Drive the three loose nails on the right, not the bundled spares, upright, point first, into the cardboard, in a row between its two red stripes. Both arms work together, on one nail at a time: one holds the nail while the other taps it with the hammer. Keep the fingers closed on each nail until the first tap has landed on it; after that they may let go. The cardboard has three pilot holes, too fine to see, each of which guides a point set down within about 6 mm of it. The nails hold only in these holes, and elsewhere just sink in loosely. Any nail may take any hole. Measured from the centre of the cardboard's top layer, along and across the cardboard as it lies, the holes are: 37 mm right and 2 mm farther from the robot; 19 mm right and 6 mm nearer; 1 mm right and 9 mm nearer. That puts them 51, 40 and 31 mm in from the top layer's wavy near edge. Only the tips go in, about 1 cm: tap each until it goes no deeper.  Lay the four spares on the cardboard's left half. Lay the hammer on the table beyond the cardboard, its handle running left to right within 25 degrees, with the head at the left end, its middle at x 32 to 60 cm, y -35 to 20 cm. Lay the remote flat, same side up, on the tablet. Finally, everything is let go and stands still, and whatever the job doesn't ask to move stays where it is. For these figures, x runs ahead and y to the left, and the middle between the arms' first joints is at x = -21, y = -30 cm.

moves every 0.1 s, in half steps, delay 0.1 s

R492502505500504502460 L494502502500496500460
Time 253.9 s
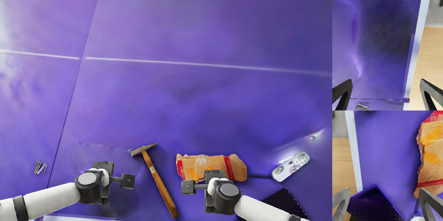C560 R542758313499600502504498600089e596672256 L451758318498600502497502400089e396669267

R485506511502506504460 L490502505500492500460
R468512526506516508471 L473508514498482502460
R454516539509524511491 L455516517498472502461
R445522544509526513500e479558551 L449518519498468502477e502498504
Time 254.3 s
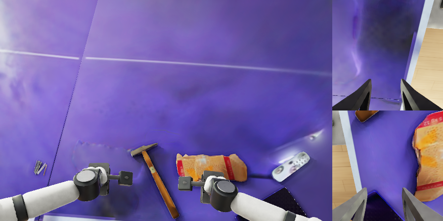C560 R536759317494600506515495599045e594678261 L446759321497600502507502400023e396670267

R441526542509528513500e475564550 L449520513496468502493e504498506
R454516537507520510500 L461510515498476504500
R452516537507520512500 L467508520500478502500
R450522539507526512500 L461516517496472502500
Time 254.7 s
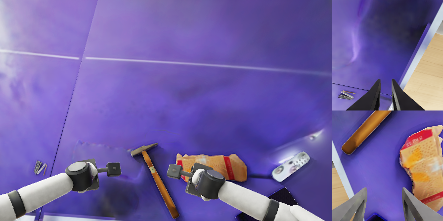C560 R527762324488599511530493595045e591689268 L438762324495600499524501403014e395670268

R454524531507522512500 L461518511496474502500
R450524527505520512500 L467516512498476500500
R450522537507526512500e455580519 L461518515498472500500
R452518533507522512500e459562517 L459514515498474504500
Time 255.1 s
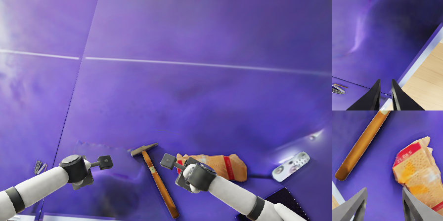C560 R519765332483597518546491588045e584705272 L430765327495600497542499409014e395673269

R450518531507522512500 L465516510496476502500
R453518543509528511500 L465518514496472500500
R452522529505522512500 L463514514498474502500
R448522525505520512500 L467516512496476502500
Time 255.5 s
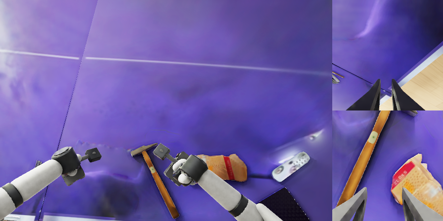C560 R509768339478594526561493579045e574720273 L420769330494600495558499419014e395677270

R453520541507528512500e424566497 L465518514496472500500
R454516535507524512500 L467514514498476500500
R448518529505522512500 L467516510496476500500
R449516543509526511500 L465518514496472500500
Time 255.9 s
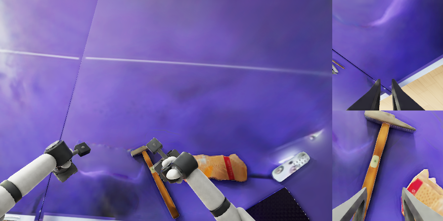C560 R500772345476591533573495568045e560732273 L412772333494599492571499430014e395680272

R452514537507522512500 L467514516498476502500e511510517
R450516533507522512500e419538483 L465518514496474502500e513510521
R453522543509528511500e407538480 L459520521496468500500
R457518523505518512500 L473506524502478500500
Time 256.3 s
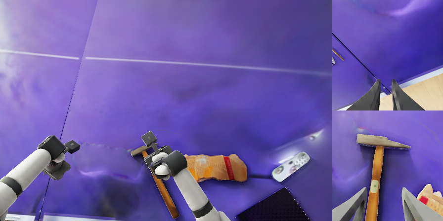C560 R492775354477587543584496553045e546740271 L403776335494599488584498446014e397684275

R471516510503508508500 L475510516500476500500
R485520519504510504500 L465522514496468500500
R489522513502508502500e467512488 L445526522494462502500
R498516504e475512486 L453522521496466502500e537516542
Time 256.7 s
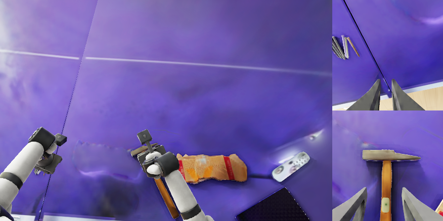C560 R486779357475585546588501547045e538743269 L394779339495599486594500465014e400688279

R496506500 L481512517498480498500e530504534
L490504525502486498500
L488506527502486500500
L483510519500486500500
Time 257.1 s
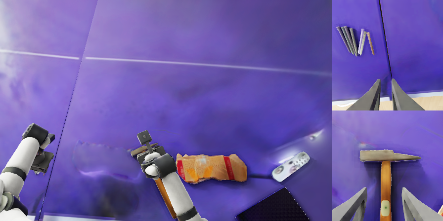C560 R486780357475585546589501546045e535744267 L386783341496599483598500481014e405691285

L493508516500490498500
Re490506493 L501506518502492498500
Re487506491 L503504520
L503506514502498500500e523494521
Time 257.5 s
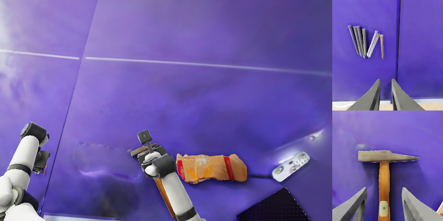C560 R486780358476585547589500546045e534744267 L382786342497598482599501489014e410693289

L503506512502498500500e525494520
L505502514502496498500
L507500514
L507500512
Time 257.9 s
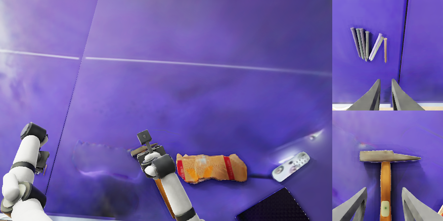C560 R486780357476585547589500546045e533744267 L381788342498598481600501492014e414693292

L507502512
L507502510
L508500507
L506496508
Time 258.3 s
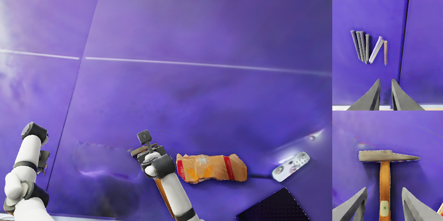C560 R486780357476585547589500546045e533744267 L381788343498598482600501492014e415694293

L506496508
L505496508
L505496508
L504498506
L502498504
hold
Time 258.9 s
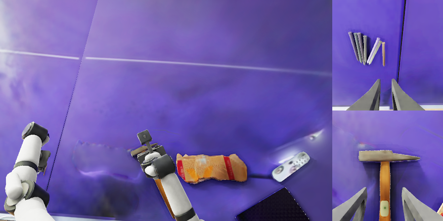C560 R486780357476585547589500546045e533744267 L382788343498598482600500492014e415694293

L502498504
hold
hold
hold
hold
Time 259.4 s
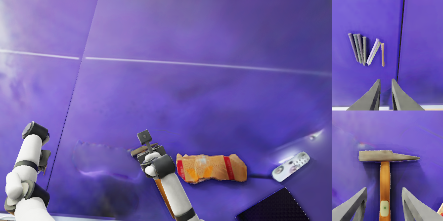C560 R486780357476585547589500546045e533744267 L382788344499598482600500492014e416694294

R502510498 L498506502
R502520498 L498514506502500500500
R502544496 L503530514504502500500
R504564494 L505544518504502500500
R505570492 L510554507
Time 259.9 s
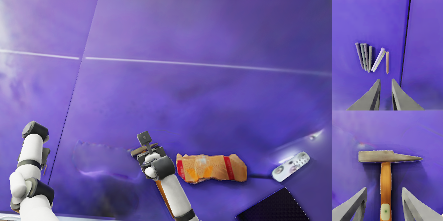C560 R485784357475584547589501546045e533745266 L381790348498599486600501492014e419696295

R504560494 L516556499498502498500
R502542500 L514544495
R504534502 L510530495
R506524502 L506516500
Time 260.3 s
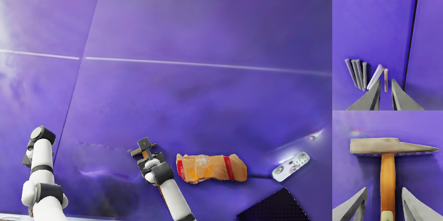C560 R485795356475585547589501546045e533746264 L382798348498599486600501492014e423706296

R506514502 L506510502
R504508502502500500460 L506506504
R504506502502500500460e495504492 L504506500
R506506500500500500469e494504494 L502504498
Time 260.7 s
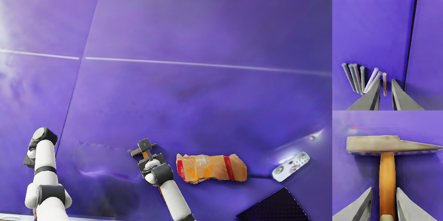C560 R485796357475585547589500546026e533746263 L382799348498599486600501491014e424708296

R504508498498502500481 L502504498
R504506500498502500481
R504506500500500500481 L502504500
R502506498 L502504500500500500486
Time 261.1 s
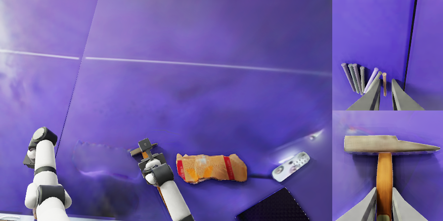C560 R485796357475584547589501546020e533747263 L382799348498599486600501491015e424708296

R504506498 L502504498500500500485
R504504498 L502504496
R502504498 L500504496
R502504498 L500504496
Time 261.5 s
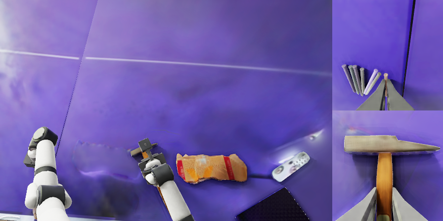C560 R485796357475584548589501546020e533747263 L382799349498599487600501491002e424708296

R502504498 L500502496
R502504496 L500502496
R502504498 L500502496
R502494498 L500498496
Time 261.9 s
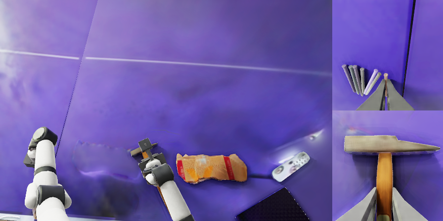C560 R485796357475584548589501546020e533747263 L382799349498599487600501491002e424708296

R502486498 L500492496
R502460498 L500476496
R498438500 L496462498
R493428510 L488462505
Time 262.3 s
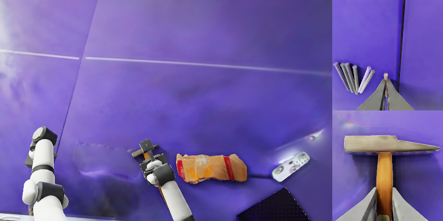C560 R488795355477586545589501546020e533747262 L384799347500599485600499490002e423704296

R485430519506500504490 L483466513e486480497
R483438519506500502490 L493476512e483494491
R483444515506500504490 L492484505
R485448515508500503490 L490490497
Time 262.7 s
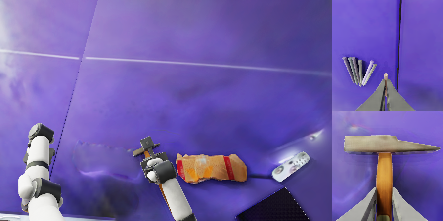C560 R488789354476587543589502545020e533746263 L384794349499599487600499490002e422699297

R489454517508500501490 L490486503
R489458515508498501490 L494488504
R487456517508498501490 L494490502
R489454517508500501490 L494490502
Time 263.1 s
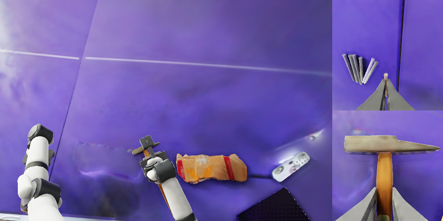C560 R488786354476587544589501545020e533746263 L383795348499599486600500491002e421699297

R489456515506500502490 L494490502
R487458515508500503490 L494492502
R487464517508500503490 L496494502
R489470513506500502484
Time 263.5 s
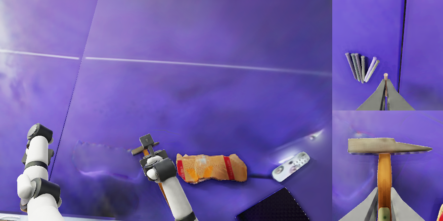C560 R488784355476586544589501545008e533746264 L383794348499599486600500491002e421699297

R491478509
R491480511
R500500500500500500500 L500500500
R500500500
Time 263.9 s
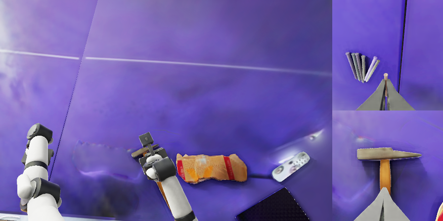C560 R487782356476586546589501545000e533746264 L383794348499599486600500491002e421699297

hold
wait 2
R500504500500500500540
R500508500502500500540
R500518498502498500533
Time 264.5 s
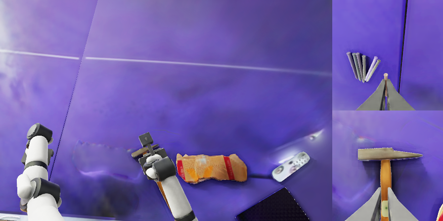C560 R487782356475586545589502545019e533746264 L383793348498599486600500491002e421699297

R502526500502498500513
R504536494
R502536494502498500500
R500540496
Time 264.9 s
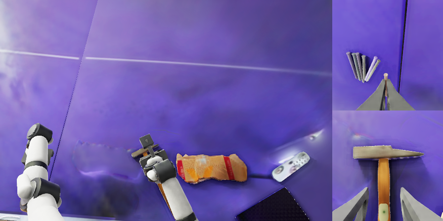C560 R488787356476585547589500546041e534746263 L383794348498599486600500491002e421699297

R500546496
R498542496
R498536498
R498522498
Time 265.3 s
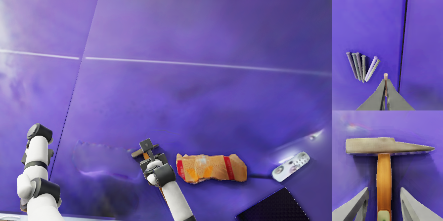C560 R487795355476585547589500547041e534747262 L383794348498599486600500491002e421699297

R498512498
R500504502502500502460
R500502502500500502460
R500502500500500500474
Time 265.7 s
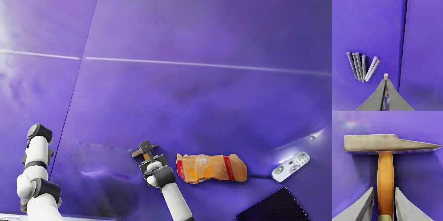C560 R487797355475585547588500547020e534747261 L383794348498599486600500491002e421699297

R500502500500500500481
R500502500500500500481
R502504500500500500481
hold
hold
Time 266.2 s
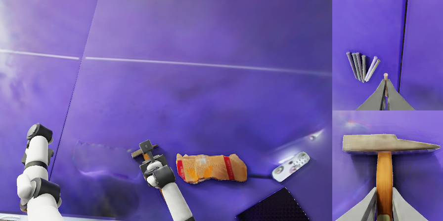C560 R487797355475585547588500547020e534747261 L383794348498599486600500491002e421699297

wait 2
R500492498
R500484498
R500458500
R498434502
R497418508
R491408515506498504490
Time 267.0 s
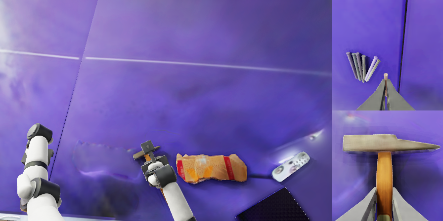C560 R489793353477587544589501546020e535747261 L383794348498599486600500491002e421699297

R489424513506498504490
R487442511506498502490
R490464507
R491472509
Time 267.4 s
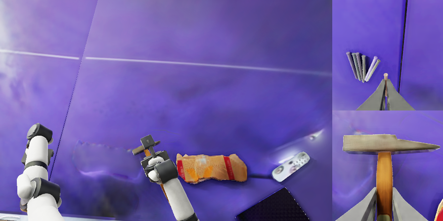C560 R489784354476586545589501546020e535746263 L383794348498599486600500491002e421699297

R491474509
R491474509
R491474509
R491474509
R495480508
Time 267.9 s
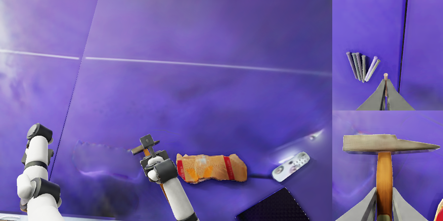C560 R488782354475586545588501547020e534746263 L383794348498599486600500491002e421699297

R498490504
hold
hold
R506496500504498498490 L510494501502502498499
R514494499506498496490 L520490501504502496499
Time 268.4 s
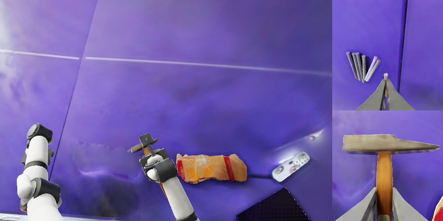C560 R488780355475585547588500547020e535746264 L383794347499599486600500491002e421698296

R532496498511494491490 L535474510512504495499
R526498500510496493490 L525472510512504497499
R530498500511494491490 L539466510514506493499e448462463
R524496500510494493490 L532472506512506495499
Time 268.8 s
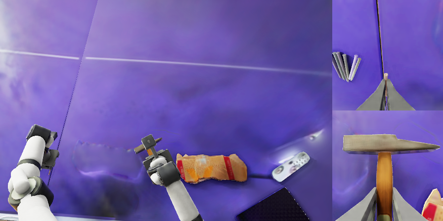C560 R492779354477583551587493549020e540746262 L390791347502600491599497488002e417691294

R536492502513492489490 L542476505512506493499
R544492501517490489490 L554478505514508493499
R546490501519488489490 L570478504515510489499
R534498500511494491490 L544484505512506493499
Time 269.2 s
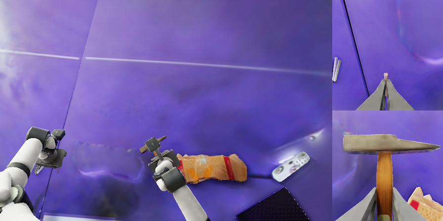C560 R498776354480579558583482553020e549745260 L401787348507600499598493483002e409686287

R532500498511494489490 L540490503512506493499
R534490500517490489490 L556494502515508491499
R548490499519488487490 L580496501515512487499
R538498500511494489490 L552496503510508493499
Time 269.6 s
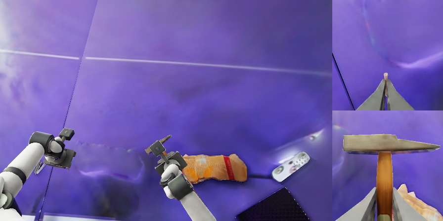C560 R505775354482574565578471555020e558743257 L412784349513599508597489477002e405683283

R534496500511494491490 L548500499510506493499
R536488502515490491490 L560500500515508491499
R548490499517490485490 L580502497515510487499
R536502496509492489490 L554504497509506491499
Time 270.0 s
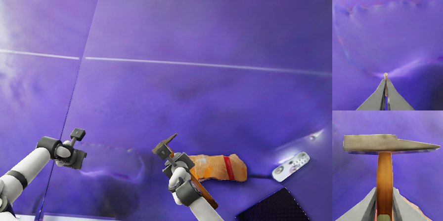C560 R512773354483568571573460555020e566740254 L424783350519597517595486471002e403682280

R534498498511492491490 L550502497510506493499
R536492498517490489490 L562500500513508491499
R552492499519492485490 L584500497515512487499
R542498497511494489490e537474486 L558502496509508489499
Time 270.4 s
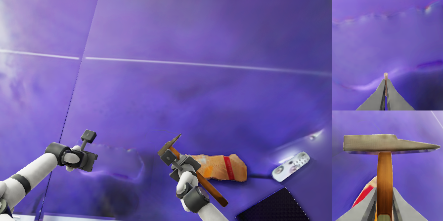C560 R517772353483562576566450556020e574737250 L435783351526594524592484464002e402683279

R540494499513494489490e537472488 L556502496509508491499
R542486503517492489490 L564500502515508491499
R552482505521492485490 L584500497515510489499
R542492501513496487490 L558502494509508491499
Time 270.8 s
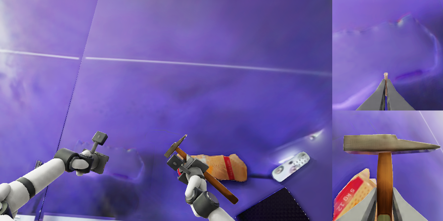C560 R524770353482556581560441554020e581731247 L447783351533589531589481459002e402684279

R538494498513494489490 L558500498511510491499
R542486501517492489490 L568498502515510491499
R556486502521492485490 L584500497515512489499
R540494499513494487490 L566502496509510491499
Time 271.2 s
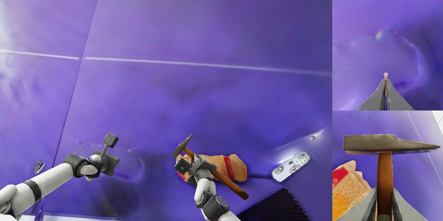C560 R531768352482549585552431550020e587727243 L458782351540584536586480453002e402687279

R538496498511494487490 L560500498511510491499
R544492499517492487490 L568498502515510489499
R556488500521492485490 L588498494517512487499
R542498497513494487490 L568500492511510491499
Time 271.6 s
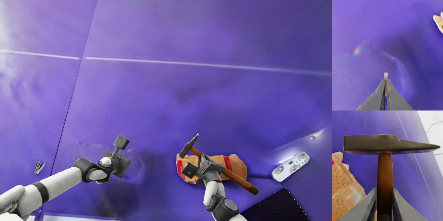C560 R539766352480539590544422544020e591721241 L472782351548577542581480445002e404692281

R538498498511494487490 L564498494509508491499
R544490499517492487490e511490479 L568496502515510491499
R556488500521492483490e512488475 L588496498517512487499
R540502495511494489490 L564500496511508491499
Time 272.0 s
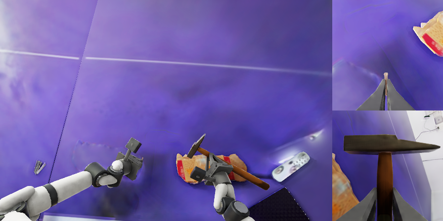C560 R545763353478532592536415538020e594718238 L483782351554571545577480439002e407696282

R534504492509494489490 L560500496509508491499
R544490499515492487490 L566498502515510491499
R554486501519490483490e507496480 L582496499517512487499
R540494499513494487490e498514474 L562496496511508489499
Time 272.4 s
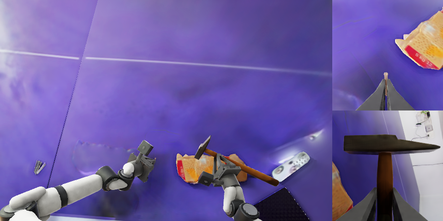C560 R552761352475524594528409531020e596715236 L495782351561564548572481433002e411702284

R534506492509494489490 L558498496509506491499
R531506488511490491490 L566498502515508491499
R554494497517492485490e499506482 L584496499517512487499
R542488501513496487490e493518478 L564494496511508489499
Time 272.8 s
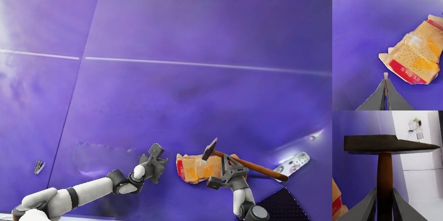C560 R559761351471517594520405524020e596716233 L507782351567556550568483428002e416708285

R532498496511494491490 L560496496511508491499e526540498
R534502492513490489490 L568494502515510489499e534546498
R556496496517492485490 L584496497515512487499
R540486501513496487490e485526485 L564496492509508489499
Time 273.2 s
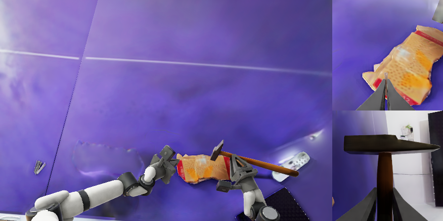C560 R566760350467510594512402515020e595718231 L519781352572547551563487423002e422716286

R528486502511494489490e479536483 L562492496511508489499
R530498496512494493490 L570492502515510489499
R538510494511494491490 L584492499517512487499
R532498500509498491490e480530497 L564488496511508489499
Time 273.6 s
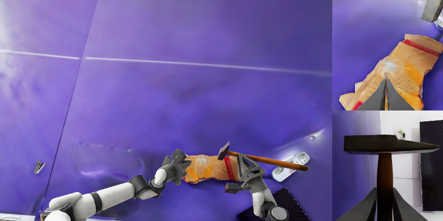C560 R572759350463505593505400507020e592723229 L531782351578538550557490419002e430721286

R520490505508498495490 L560490498511508489499e540534491
R514500501504498496490 L566492502515510489499e549538489
R518512499504498496490e478528501 L582496495515510487499
R514506499e472536496 L565492488509508489499
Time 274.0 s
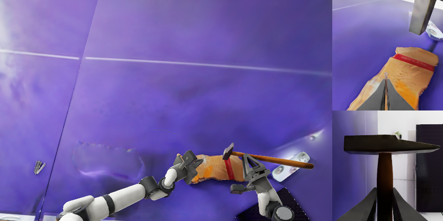C560 R575758350461502592501400502020e590727229 L542781352582529549552494415002e439727286

R512500501 L556490496509506489499
R510500501 L548492501511508491499
R510506499e478524495 L548494501509506491499
R510506499e470532496 L546494495508506494499
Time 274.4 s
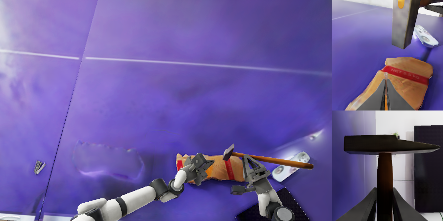C560 R575759350460499592501400500020e586731229 L552781351586521547548497413002e448731285

R510506499 L536494498506506494499
R508510497 L528496498506504494499
R510508497e474524498 L524498498504504496499
R508506497e466530498 L520502495504504498499
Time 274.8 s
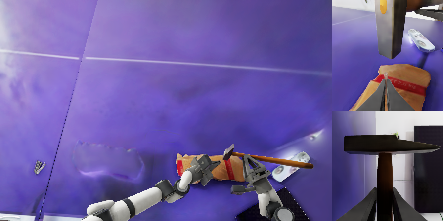C560 R575759350460499592501400500020e582735229 L558781351588517545546499411002e454732285

R506504500 L518498497
R502506498 L516498497504502496499
L516498497
Re464528504 L510500499
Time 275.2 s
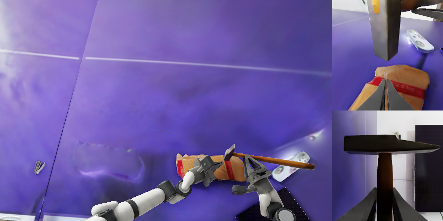C560 R576760350461500592501400501020e578738229 L560782351588515545545500411002e457732285

Re458532505 L508500497
L506498500
L506498498
L506496498
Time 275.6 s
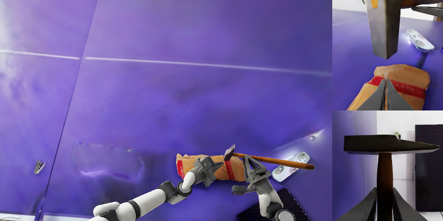C560 R576760350461500592501400501020e574741229 L561783351588515545545500411002e459733285

L506496498
L504496498
L504494498
L504496498
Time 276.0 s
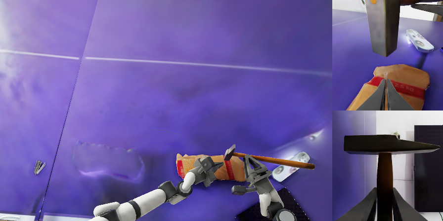C560 R576759350461500592501400500020e574742229 L561783351588515545545500411002e459733285

hold
hold
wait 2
R498504498 L502502500500500502499
R498510496 L502508502498500504499
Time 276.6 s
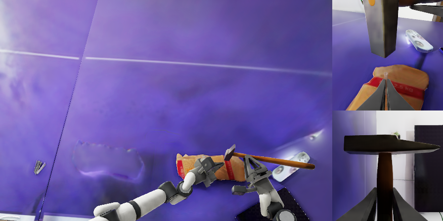C560 R576759350461500592501400500020e573742229 L561783350588514544545500411002e459733284

R496518494 L502516502496500506499
R495524492e474518504 L502524502496500506499
R494522494e468520508 L498526500
R498516498 L500520500
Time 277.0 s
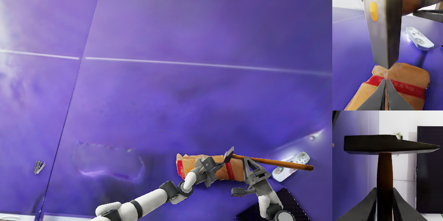C560 R576764349461502592499400502020e572743230 L562785351588517544545500410002e461733285

R500504500 L500516498
R498498502 L500510498
R494528500e481510517 L500506498
R494558498e480510529 L500504498
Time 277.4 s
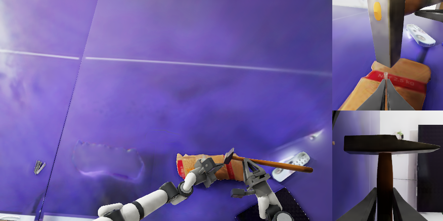C560 R577766349461501592499400501020e569745231 L562787351588517544545500411002e463733284

R494550498 L500504498
R494520500 L500504498
R496512500e483508509
R498488496
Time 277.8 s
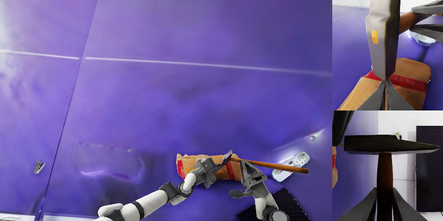C560 R576771350461498592501400498020e566747236 L562788351588517544545500411002e463733284

R498462496
R496458496 L500504500500500500514
R494466496 L498504500500500500514
R494520496 L494504496500500500511
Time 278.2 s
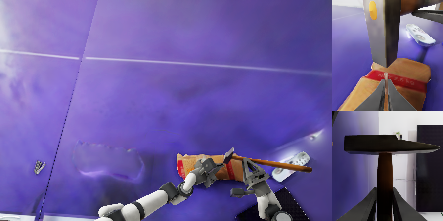C560 R577765350461500592500400500020e564748235 L562788351588517544544500410009e463733284

R496558496e493502518 L488500495
R496576496e474510534 L484500493
R492536499 L480500495
R492516501 L476498496
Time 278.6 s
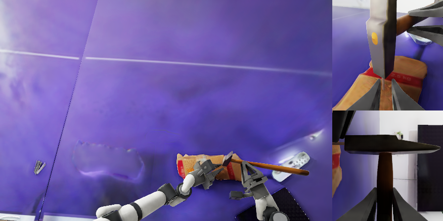C560 R577773349461499592500400499020e561748237 L561788349589517543543500410014e461734284

R496482496 L480500497
R496454494 L482500501
R498454496 L490498503
R496506500 L496498502
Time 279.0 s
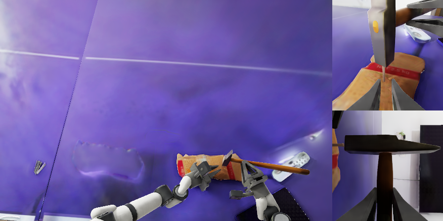C560 R576769349461502592500400502020e559749237 L558788347589517543544500410014e457734283

R496552500 L496498504
R496552500 L496498506
R498520502 L496500506
R500516500 L498500504
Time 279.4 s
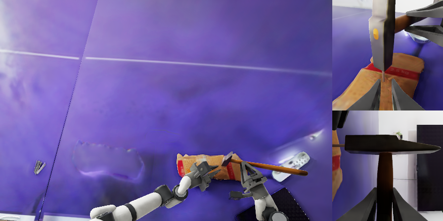C560 R576773349461498592501400499020e560749239 L557788347589517543544500410014e456734283

R500496498 L498498504
R498484496
R498476498
R498470498
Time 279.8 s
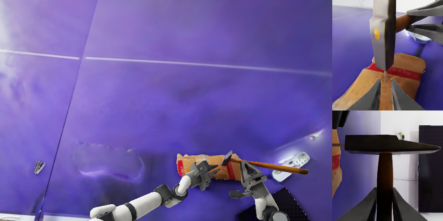C560 R576772349461501592500400501020e559749239 L557788348588517544544500410014e456734283

R496472500
R496474500
R498480500
R498482498
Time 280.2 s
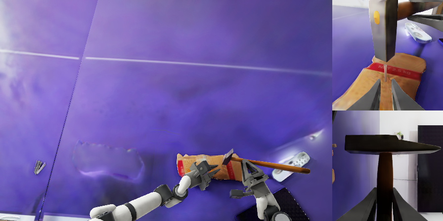C560 R576768349461501592500400501020e558750238 L557788348588517544544500410014e456734283

R498480498
R498480500
R498482500
R498486500
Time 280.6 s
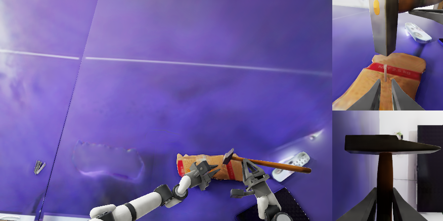C560 R576766349461501592500400501020e558750237 L557788348588517544544500410014e456734283

R496488500
R498492500
R498492500
R498492500
R498492498
R498494498
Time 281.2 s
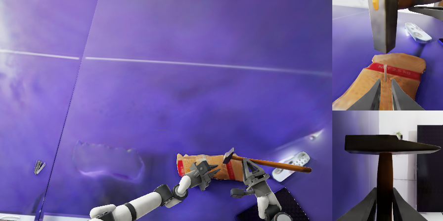C560 R576765349461501592500400501020e557750237 L557788348588517544544500410014e456734283

hold
hold
hold
R504498500 L490496499498500502500
R506496500 L478492495
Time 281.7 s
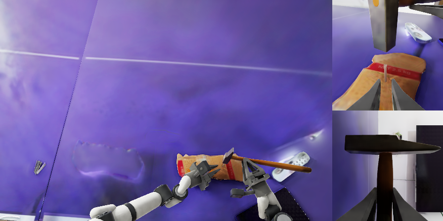C560 R576765349461500592501400500020e557750237 L557788348588517544544500410014e455734283

R514492499 L452486495496498506500
R520490499 L431488494493496510500
R518492501 L440490498495496508500
R514492501 L436494504493496510486
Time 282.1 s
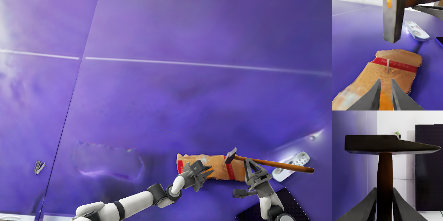C560 R578763348461499592501400500020e558750237 L549784346587522544546498411014e444731284

R514492499 L432496496491496513486
R520490499 L422490499491496513500
R514494501e499498512 L444498504495496510500
R508496501e495500512 L446504503493496510500
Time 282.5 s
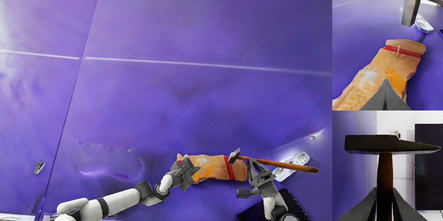C560 R581762348461500592501400500020e559749237 L536783346584531545548496413000e432725284

R504498504 L440502500489496511500e453480491
R504500502 L422502503487496515500e443472490
R506500502 L440506508493496510500
R504500502 L446504503493496510500
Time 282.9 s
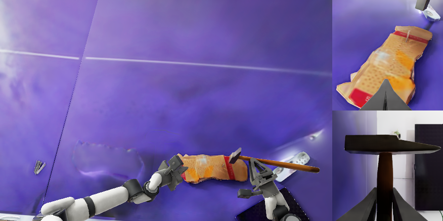C560 R582761348461500592501400500020e559749238 L524783346579542545551494414000e423720283

R502498502 L440498502489496511500
L424498507487494515500
L442504508491496513500
Re491502511 L448504501491498511500
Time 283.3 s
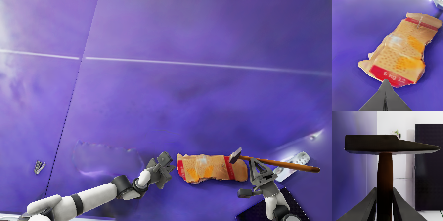C560 R582761348461500592501400500020e559749239 L512784347574551544555491417000e416714282

Re489502511 L442502498489498511500
L424502501487496515500
L444502504491496511500
L452500499491498509500
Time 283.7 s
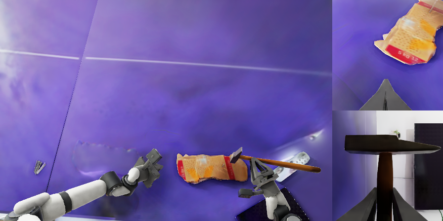C560 R582761348461499592501400500020e558749240 L499784347568561542559490420000e410707282

L444502498489498511500
L424502503487496515500e473468486
L444500504493496510500e481480489
L450498503493496508500
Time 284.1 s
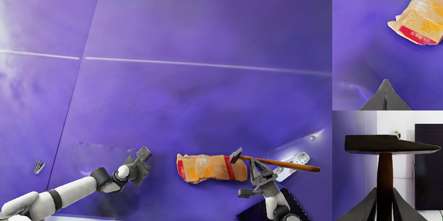C560 R582761348461500592501400500020e558749240 L487785347561569538561489422000e406701280

L442502498487496511500
L424502501485496515500
Re491502509 L448496507493496510500
Re491502511 L450498505493496508500
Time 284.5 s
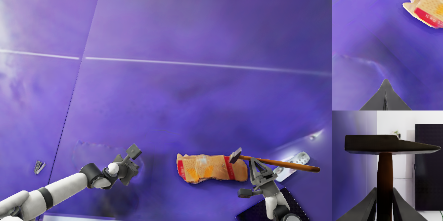C560 R582761348461500592500400500020e558750240 L476785346554577534565488425000e403696279

L438502502489496511500
L418504503485494515500
L440500508491494511500
L448498507493496510500
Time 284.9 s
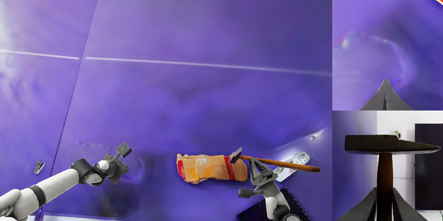C560 R582761348461500592501400500020e557750241 L464786346546584529568487428000e402691278

L438500504489496511500
L420502507487494515500
L441500510493494510500
L448496507493496508500
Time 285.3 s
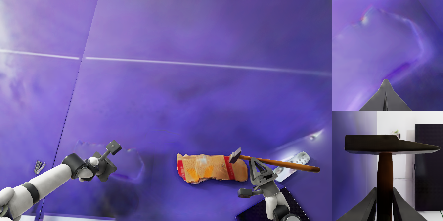C560 R582761348461500592501400500020e557750241 L452786346538589524571488431000e401688278

L438500504489496511500
L420500509487494515500
L444498510493496510500
L446498509493496510500
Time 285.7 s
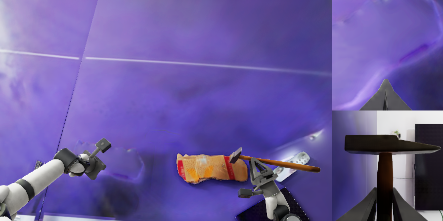C560 R582761348461500592501400500020e556750241 L440787346531594517574488434000e401685278

L436500504489496513500
L420498509489496517500
L449496511495498510500
L452498509493498508500
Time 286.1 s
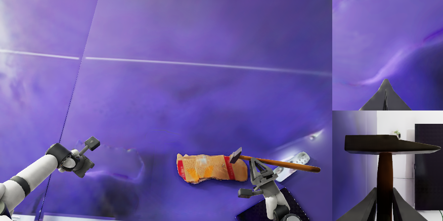C560 R582761348461500592501400500020e556750241 L427787346522597511578490438000e401684279

L442502506489496511500
L422500509487494517500
L450496509493496510500
L456498509493498508500
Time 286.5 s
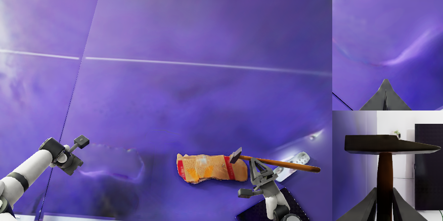C560 R582761348461500592501400500020e556750241 L415787346513599503580492441000e403683280

L444500506489498511500
L422500507487494515500
L450498507493496510500
L458498509493498508500
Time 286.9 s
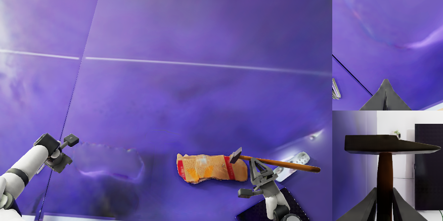C560 R582761348461500592501400500020e556750241 L402787346505600496583494444000e405684283

L448502507489498511500
L426500505487494515500e521520523
L452498505493496510500e513514513
L466506502492498506500
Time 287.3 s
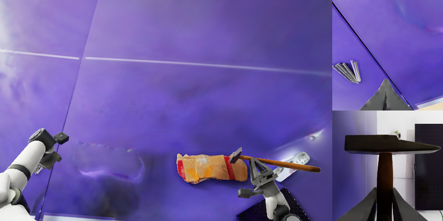C560 R582761348461500592501400500020e556750241 L390786347496599489585497447000e408686287

L464514496488498507500
L458510501491498509500
L472508504494498506500
L486508505
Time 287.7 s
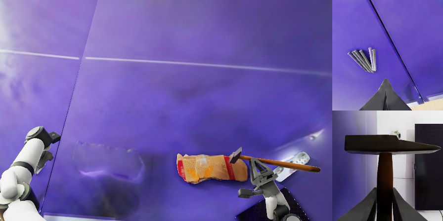C560 R582761348461500592501400500020e556750241 L382787346490598483586500449000e413688290

L490512503496502500500
L488514499496500502500
L492514499
L498514500496502500500
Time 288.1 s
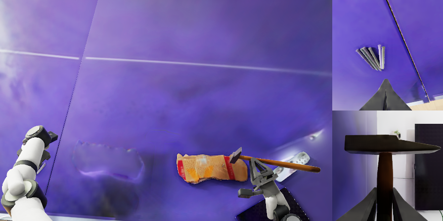C560 R582761348461500592501400500020e556750241 L378788347488597481587501450000e416690293

L494512500
L496512498
L502516498
L500516496
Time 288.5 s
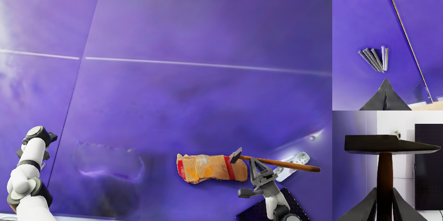C560 R582761348461500592501400500020e556750241 L377789347487597480586501450000e418692294

L504512498
L506508498
L504506498
L502504498
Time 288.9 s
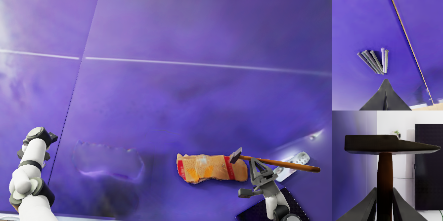C560 R582761348461500592501400500020e556750241 L377791347487597480586501450000e419693295

L502504498
L500504498
hold
hold
hold
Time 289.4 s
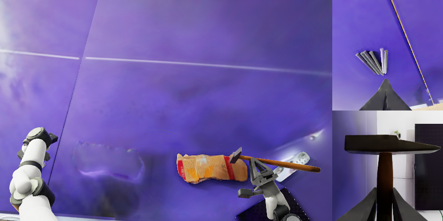C560 R582761348461500592501400500020e556750241 L377791347488597480586500449000e419693295

hold
L502504504
L503510508
L507520512498502500500
L511528511
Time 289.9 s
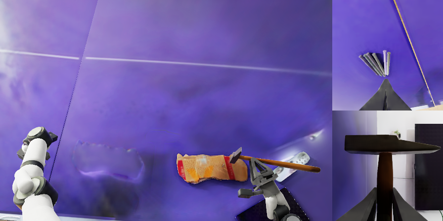C560 R582761348461500592501400500020e556750241 L376792348487597480586501449000e421695296

L514532505
L510530497498504500500
L506518498
L502506502
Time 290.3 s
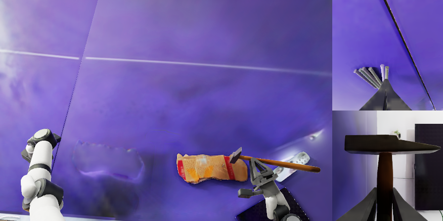C560 R582761348461500592501400500020e556750241 L378797349487597478585499448000e422701296

L500502506
L503502508
L504504502
L508506499
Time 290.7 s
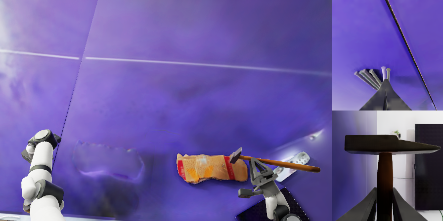C560 R582761348461500592501400500020e556750241 L377798349487597479585500448000e422702296

L508502499
L510500499
L510498497
L508500494
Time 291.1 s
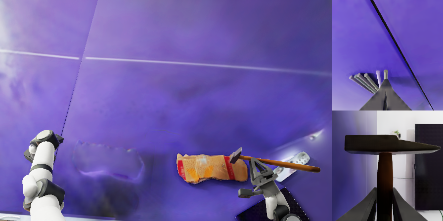C560 R582761348461500592501400500020e556750241 L380798349487597479585500447000e423701297

L504496494
L500490496
L498486498
L492484499
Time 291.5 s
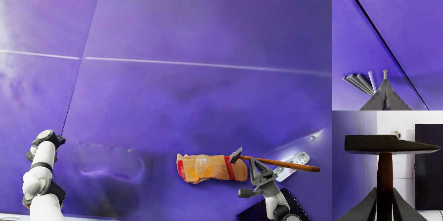C560 R582761348461500592501400500020e556750241 L382798348488597479584499446000e423698297

L488474497502496502515
L482462495502496502515
L480466497502498502513e469476484
L482478501e475488488
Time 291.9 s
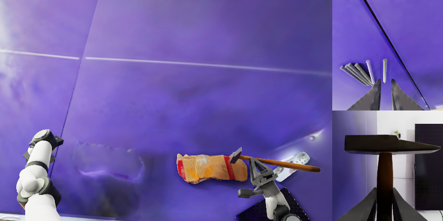C560 R582761348461500592501400500020e556750241 L380794346488597478585498447014e422695296

L490496499
L496506498
L498506498
L500504498
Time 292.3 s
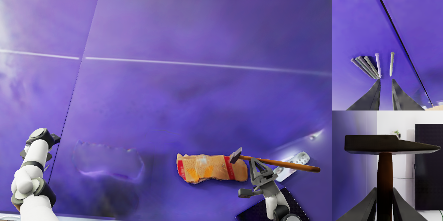C560 R582761348461500592501400500020e556750241 L379793347488597479585500448015e419694295

hold
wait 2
L506506504
L510510505
L514520507500504502500
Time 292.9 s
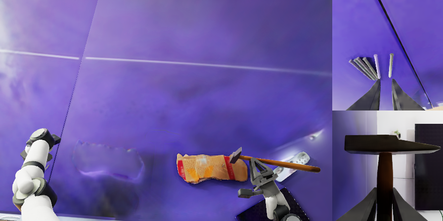C560 R582761348461500592501400500020e556750241 L380794347488597479585500448015e421695295

L516526505
L510526501
L504522500
L498514496
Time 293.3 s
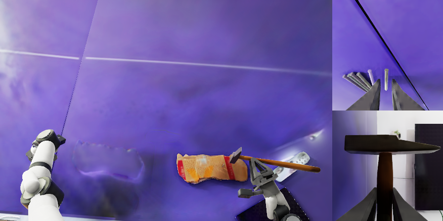C560 R582761348461500592501400500020e556750241 L381798349486597480584501446015e423698297

L500510494
L502506498
L500504498
L502504498500502498485
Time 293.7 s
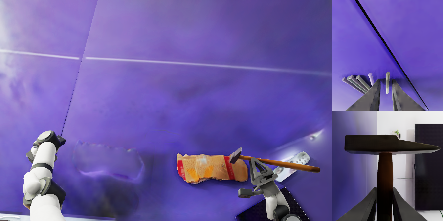C560 R582761348461500592501400500020e556750241 L381799348486597480584501446015e424699297

L502504498500502498485
L500504498
L500504496
L500504496
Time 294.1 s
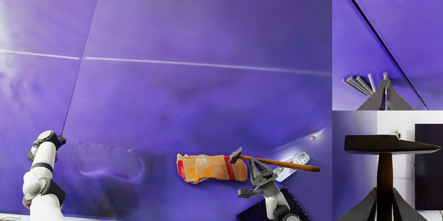C560 R582761348461500592501400500020e556750241 L382799349486597480584500446001e424699297

L502504496
L502504496
L502504496
L502498496
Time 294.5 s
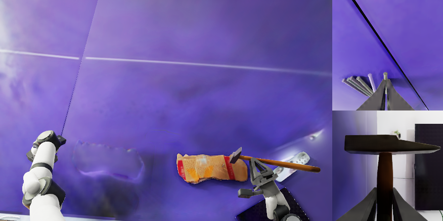C560 R582761348461500592501400500020e556750241 L382799349486597480584501446001e423699297

L502492496
L500478498
L498464502
L494462506
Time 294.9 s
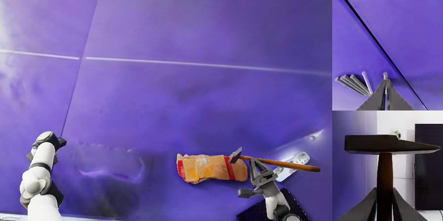C560 R582761348461500592501400500020e556750241 L383798346488597478584498445001e423697296

L489462513
L491474509
L496486504
L498490504
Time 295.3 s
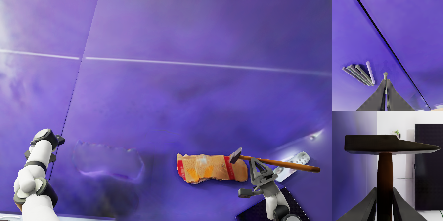C560 R582761348461500592501400500020e556750241 L382795347488597479584499445001e420694295

L496490504
L498490504
L498492504
L498494504
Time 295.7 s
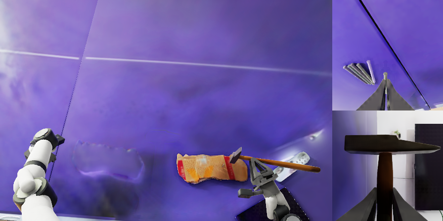C560 R582761348461500592501400500020e556750241 L382794347487597479584499445001e420694295

hold
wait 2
L510496499502500498499
L522490499504502496499
L542478501508502494499
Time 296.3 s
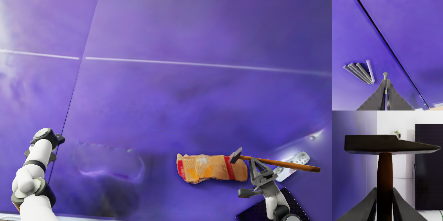C560 R582761348461500592501400500020e556750241 L384793347488597480584499445001e419693294

L552466503511502491499
L540470503509502491499
L538476500509504491499
L550482495509504489499
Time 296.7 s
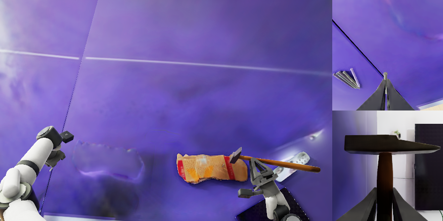C560 R582761348461500592501400500020e556750241 L394788349494599487582497443001e412687290

L568480496511504487499
L538486500508502494499
L536492498507502492499
L550496495509502489499
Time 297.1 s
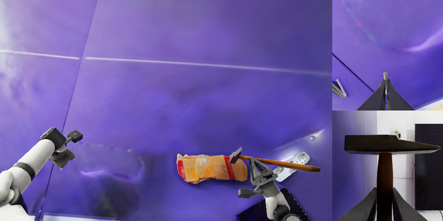C560 R582761348461500592501400500020e556750241 L405785349501600494580495441001e407683286

L576496497513506485499
L552504499507506490499
L544504497507504490499
L556502500511502487499
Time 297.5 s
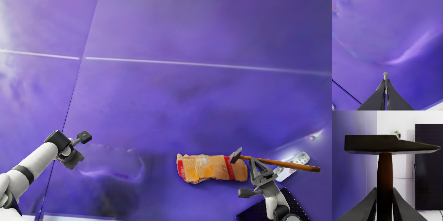C560 R582761348461500592501400500020e556750241 L416784349508600500578494438001e405682283

L580500499513504483499
L554502501509504489499
L546502501507504490499
L556500502511502487499
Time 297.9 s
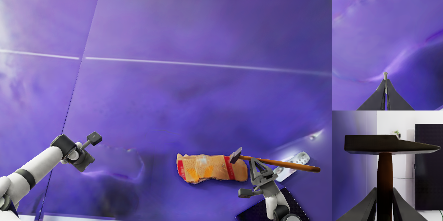C560 R582761348461500592501400500020e556750241 L428783349516598507576492435001e403683282

L580500501513504483499
L556502498509504489499
L550502501509504489499
L562500502511504487499
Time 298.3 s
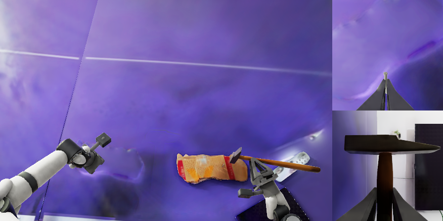C560 R582761348461500592501400500020e556750241 L439783349524596514574491433001e403685281

L582500497511506483499
L554502497507504490499e498522496
L556502498509504487499e498524496
L564502500511504487499
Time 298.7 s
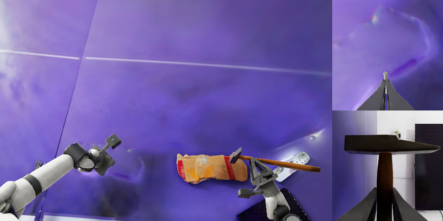C560 R582761348461500592501400500020e556750241 L451782349532593519571490430001e403687280

L578502499513504485499
L556502498507504490499
L560502494507504488499
L568500498511504485499
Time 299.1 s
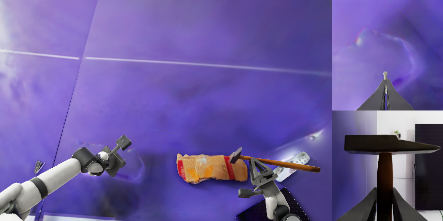C560 R582761348461500592501400500020e556750241 L462782350539588525568490428001e403691281

L584500495513506483499
L560502494507506490499
L556502496507506490499
L564500502511504487499
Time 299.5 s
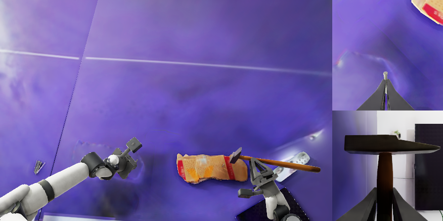C560 R582761348461500592501400500020e556750241 L475782350548583530565489425001e405696282

L582500499513506483499
L560500496509504489499
L556498496509504489499
L566498500513504487499
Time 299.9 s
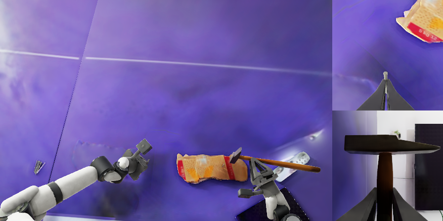C560 R582761348461500592501400500020e556750241 L486782350555577534563489423002e408701282

L584500497513506483499
L558502494507504490499
L550504497509504491499
L560502502513504489499
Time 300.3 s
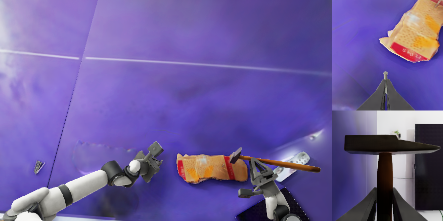C560 R582761348461500592501400500020e556750241 L499781349562569537559490420001e412707284

L580502497513506483499
L558500494507504488499e522540497
L552502495507504490499e524540494
L560502500511504489499
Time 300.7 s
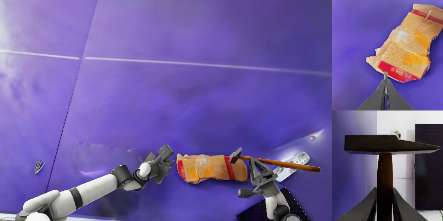C560 R582761348461500592501400500020e556750241 L511781349568561540556492418001e417713284

L584496497513506483499
L556496496507504488499
L552500499507504490499
L562500502511504487499
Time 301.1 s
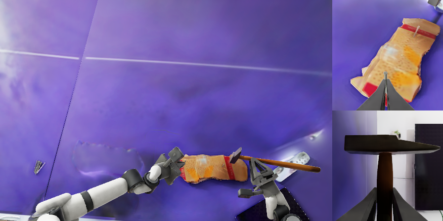C560 R582761348461500592501400500020e556750241 L522780349574553542553493415001e423720284

L582498495513506483499
L560494494507504488499
R494496500 L554498497507504490499
R488494499 L564498502511504487499e548538491
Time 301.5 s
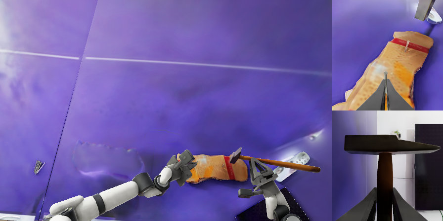C560 R582761348461500592500400500020e556750241 L534780349579544543550495414001e430726284

R484488497 L578498497513506483499e559542488
R490494497 L559496490507504486499
R484494495 L546500495505504490499
R476492494 L542500499507504492499
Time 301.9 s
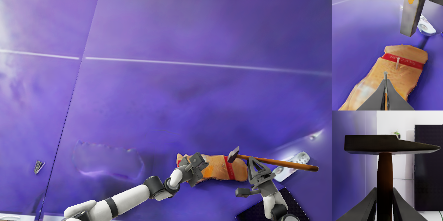C560 R579760348461500592500400500020e554751241 L546780349583535544547497412001e439731283

R474490494 L546500499507504492499
R480494495 L542498495505504492499
R484496497 L530498500505502492499
R490498499 L516498501
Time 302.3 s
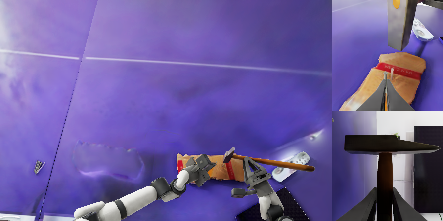C560 R575758347460500592500400500020e550752239 L553780349585529543546499411001e445733283

R490498499 L514502499
R490500499 L514504499502500498499
R488500499 L516504499504502496499
R488502499 L514504497
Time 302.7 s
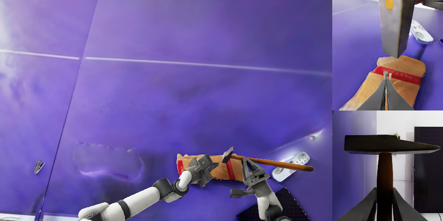C560 R574758347461500592500400500020e549752238 L556781349586527544545500411001e448734283

R488502499 L512506499
R490504499 L510502499
R494506500 L508502499
R494508500 L504506498
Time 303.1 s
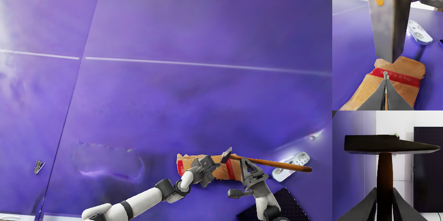C560 R572758347461500592500400500020e548753238 L557782349586526543545500411001e451734282

R496508500 L502506498
R496504500
hold
hold
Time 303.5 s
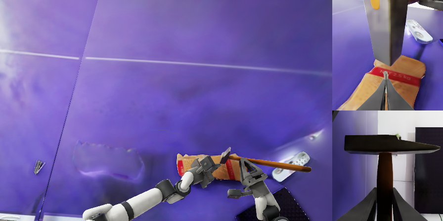C560 R572759347461501592499400501020e548753238 L558783349586526543545500411001e451735282

hold
hold
hold
hold
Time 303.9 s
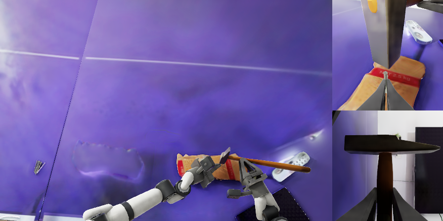C560 R572759347461501592500400501020e547753238 L558783349587525543545500411001e451735282

hold
hold
R500504500 L500504498502500498499
R500508500 L498506498
R498516500 L498516496
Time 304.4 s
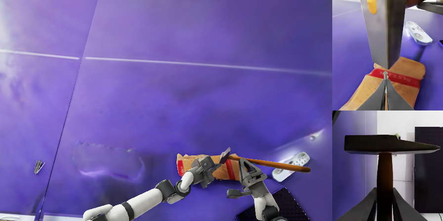C560 R571759347461500592500400501020e547753237 L558783349587524543545500411001e452735282

R498520500 L498518496
R498520498 L500518498
R500516498 L502516498
R502512500 L502512500
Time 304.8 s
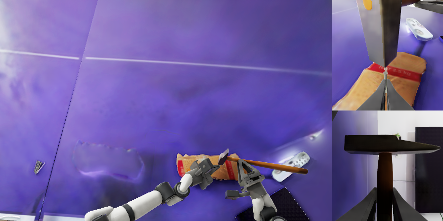C560 R571763347461500592501400500020e547753237 L557787348587524543545500411001e453736281

R502512500 L502510498
R502508500 L500508498
R500504502 L500506500
R502532502 L500504500
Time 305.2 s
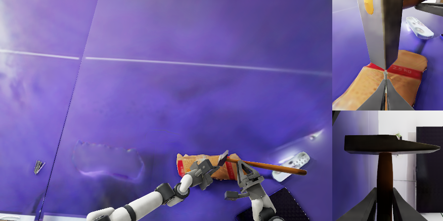C560 R571765347461500592501400501020e548753237 L557788348587524544545500411001e454736281

R502560502 L500504498
R502552500 L500504498
R504518500 L500506498
R502510502496500494490e516496493 L500504498
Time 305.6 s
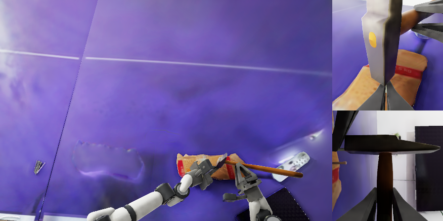C560 R571771347461497592502400498020e550752238 L557788348587524543545500411001e454736281

R502486500e507500486 L500504498
R504462496 L500504498
R504458496 L500506498498500500514
R502464500 L498506498498500500514
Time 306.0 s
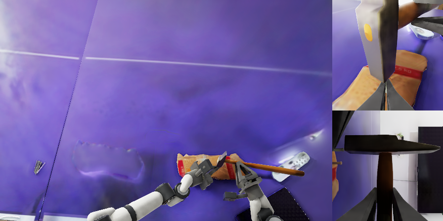C560 R571768347462500592500400500020e550752236 L558788348587523543545500411002e455736281

R498516498 L492504495500500502512
R502556496 L488498495
R502576498 L486500495
R502538500 L482498495
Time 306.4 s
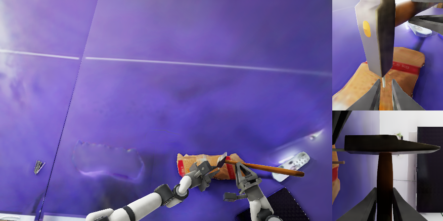C560 R571771347462499592501400499020e551752236 L556789347587524543544501410015e453737280

R504516502e520494497 L480492493
R504484500e509498485 L484494495
R504454496 L486496501
R504456496 L494494502
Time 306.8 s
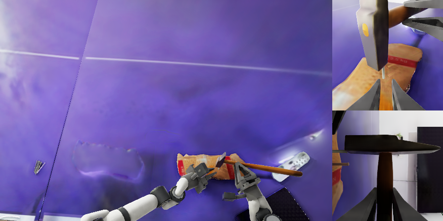C560 R570771347461500592500400500020e553752236 L553789345587524543544501410015e449737279

R502508500 L498492502
R500558498 L500494502
R500558498 L500494504
R504524502 L500494504
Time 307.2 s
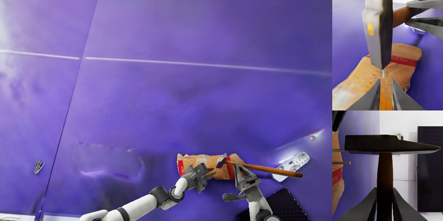C560 R571773347462498592501400498020e553752236 L553789345587524543544501410015e449737279

R502516502 L500494504
R504498498494500496490 L500496502
R504484498
R502476498
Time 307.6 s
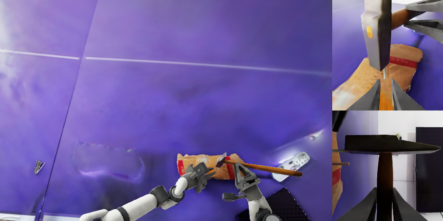C560 R570772348461499592500400499020e553752236 L553789345587524543544501410015e449737279

R500474496e501500490
R500476498e503500492
R502484498
R504488498
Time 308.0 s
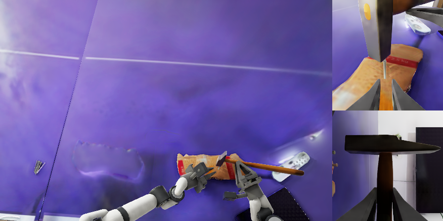C560 R570768347461499592501400499020e553752234 L553789345587524543544500410015e449737279

R504488498
R502488498
R502488498
R502486498
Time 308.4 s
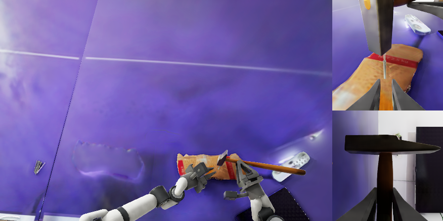C560 R570766347461500592500400500020e553752234 L553789345587524543544500410015e449737279

R502490498
R502496498
hold
hold
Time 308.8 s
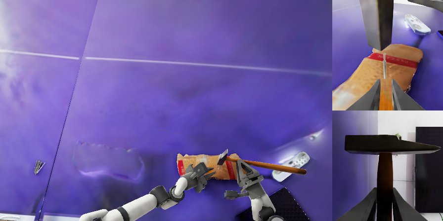C560 R570764347461500592500400500020e552752234 L553789345587524543544500410015e448737279

hold
R504498498 L488494499498500500500
R508496497 L478492497496498502500
R514490497 L452486497496498506500
R518488499 L433484494495496508500
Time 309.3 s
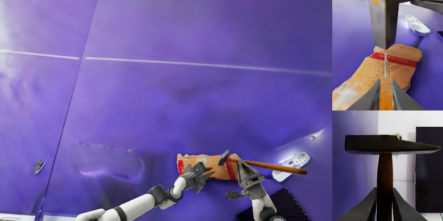C560 R571764347461500592500400500020e553752234 L550787345586526543545499411015e444736279

R516490501 L442488498495496508500
R514492501 L440496500493496510500
R514492499 L436494496491498511500
R518490499 L424490501491496511500
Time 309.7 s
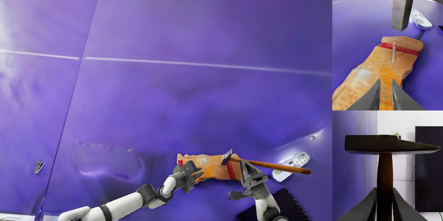C560 R574762346461500592500400500020e554752234 L539784343584533544547497412015e433732279

R512492499 L446498505495496508500
R508496501 L450504501493496510500
R506498502e495500512 L442502500489496513500
R508496501e493500512 L422502505489494515500
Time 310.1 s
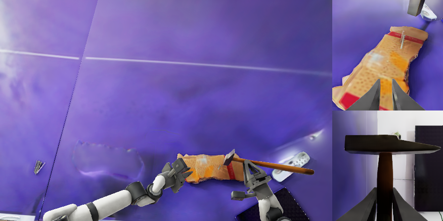C560 R576761346461500592500400500020e555751234 L528784343580541543550494413015e424726279

R506496504 L443502510495496510500e467482492
L446502507493496510500e469484490
L440500502489496511500
L424506501485494513500
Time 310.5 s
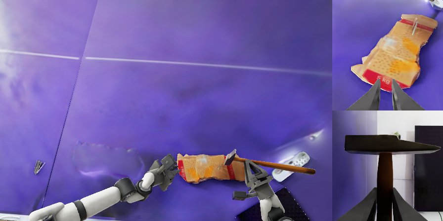C560 R577761346461500592500400500020e554751236 L515784344575550543553493416015e416721278

L444504508493496510500
L450496509493496508500
L442498504489496511500
L422498509489494515500
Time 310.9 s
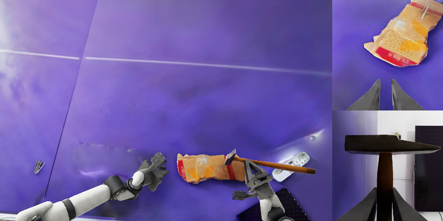C560 R577761346461500592500400500020e554751236 L504785344569560541557490418015e411715277

Re491502509 L446498509493496510500
Re489502509 L452496507493498508500
L442498504489496509500
L420500509489494515500
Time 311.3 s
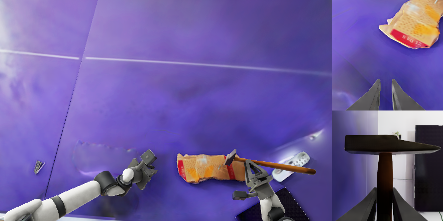C560 R577761346461501592500400500020e553751237 L492785344563568538560489421015e406709277

L444498510493496510500
L454496507493498508500
L444496504489496509500
L422498509487494513500
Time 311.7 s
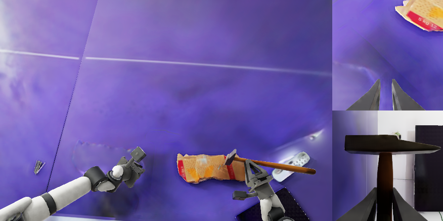C560 R577761346461501592500400500020e553751237 L480786344556576534564488424015e403703276

L447496511493496508500
L450498509493496508500
L436502504489496513500
L418502509487494515500
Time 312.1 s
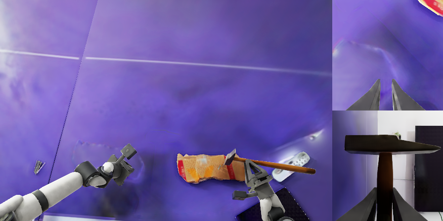C560 R577761346461500592500400500020e553751237 L469786345549582530566487426015e401698276

Re491502509 L443498512493494510500
Re491502509 L448498509493494508500
L438500504489494511500
L418500509487494515500
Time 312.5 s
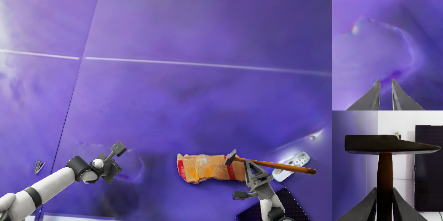C560 R577761346461501592500400500020e552752238 L457786345541588525570487430015e399694275

L445496512495496508500
L451498511495496508500
L438502506489496511500
L419500511487494515500
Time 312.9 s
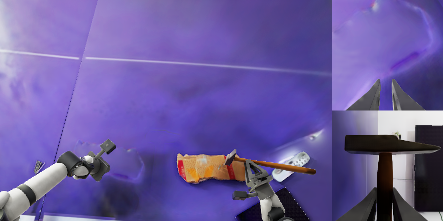C560 R577761346461501592500400500020e552752238 L445787345534592519573487433015e399690275

L447494513495496510500
L451496511495496510500
L438500506489496513500
L420500509489494515500
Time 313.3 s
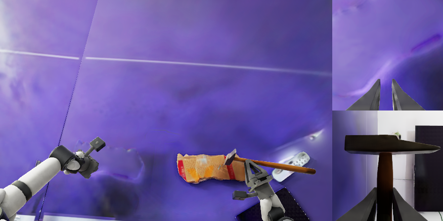C560 R577761346461500592500400500020e552752238 L433787345525596513577488437015e399688276

L449496513495496510500
L455498511493498508500
L444500508489496511500
L422500509489494515500
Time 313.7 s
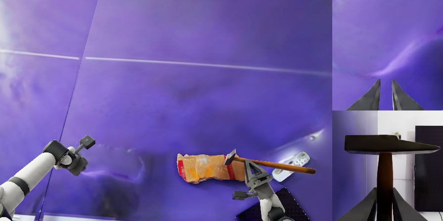C560 R577761346461500592500400500020e552752238 L421787346517598506579490440015e400687278

L453498511495496508500
L457498511493498508500
L446500507489496511500
L424498509487494515500
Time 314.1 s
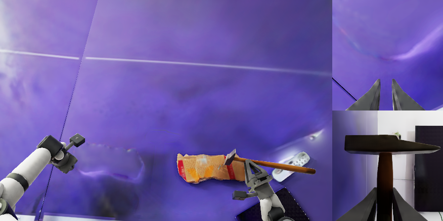C560 R577761346461500592500400500020e552752238 L409788347509600499582492443015e402687280

L452498505493496508500
L458498509493498508500
L446502505489496511500
L426502505487494515500
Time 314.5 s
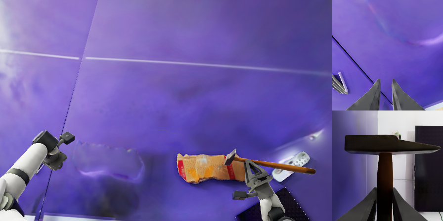C560 R577761346461501592500400500020e552752238 L397787347502600492584494446015e405688284

L456500503493496508500
Re492502506 L470504508494498506500
Re492502506 L469506510492500506500
L460504509493498508500
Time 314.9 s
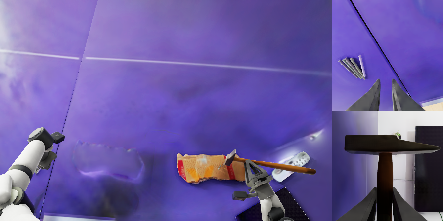C560 R577761346461501592499400500020e551752238 L386788347494599485586498450015e409690288

L470504506494498504500
L487504509496500502500
L490508507
L492510506498502500500e513516509
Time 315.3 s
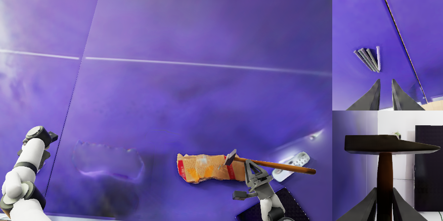C560 R577761346461501592500400500020e551752239 L379789347490598481588500452015e414692292

L492510503
L494514496496500500500
L495516492
L498512498496500500500
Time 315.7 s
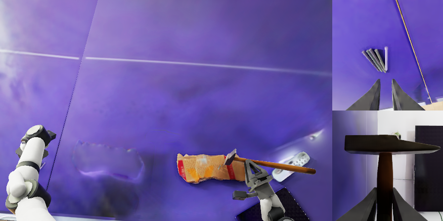C560 R577761346461500592500400500020e551752239 L376789348488597480588501452015e417694294

L500514500
L504518498
L510516495
L506510494
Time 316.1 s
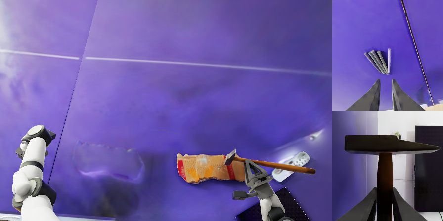C560 R577761346461500592500400500020e551752239 L376790349488597480588501452015e419695295

L502506496
L504504498
L504504498
L502504498
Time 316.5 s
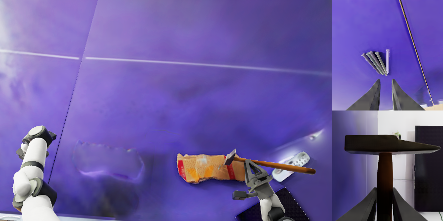C560 R577761346461500592500400500020e551752239 L376791348488597479588501452015e419696295

hold
hold
hold
hold
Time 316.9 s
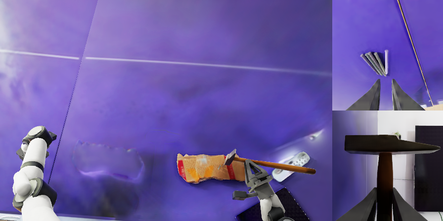C560 R577761346461501592500400500020e551752239 L376791348488597479588500452015e419696295

hold
hold
L504508502
L506516504
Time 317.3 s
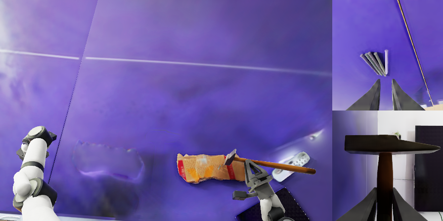C560 R577761346461501592500400500020e551752239 L376791348488597479588500452015e420697295

L512530505
L516540505
L516538499
L514532495
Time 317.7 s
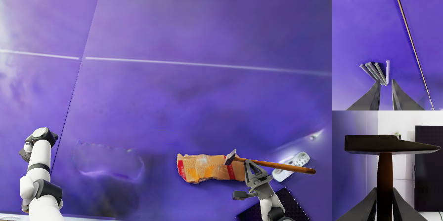C560 R577761346461501592500400500020e551752239 L377796349488597479588501453015e422701296

L508516501
L502506506
L504506504
L506506502
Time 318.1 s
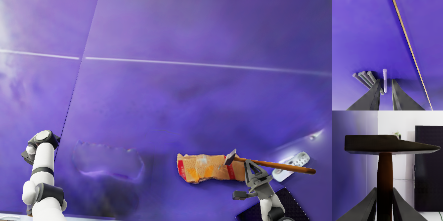C560 R577761346461501592500400500020e551752239 L377799349488597479588500452015e422706295

L506504502500502500485
L506504502500502500485
L506504502
L506504502
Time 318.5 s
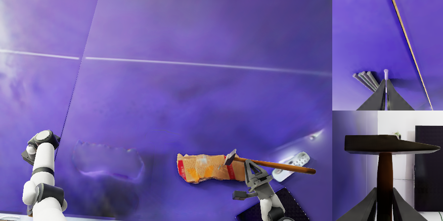C560 R577761346461501592500400500020e551752239 L377799349488597478588500452001e422706295

L504504502
L504504500
L504504498
L504504498
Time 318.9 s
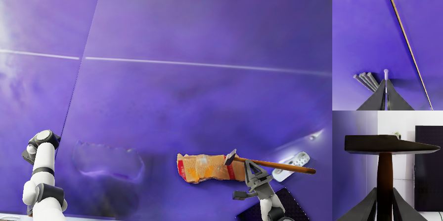C560 R577761346461501592500400500020e551752239 L377799350487597479588501452001e422706295

L504498498
L502490498
L500476498
L492462499
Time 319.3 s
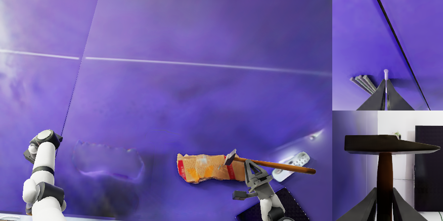C560 R577761346461501592500400500020e551752239 L380799349489597479587499450001e422704296

L482458503
L472456508504496506499
L474468508504498506499
L480480501
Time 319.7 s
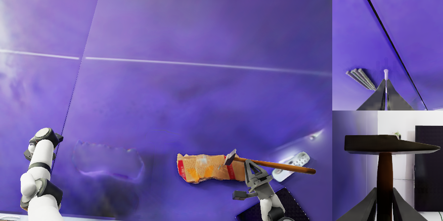C560 R577761346461501592500400500020e551752239 L381796349490597478587498450001e422699296

L482484501
L484484503
L484484505
L484484507
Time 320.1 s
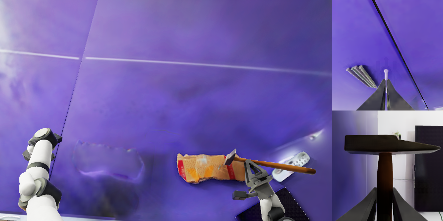C560 R577761346461501592500400500020e551752239 L380795348490597478587498451001e421698296

L488486505
L492492503
L494496500
hold
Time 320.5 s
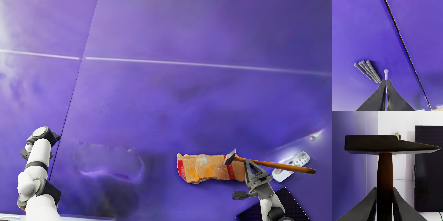C560 R577761346461501592500400500020e551752239 L379793349488597479587500451001e421697296

hold
hold
hold
hold
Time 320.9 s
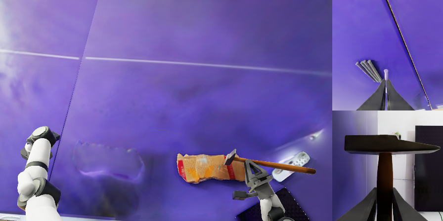C560 R577761346461501592500400500020e551752239 L378793349488597479587500451001e421697296

hold
L512496499502500498499
L522492499504500496499
L542478503507502492499
L555464507513504489499
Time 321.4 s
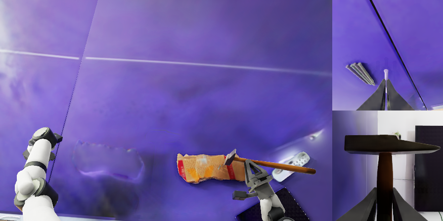C560 R577761346461501592500400500020e551752239 L383793348490598480587498450001e419695295

L542468503511502491499
L538474498509502491499
L550482495509504491499
L570484496511506487499
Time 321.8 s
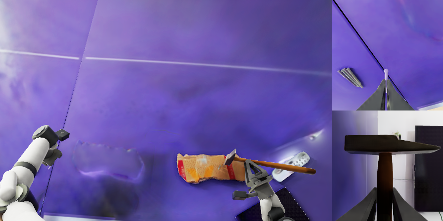C560 R577761346461501592500400500020e551752239 L393788350497599489585497448001e411689289

L544490497507502492499
L538496492505502492499
L552496491509502489499
L578498491511506485499
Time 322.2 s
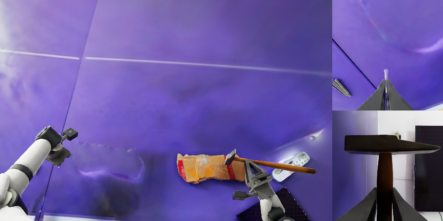C560 R577761346461501592500400500020e551752239 L403785351503600496583495445001e406686285

L552502493507504490499
L546502495507504490499
L556500496511504489499
L580500497513506483499
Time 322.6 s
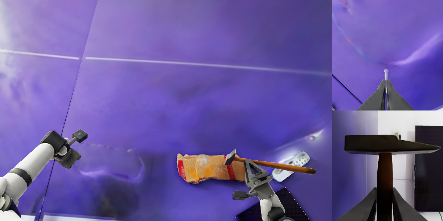C560 R577761346461501592500400500020e551752239 L415785350510599503581493442001e403686282

L556502496507504488499
L548502495507502490499
L558500498511502489499
L584500495513506483499
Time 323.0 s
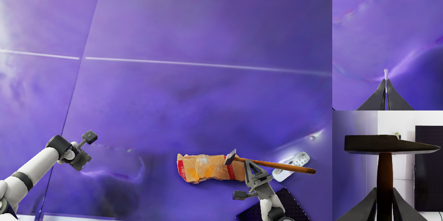C560 R577761346461501592500400500020e551752239 L426784350518598510579492439001e402686280

L558502494507504488499
L550502495507504490499
L560500496511504489499
L584500493511506483499
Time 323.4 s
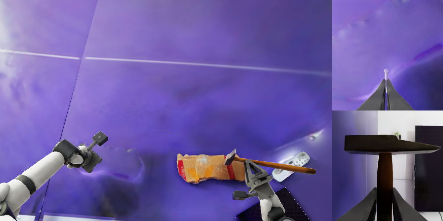C560 R577761346461501592500400500020e551752239 L438784351526595517576491435001e401688279

L556502492505504488499
L554504491505504490499
L570502494511504485499
L588502490511506481499
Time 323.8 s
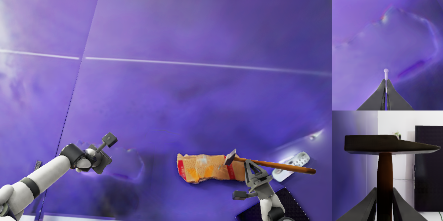C560 R577761346461501592500400500020e551752239 L449783351533591523573491432001e401690279

L559506488505504488499
L557502490505504490499
L572498493509506487499
L590500490511508483499
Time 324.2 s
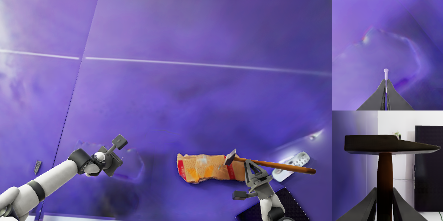C560 R577761346461501592500400500020e551752239 L461783351541587528570490429001e402694279

L563504488507506488499e506530498
L556504490507504490499
L564500498511504487499
L584496497513506483499
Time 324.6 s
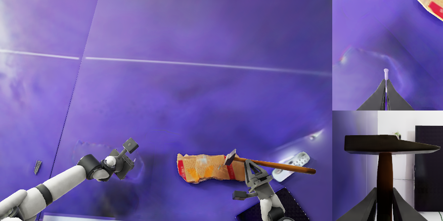C560 R577761346461501592500400500020e551752239 L473784350549581532567489426001e403699279

L562496494509506487499
L558498492507504490499
L566498496511504489499
L586498493513508483499
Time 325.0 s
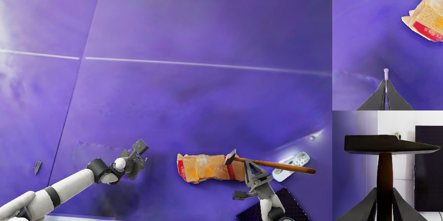C560 R577761346461501592500400500020e551752239 L485783351556574537564490424001e406704279

L559502490507506488499
L554502491505504490499
L562502496509504489499
L584500493513506485499
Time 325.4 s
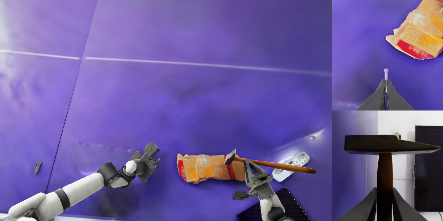C560 R577761346461501592500400500020e551752239 L497782350563567540560490421001e410710280

L559502490507506490499
L554502491507504490499
L562502496511504487499
L582500493511506483499
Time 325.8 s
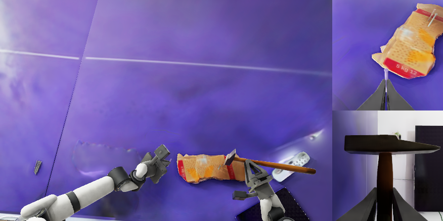C560 R577761346461501592500400500020e551752239 L509782350569559542556493418001e415716281

L559500490505504490499
L556500490507504490499
L566498494511506487499e538540494
L580500491511508485499
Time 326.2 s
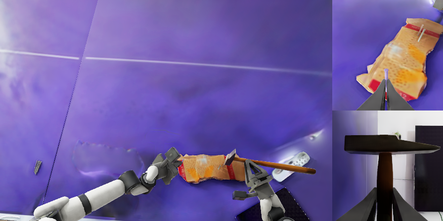C560 R577761346461501592500400500020e551752239 L521782350575550544553495416001e421722282

L557496490505506488499
R494496500 L556496494507504488499
R488492501 L566498498511504487499
R484486499 L582496493511506485499
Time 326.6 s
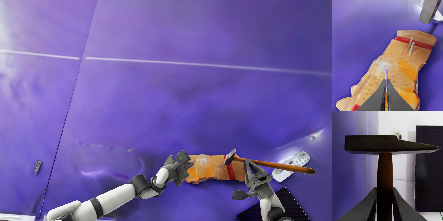C560 R576761346461501592499400501020e551752239 L533782350579541545550497414001e429728281

R488492499 L559492490507506488499
R482494499 L548496493505506490499
R476492500 L544502497507504492499
R476488500 L546502495505504492499
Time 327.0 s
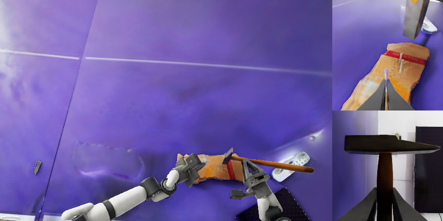C560 R574759346461501592499400501020e548753238 L543781349583533544547499412001e437732281

R480492499 L544496493505504490499
R482496501 L532494498505502492499
R490498501 L518498495
R490498501 L516502495
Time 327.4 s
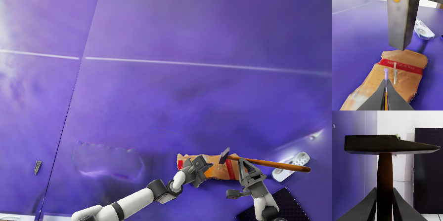C560 R570757346461501592499400501020e545753238 L550782349585527544546500411001e444735281

R490500501 L516504497502502496499
R488500501 L516504497
R488502503 L514502497
R488502503 L514502497502502496499
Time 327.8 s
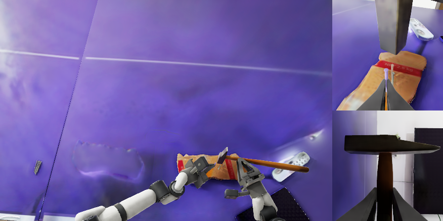C560 R569757346461501592499400501020e544754237 L552783348586526544546500411001e446736280

R490500501 L514500497
R494504500 L508504495
R498508500 L506504496
R498508500 L504504498
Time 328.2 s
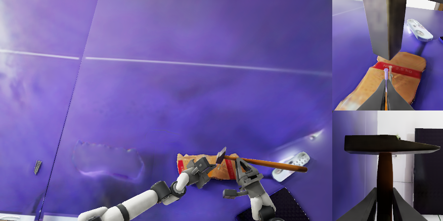C560 R568758346461502592499400501020e543754237 L554783348586525544545501411001e448736280

L504502498
L504498498
L504496498
L504496498
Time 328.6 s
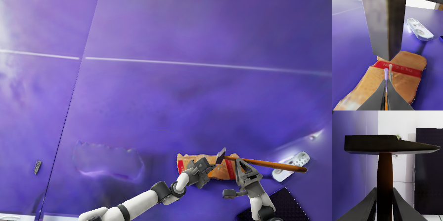C560 R568759347461502592499400501020e543754237 L554784348586525544545501411001e448736280

L502498498
hold
hold
hold
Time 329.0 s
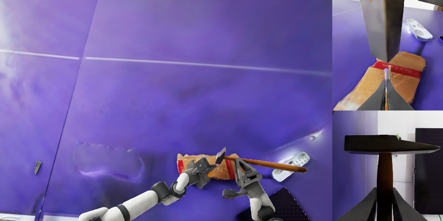C560 R568759346461501592499400501020e543754237 L554784348587524544545500411001e448736280

hold
R498504500 L500502498
R498508498 L500506498
R498516496 L500514496
R500522494 L498520496
R498520496 L496522498
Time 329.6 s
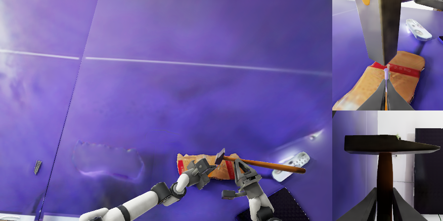C560 R567760346461501592499400501020e543754237 L554785348587524543545500410001e449737280

R500516498 L498518500
R500512500 L500514500
R502512500 L500514498
R502508500 L500512500
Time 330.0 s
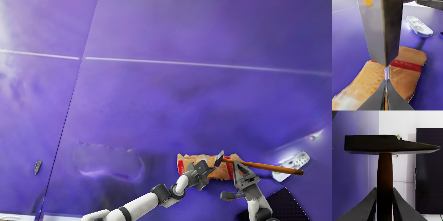C560 R567764346461501592499400501020e543754236 L554788347587524544545500411001e450737279

R500506502 L500510500
R500532502 L500506500
R500560502 L498504500
R502554500 L498504498
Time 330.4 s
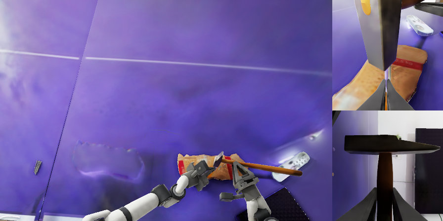C560 R567768346461500592500400500020e544754236 L554789347587524543545500411001e451738279

R504518500e522496495 L498506498
R504512502e518496493 L498506500
R504488498 L498506500
R504462498 L498506500
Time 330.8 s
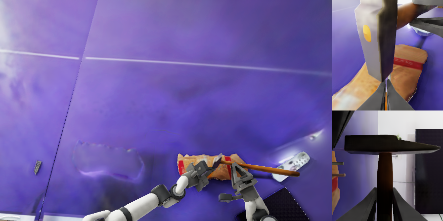C560 R567770346461499592500400499020e547753236 L554789347587523543545500410001e451738279

R502456498 L498506500500500502514
R500464500 L498506498500500502514
R500516498 L492506497498500502512
R502556496 L488502495
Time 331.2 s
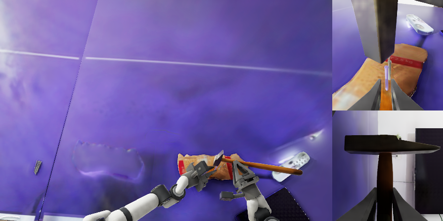C560 R567765346461500592500400499020e546754235 L554790347587524543545501410014e451738279

R502574498 L484500495
R500538500e528494498 L483498491
R502518502e524496494 L481494489
R506484498 L484494493
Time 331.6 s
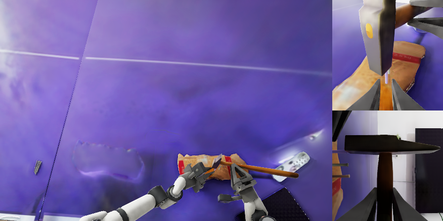C560 R566772346461497592500400497020e548753235 L551790346587524543544501410015e448738278

R506454498 L486498497
R504456496 L494498498
R498508500 L498496500
R498556498 L500496500
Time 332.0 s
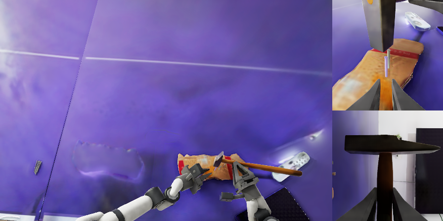C560 R567767346461500592499400499020e548753233 L549790345587525543544501410015e445738277

R500560498
R502524502e518496501
R502516502e514496499 L500496500
R504498498
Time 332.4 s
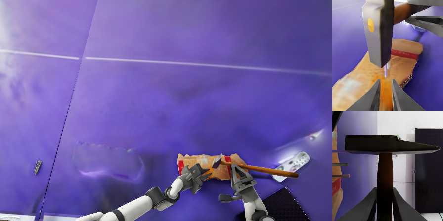C560 R567772346461497592501400497020e550753234 L549790344587524543544500410015e445738277

R504484498
R502476498
R502474496
R500474500
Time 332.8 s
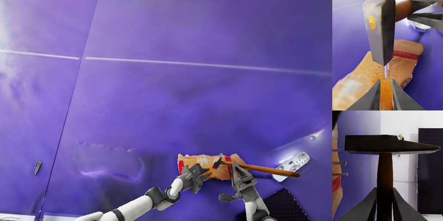C560 R567770346461501592500400501020e550753233 L549790345587524543544500410015e445738277

R502482500
R500488498
R502488498
R502486498
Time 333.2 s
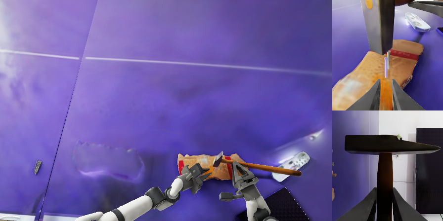C560 R567766346461500592500400500020e549753233 L549790345587524543544500410015e445738277

R502486498
R500486498
R500492498
R502496498
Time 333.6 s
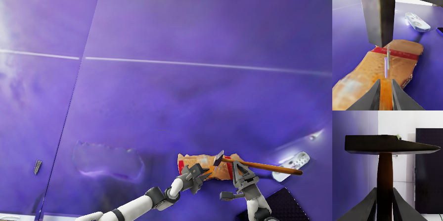C560 R566764346461500592500400500020e549753232 L549790345587524543544500410015e445738277

hold
hold
hold
hold
hold
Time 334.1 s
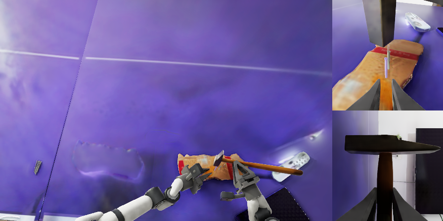C560 R567764346461500592500400500020e549753232 L549790345587524543544500410015e445738277

hold
hold
hold
R490502505498500502490 L490496499
R482502507494498502490 L480490497498498500500
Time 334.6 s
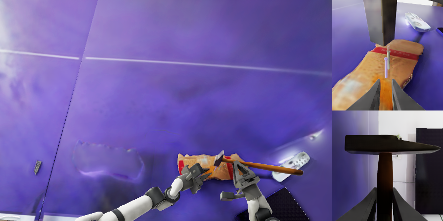C560 R567764346461501592500400501020e548753232 L549789344587524543544500410015e444737277

R463504514484498503490 L454484497496496504500
R447508519476498502490 L435480494494494506500
R453504517482498503490 L444486498496494506500
R461506517482500503490 L440494500494494506527
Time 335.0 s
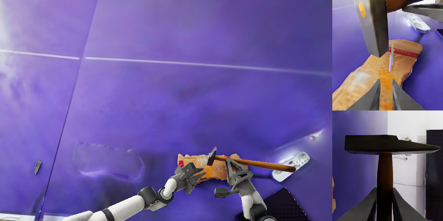C560 R559765349459511591500401513020e544754232 L540785343585527545547498412015e435735277

R453510521478500503490 L434492496490494507527
R439508524476498504490 L424488499491492509515
R465502514486500503490e496502496 L448498503494494506500
R469502514486500503490e500500496 L450502501494494506500
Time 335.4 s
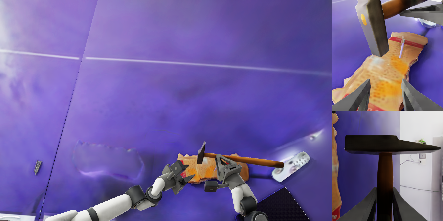C560 R551766352459524588501404527020e540755233 L528783343582533547551495414041e424730276

R457512517478500503490 L440502502490492507500
R437510522474498504490 L420504503489488511500
R463500516486500503490 L444504506493492508500e467486486
R467500516486500503490 L448500505494494506500e471488484
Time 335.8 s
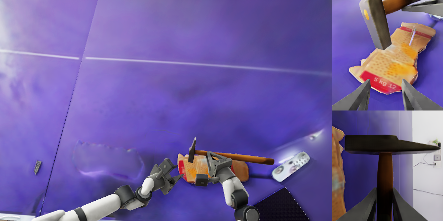C560 R542768355457535583502408540020e538755234 L516783343577541549557492418041e417725274

R455506521478500503490 L440498504490492505500
R438500526476498504490 L422508501487490509500
R463494520486498501490e501498516 L444506506493492508500
R469498520486500501490e505498516 L446500507494492506500
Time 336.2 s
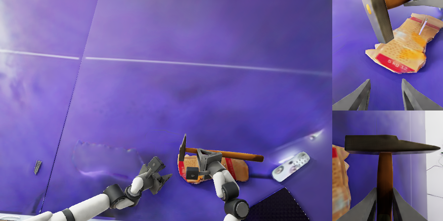C560 R533769359456546577504415553020e535755236 L505784343572548550561489422041e410721272

R455504521478498501490 L438496508490490507500
R437504524476496504490 L417500511489488511500
R463494520486500503490 L443500512495492508500
R465502518484500501490 L448498507494492506500e479484487
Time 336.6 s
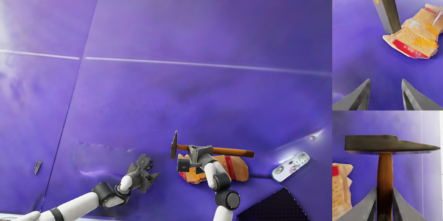C560 R525769362455555570504423564020e534754241 L493784344567555551567487426041e404715270

R453510519478498501490 L440498506490490507500e477478485
R438504526476498504490 L420502507489488509500
R463498520484500501490 L444508502493492508500
R463504518484500501490e502492528 L448500505494492506500
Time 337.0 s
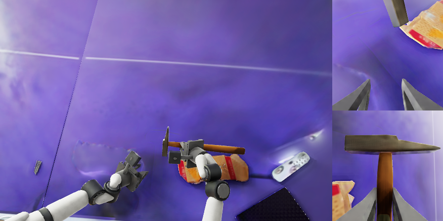C560 R517771366453564561505433574020e531753246 L481784344560561551572486432041e400709268

R453516519478498501490e502490536 L440494508490492507500
R437518522474496502490 L419496511489490511500
R465508516484500501490 L444496510494494506500
R461508519486498501490 L452498505494494504500
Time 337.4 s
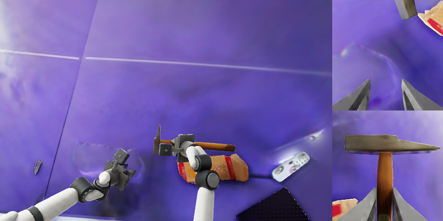C560 R509774369452571551505444583020e529751253 L469784345554568550577486437041e397703267

R451524519478498501490 L442500504490492505500
R435530522474496502490 L420498507489488509500
R459512517484498503490 L446494509494492506500
R461512521486500501490e500482538 L446500507492494506500
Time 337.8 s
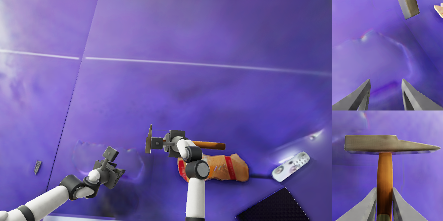C560 R500779372450577540505456590020e527748261 L458784345548573549581485443041e394698266

R451528521478500501490e501474550 L434502504489492509500
R435536520474496502490 L414500509489488511500
R459516515484498501490 L443496512494492506500
R465508518488498501490 L448498507494492506500
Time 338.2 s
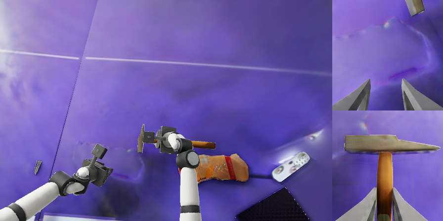C560 R492785375449581528505470595020e526743269 L446784346541579546585486449041e393693265

R461522519484498501490 L438500504490492507500
R451534517478498501490 L416498509489488509500
R471520514486500499490 L441496512494492506500
R481504519496500498490 L448498507494494506500
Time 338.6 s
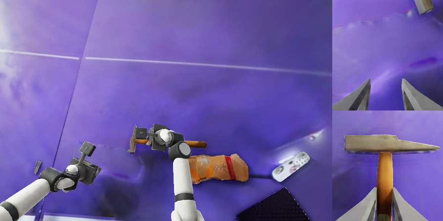C560 R484791377447583516503483598020e523737278 L434784346534584543589487455041e392689265

R483510517496500500490 L438502504490492507500
R481526509494500498490 L418498509489488509500
R484516505 L444494510494492506500
R490504507 L450496507494492504500
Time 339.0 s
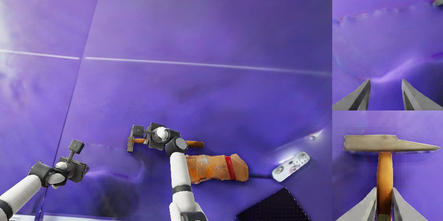C560 R481795379447584513503487599020e522731284 L422785346527588539592489461041e392687265

R497504508 L438500504488490505500
R498512502 L420498509489488509500
R498508500 L451494513494492506500
R498506500e509492509 L458498509494494504500
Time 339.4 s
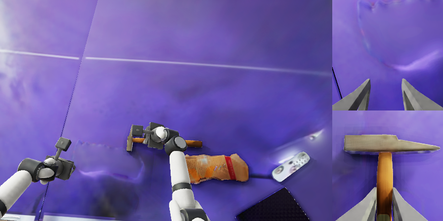C560 R480795380447584514503486599020e522730285 L409785346520592534595491469041e392686265

R500508500e509492509 L444502506490492505500
R502506500 L420498509489490509500
R504508500 L447494511494494506500
R504508500498500498523 L457498511494494504500
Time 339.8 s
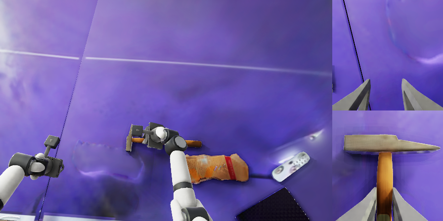C560 R480795380446583513503486599020e523729286 L398785347514595528597493475041e392686267

R504506500500500498523 L446502505490492507500
R504508500500500498520 L422500507491490511500
R502508496 L452496509494494504500
R500510494 L456502509494494504500
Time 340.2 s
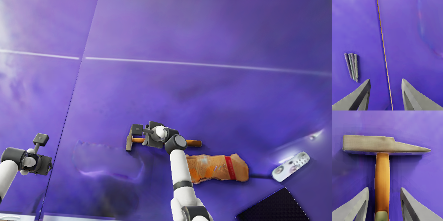C560 R480795381447583514503486599041e523728287 L386785347508597523598496481041e394688270

R502506496 L444508508490492507500
R500504496 L442506506492492506500
R500494500 L460508507494494504500
R500484500 L474516508496496502500
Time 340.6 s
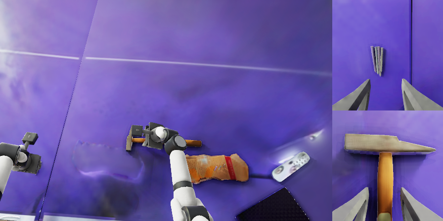C560 R480795380447584513503486599041e523728287 L375786347502598517599500486041e396690273

R500468500 L484518505
R500466494 L496514502
R502478494 L502508504
R501484492 L498504504
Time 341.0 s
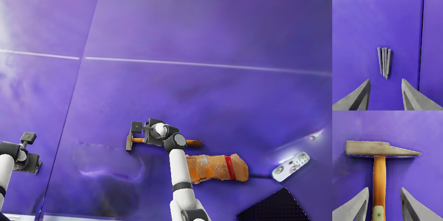C560 R480789382447583515503484599041e523730285 L373788348501599516599500488041e398693275

R499484492 L496502504
R500482494 L496500502
R500486494 L498500504
R500490494 L498500504
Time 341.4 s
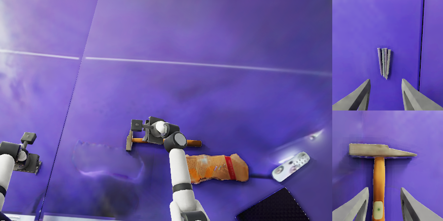C560 R480785381447584515503484599041e523732284 L373788348501599515599500488041e398693276

R500494494
R498494494e512502499
R498492494e514502499
R504492498
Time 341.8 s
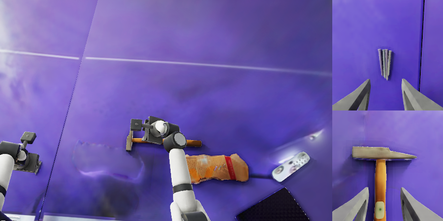C560 R480783380447583514503485599041e523732283 L373788348501599516599500488041e398693276

R504488502
R498492498
R498496496
R498498496
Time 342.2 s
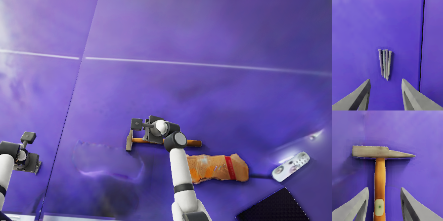C560 R480782381447584515503485599041e524732283 L373788348502599516599501488041e398693276

R498500496
hold
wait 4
R512496497 L500508502
R524494496 L500516506
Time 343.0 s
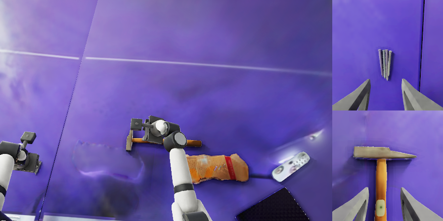C560 R480782380447584514503486599041e525733283 L373788348501599516599501488041e398694276

R548490493 L503528510498498500500
R565494486500500498500 L505536512498496498500
R559500488 L509532511
R561502488500500494537e551510489 L511524509
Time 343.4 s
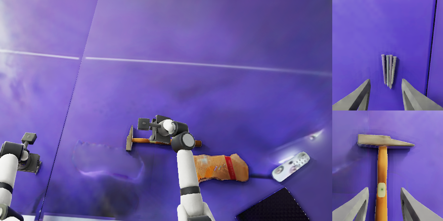C560 R489779379448584514503485599041e529735281 L372794350501599515599501490041e401698279

R565498486499496492537e563506490 L506520506
R583496489501496488523 L502520504
R556494496503498492505 L502514502
R554496495503496492500 L504510502
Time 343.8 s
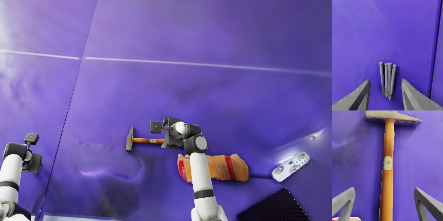C560 R501778376452587513500486599077e539737278 L372798351501599515599500490041e404701282

R563498490503492488500e562492494 L502508502
R584498491503494486500e580486493 L500510500
R566502496503498486500 L502508500
R556496496505496488500 L504506500
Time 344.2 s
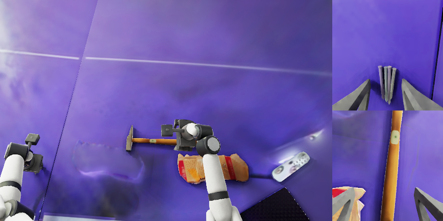C560 R514779373458590511495486599077e550736277 L372799351501599515599500490041e405702283

R558494492505492488500 L502504500
R578498491503492484500e570474492 L502506500
R558500494501496488500e562470498 L502506500
R562496498505496488500 L504506500500500500495
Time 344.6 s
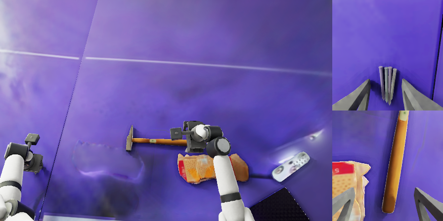C560 R525778371465593510488485598077e558733275 L372799351502599516599500490041e406702283

R566498496505494488500 L504506500500500500495
R578498491505492484500e559466488 L504506498500500500492
R556496496503496490500e550466495 L504506498500500500492
R558492500505496488500 L502504498500500500492
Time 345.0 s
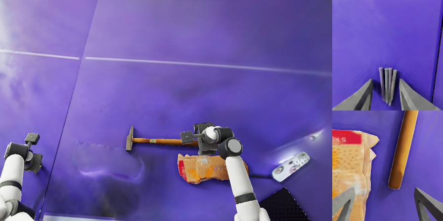C560 R537778369473596510483485597077e568728273 L372799352502599516599500490033e406702283

R562494496505494488500 L500504496500500500492
R578498491505492484500e549464487 L502504496498500500492
R554498497505494490500e540464493 L502504494498498500492
R556492498505494488500 L502502494498498500492
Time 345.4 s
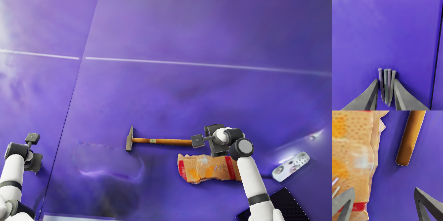C560 R551777367482598511478485596077e576722271 L372799352501599516599500490018e406702283

R562494494505492488500 L500502494498500500492
R573498489505492486500 L500502494498500500494
R552500495505496490500e528468492 L500502494498500500495
R554496499505496490500e526464494 L500502494498500500495
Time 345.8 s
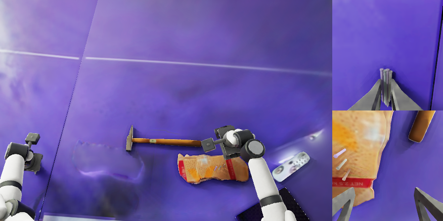C560 R560777365489599511472486595077e582718270 L372799352501599516599500490012e406702283

R564494496505492488500 L500502494498500500495
R580494493505492486500 L500502494498500500506
R558496496503496490500 L500502494
R556494498503496488500 L500502496
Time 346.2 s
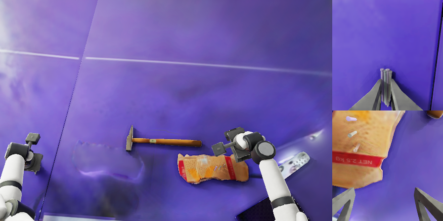C560 R572777363496599512467488594077e586712268 L373799352501599516599500490012e406702283

R562494498505492488500 L500504496
R580494495507492486500
R562494496505496488500e516474493
R554494497503494490500e514476495 L502498498
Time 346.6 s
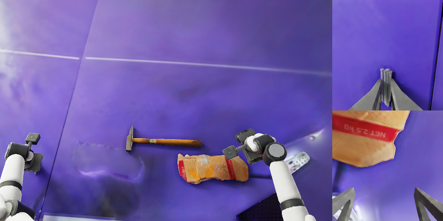C560 R584777362504599514462489592077e589709266 L373799352501599516599500490012e406702283

R562494496505492488500 L500494498
R578496491505492484500 L500490500
R556498492503496490500 L500490502
R554496495503494490500 L500480506
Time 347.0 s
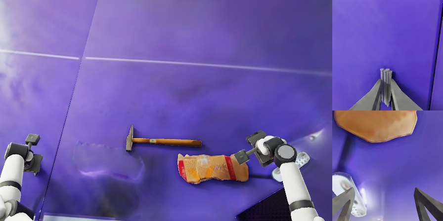C560 R596776360513598515457491590077e592705265 L373799351502599514599500490012e405701282

R562496496505492488500 L499470510
R577496489505492486500 L493460512
R556494494503496490500 L491466515506500504500
R552496495503494490500 L493464516506500504500
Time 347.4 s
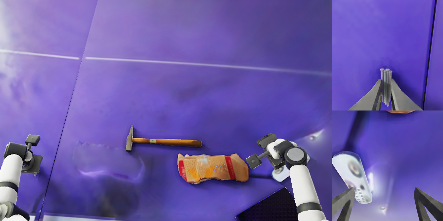C560 R608776358520596518453494588077e593703263 L374797349502599513600499490012e403699281

R558496496503490490500 L497462516
R574494493505492488500 L495458514
R554490497505496490500 L491462519
R540496497503494492500 L491468519
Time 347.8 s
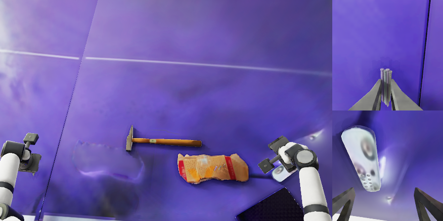C560 R620776356528594520449497586077e594701263 L373793349502599513600499490012e401697279

R540502497501494492500e498490506 L497476516
R540504495502496494500e498492506 L499476516
R528498500504494496500 L497476516
R518502501504494498500 L495478516
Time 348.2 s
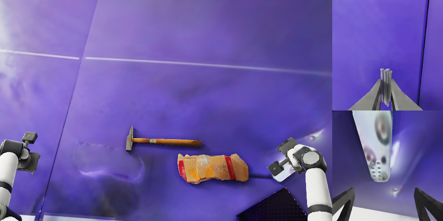C560 R629776355533592522447499585077e594700264 L373791349502599513600499490012e400696279

R516508499502496498500 L497480516
R512508499 L499482516
R506508502502498500500 L497482516
R504506504 L497486514
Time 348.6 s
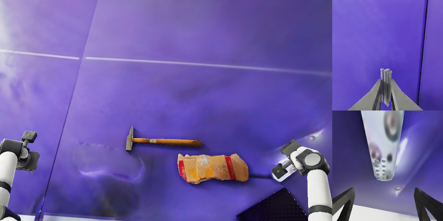C560 R632777354535591522445500584077e594700264 L373789350502599514600500490012e400695278

R506506504502496500500 L499492508
R504506504 L500496504
R498506506 L500498504
R494506506
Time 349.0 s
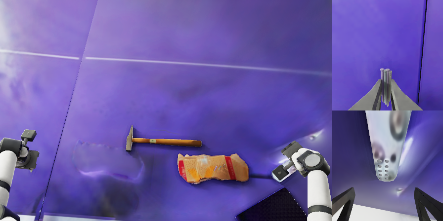C560 R634779354536591523444501583077e593701265 L373788350501599515600500490012e400695279

R494504504
R498502502
R498500504
R498502504
R496502504
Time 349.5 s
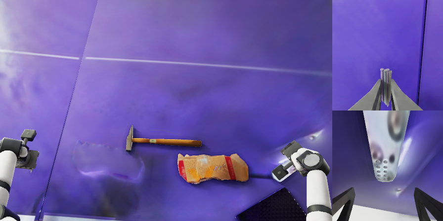C560 R634779354536591523444501583077e593701265 L373788351501599515599500490012e400694279

R496500504
hold
hold
hold
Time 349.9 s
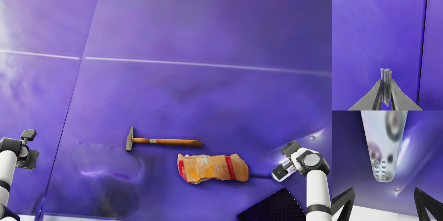C560 R633779354535591524444500583077e593701265 L373788351501599515600500490012e400695279

hold
R498512498 L510498499500502500490
R496522496500502500500 L522494499500506500490
R492540495 L550488499500510500490
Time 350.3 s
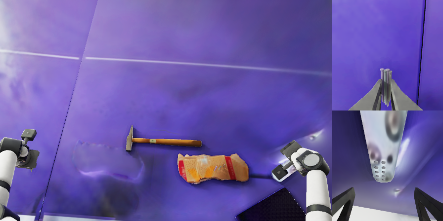C560 R633780355535591524443500583077e592702266 L374788352501599516599500489011e400694278

R491556491500504498500 L564488492498514500490
R493552490 L554490491496512500490
R494540494 L549494487496510500490
R498532498 L559492490498512500490
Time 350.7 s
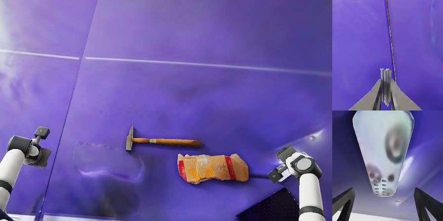C560 R632789353535591523445500583077e590706266 L385785352503599516598500480011e398692276

R498530502 L576492491498516500490
R498518504 L552498491496510500491
R498512504 L548500491496510500491
R502508506 L556500490498514502491
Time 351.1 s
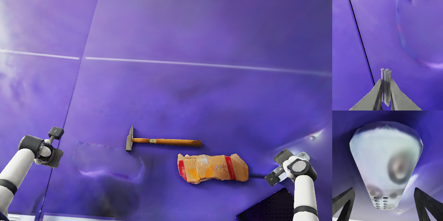C560 R631795352535591523445501583077e588709268 L397784352504599516596501472011e398691276

R502512504 L582502491498518498491
R498508504 L558504492498510498491
R498502504 L554502493498510500491
R502498504 L566504492496514500491
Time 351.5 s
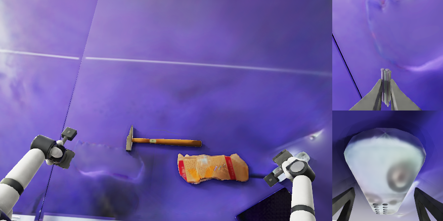C560 R631797352535591523445501583077e586710270 L408784352505599516593501463011e398692276

R502500504 L584504491496518498491
R502500504 L560502494498514498491
R500498504502502500492 L554502493498512500491
R500494506502502500492 L560502492498514502491
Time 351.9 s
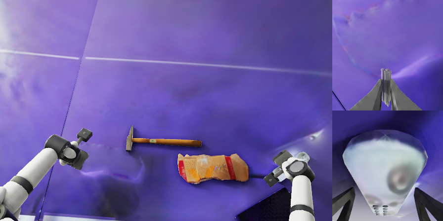C560 R631798352535591523445501583076e586710270 L421784352508599515589499455011e400694278

R502496502500502500485 L582504493498518502491
R502496502500500500485 L562502494498514500491
R502496504500500500485 L554502495500514500491
R502498502500502500485 L558502494500514502491
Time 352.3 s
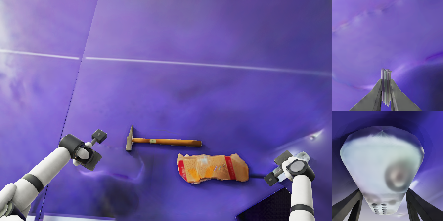C560 R632797353535591523445500584053e586710270 L433784351509599514585500447010e403696281

R498500500500500500485 L578504491498518502491
R498502498500500500485 L562502492498514500491
R498500500500500500492 L556500494498514500491
R504500498500500500492 L558500496498514502491
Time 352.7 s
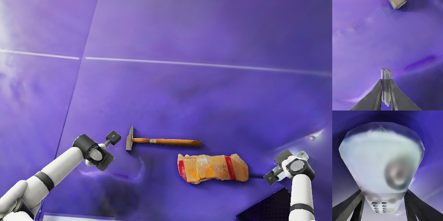C560 R631797354535591524445499584050e586710271 L445785351511599513579499439010e407699284

R504500498500500500492 L578502493498518500491
R502502496 L554502493498512502491
R502494498 L548504495498512502491
R502486500 L558504496500514502491
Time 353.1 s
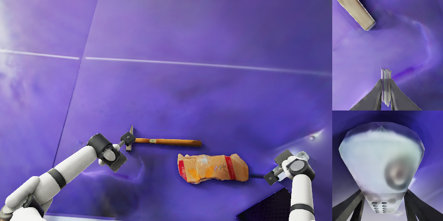C560 R631796353535591524446499584050e586710270 L457785351512599512573499432010e412701287

R500482502 L576504493498518500491
R498488500 L556502490498514500491
R500478498 L550500495498512502491
R500464498 L558502494498514504491
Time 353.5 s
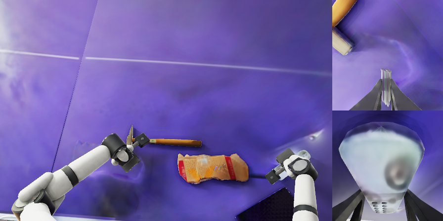C560 R631793354534591524445498584050e588708269 L469785351513599511567500425010e418703291

R504456500 L580504491498518500491
R508468499 L559502490498514500491
R506480500 L550502493498512502491
R500484500 L554504495498514502491
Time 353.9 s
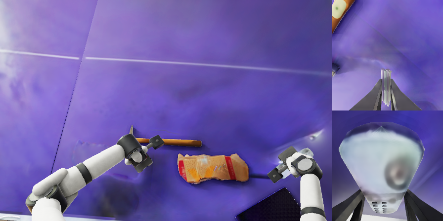C560 R632787353535591524445499584050e591705265 L482785351514599510559500419010e425704295

R496482502 L576502493498518500491
R500486500 L558500494500512500491e539488520
R502494500 L554498497500512500491
L560500496500514502491
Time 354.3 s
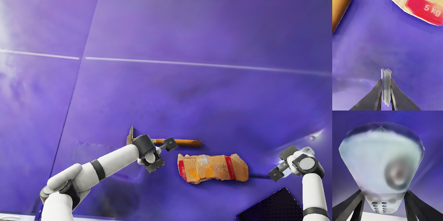C560 R631784353535591524445499584050e592704264 L493786350514599508551500414010e434703299

L578500497500518500491
L562498494500514498491
L554500497500512500491
L558504496500514502491
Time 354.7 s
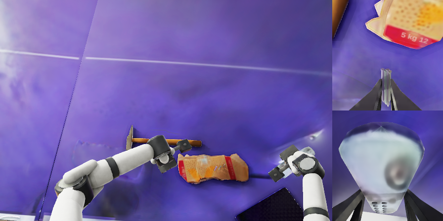C560 R632784353535591524445499584050e592704264 L505785350515599507543500410010e443702301

L578504493498518500491
L564498492500514498491
L556496496500512500491
L560504496500514502491
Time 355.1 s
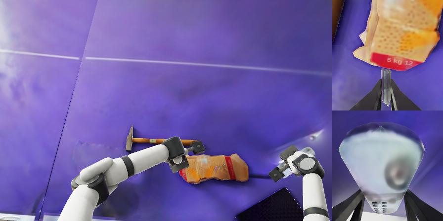C560 R632784353535591524445499584050e592704264 L517786350515599505535500406010e454700303

L576502495500518500491
L562496492500514498491
L546504495500512500491
L534514498500510502491
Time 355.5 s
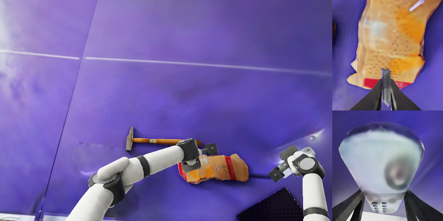C560 R632784353535591524445499584050e592704264 L529786350516599504526500403010e464699303

L536514494500510502491
L535506490500508500491
L521516491
L510524493
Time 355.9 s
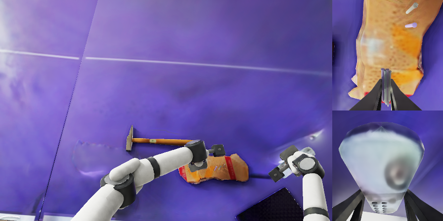C560 R632784353535591524445499584050e592704264 L535787350516599505521501402010e472698302

L503526492496502500491
L506520494
L506514494
L503514492
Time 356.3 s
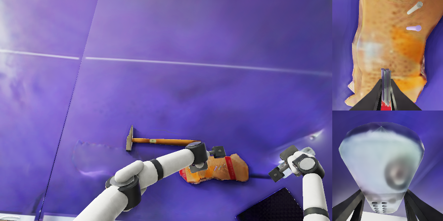C560 R632784353535591524445499584050e592704264 L536791350515599504520500402010e475699301

L502516494
L500516496
L502512494
L504508496
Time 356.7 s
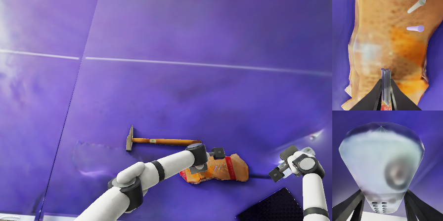C560 R632784353535591524445499584050e592704264 L536793350515599504520500402010e476700300

L502506496500500500523
L500504496500500500523
L500504494498500500518
L502502494
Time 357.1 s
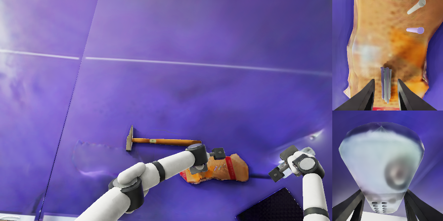C560 R632784353535591524445499584050e592704264 L536794350515599503520500402030e477700300

L500504496
L500502496
hold
hold
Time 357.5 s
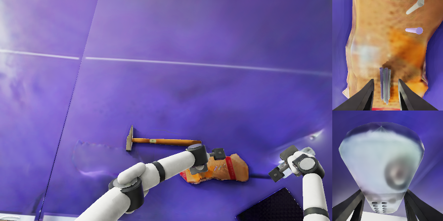C560 R632784353535591524445499584050e592704264 L536794350515599503520500402031e476700300

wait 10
L500496500
L500490500
L500474500
L496460502
L484446507
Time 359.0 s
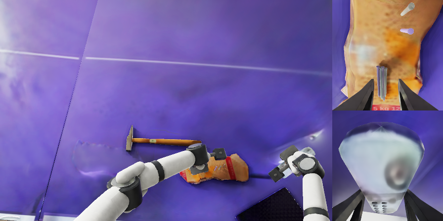C560 R632784353535591524445499584050e592704264 L537791349516599502520499402031e475699301

L478446507
L479462509
L480470507
L484470503
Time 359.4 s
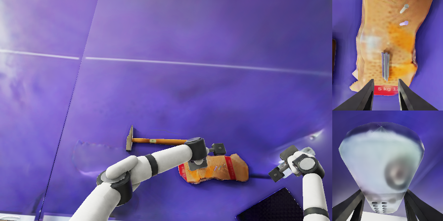C560 R632784353535591524445499584050e592704264 L534782349516599502520499402031e469695303

L486470505
L488476507
L490482505
L494484502
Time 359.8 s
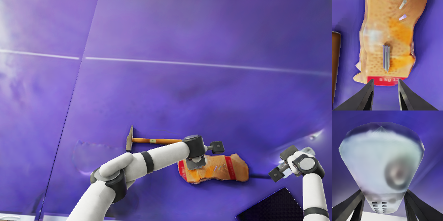C560 R632784353535591524445499584050e592704264 L532777349515599502520499402031e465693304

L494486502
L496488504
L494488504
L496486502
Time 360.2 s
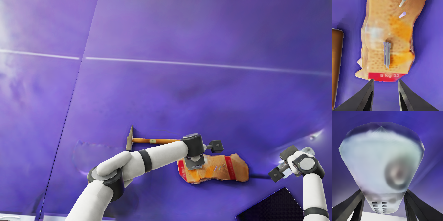C560 R632784353535591524445499584050e592704264 L531775349515599502520499402031e464691304

L496488502
L498492504
L500494504
L500496504
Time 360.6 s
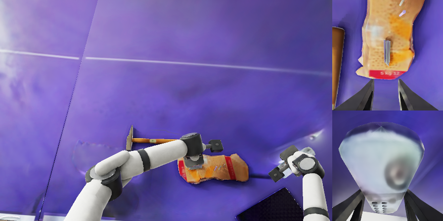C560 R632784353535591524445499584050e592704264 L530774349515599502520499402031e463691305

L502496502
L502496502
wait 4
R495500490
R491502479
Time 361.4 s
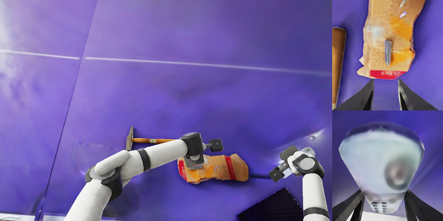C560 R631784353535591524445499584050e593703263 L530773350515599503520499402031e463690305

R481502455
R479508429
R488508439
R492506438
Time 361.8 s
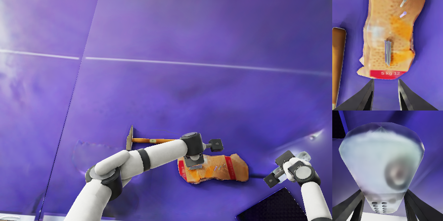C560 R626784346534591525445497583050e598699255 L530773350515599503520499402031e463690305

R484502435
R471504428
R489504453
R487504453
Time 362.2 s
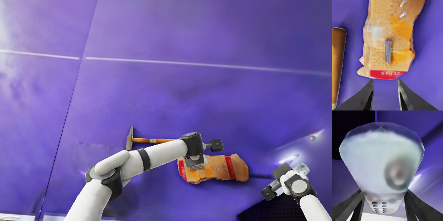C560 R622785334535591523446500584050e602690247 L530773350515599503520499402031e463690305

R476502445
R470500432
R487504453
R485502457
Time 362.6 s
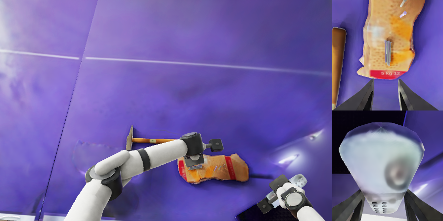C560 R617786323535591523446500584050e602681244 L530773350515599503520499402031e463690305

R477498449
R468500432
R483500461
R485500461
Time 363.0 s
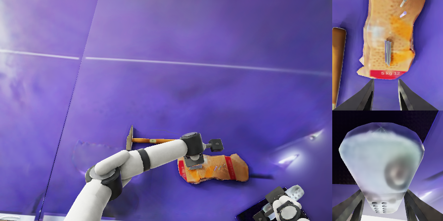C560 R612786313535591523446500584050e602674242 L530773350515599503520499402031e463690305

R477502449
R468504436
R475510448
R479518453
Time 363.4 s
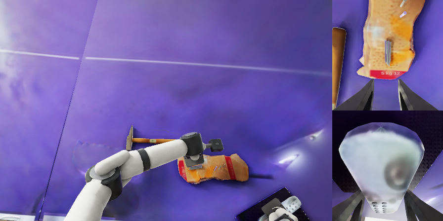C560 R607787303535591523446500584050e601670241 L530773350515599503520499402031e463690305

R484528469
R489534485
R494528498
R498522502
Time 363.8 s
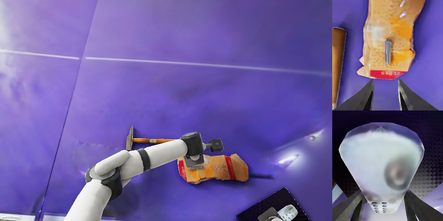C560 R605792297535591522446501584050e601672240 L530773350515599503520499402031e463690305

R500512504
R502506506
R502502504502498498526
R502500504502498498526
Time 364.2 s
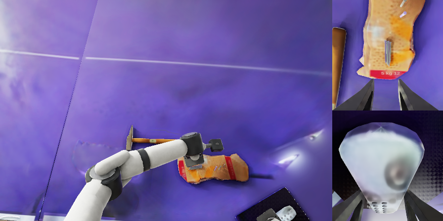C560 R605794296535591522446500584054e602674240 L530773350515599503520499402031e463690305

R500500502500500500519
hold
R498502504
hold
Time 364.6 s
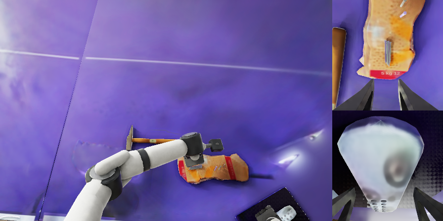C560 R605794297536590523446500584075e602674240 L530773350515599503520499402031e463690305

hold
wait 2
R500494498
R500486498
R500468498
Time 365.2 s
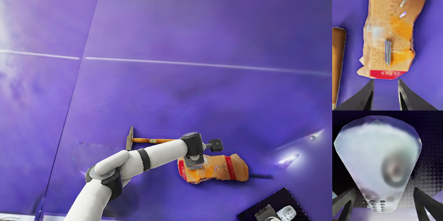C560 R605794297536590523446500584076e602674240 L530773350515599503520499402031e463690305

R498450502
R498434502
R500424500
R500420502
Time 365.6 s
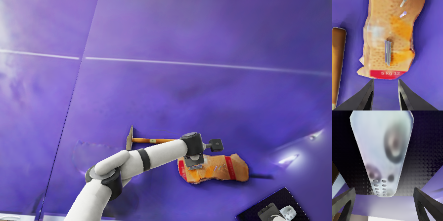C560 R605784297536591522446501584076e600665240 L530773350515599503520499402031e463690305

R500418502e476434467
R498440500e482456467
R503454510
R505476510
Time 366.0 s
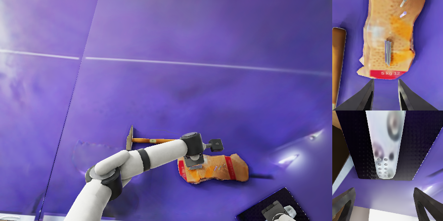C560 R604772297535591523446500584076e596654235 L530773350515599503520499402031e463690305

R502492498
R496498498
R496498498
R496498498
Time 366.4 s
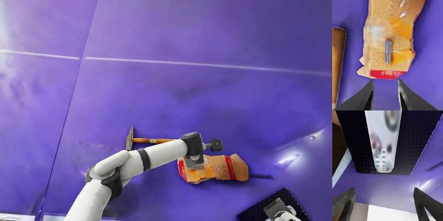C560 R605770298536590524445500584076e596652235 L530773350515599503520499402031e463690305

hold
hold
hold
hold
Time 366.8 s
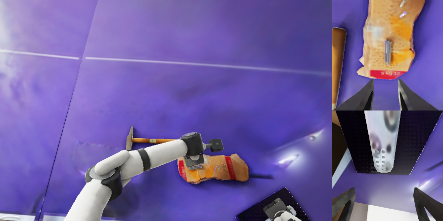C560 R605769298536590524445500584076e596652235 L530773350515599503520499402031e463690305

hold
hold
hold
hold
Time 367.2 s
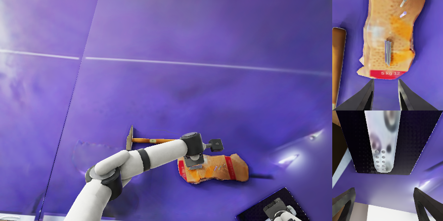C560 R605769298536590524445500584076e596652235 L530773350515599503520499402031e463690305

hold
hold
hold
hold
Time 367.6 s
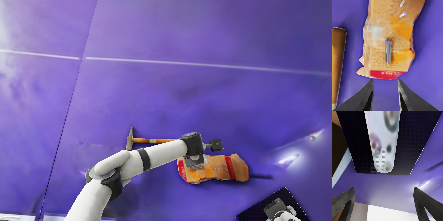C560 R605769298536590524445500584076e596652235 L530773350515599503520499402031e463690305

done
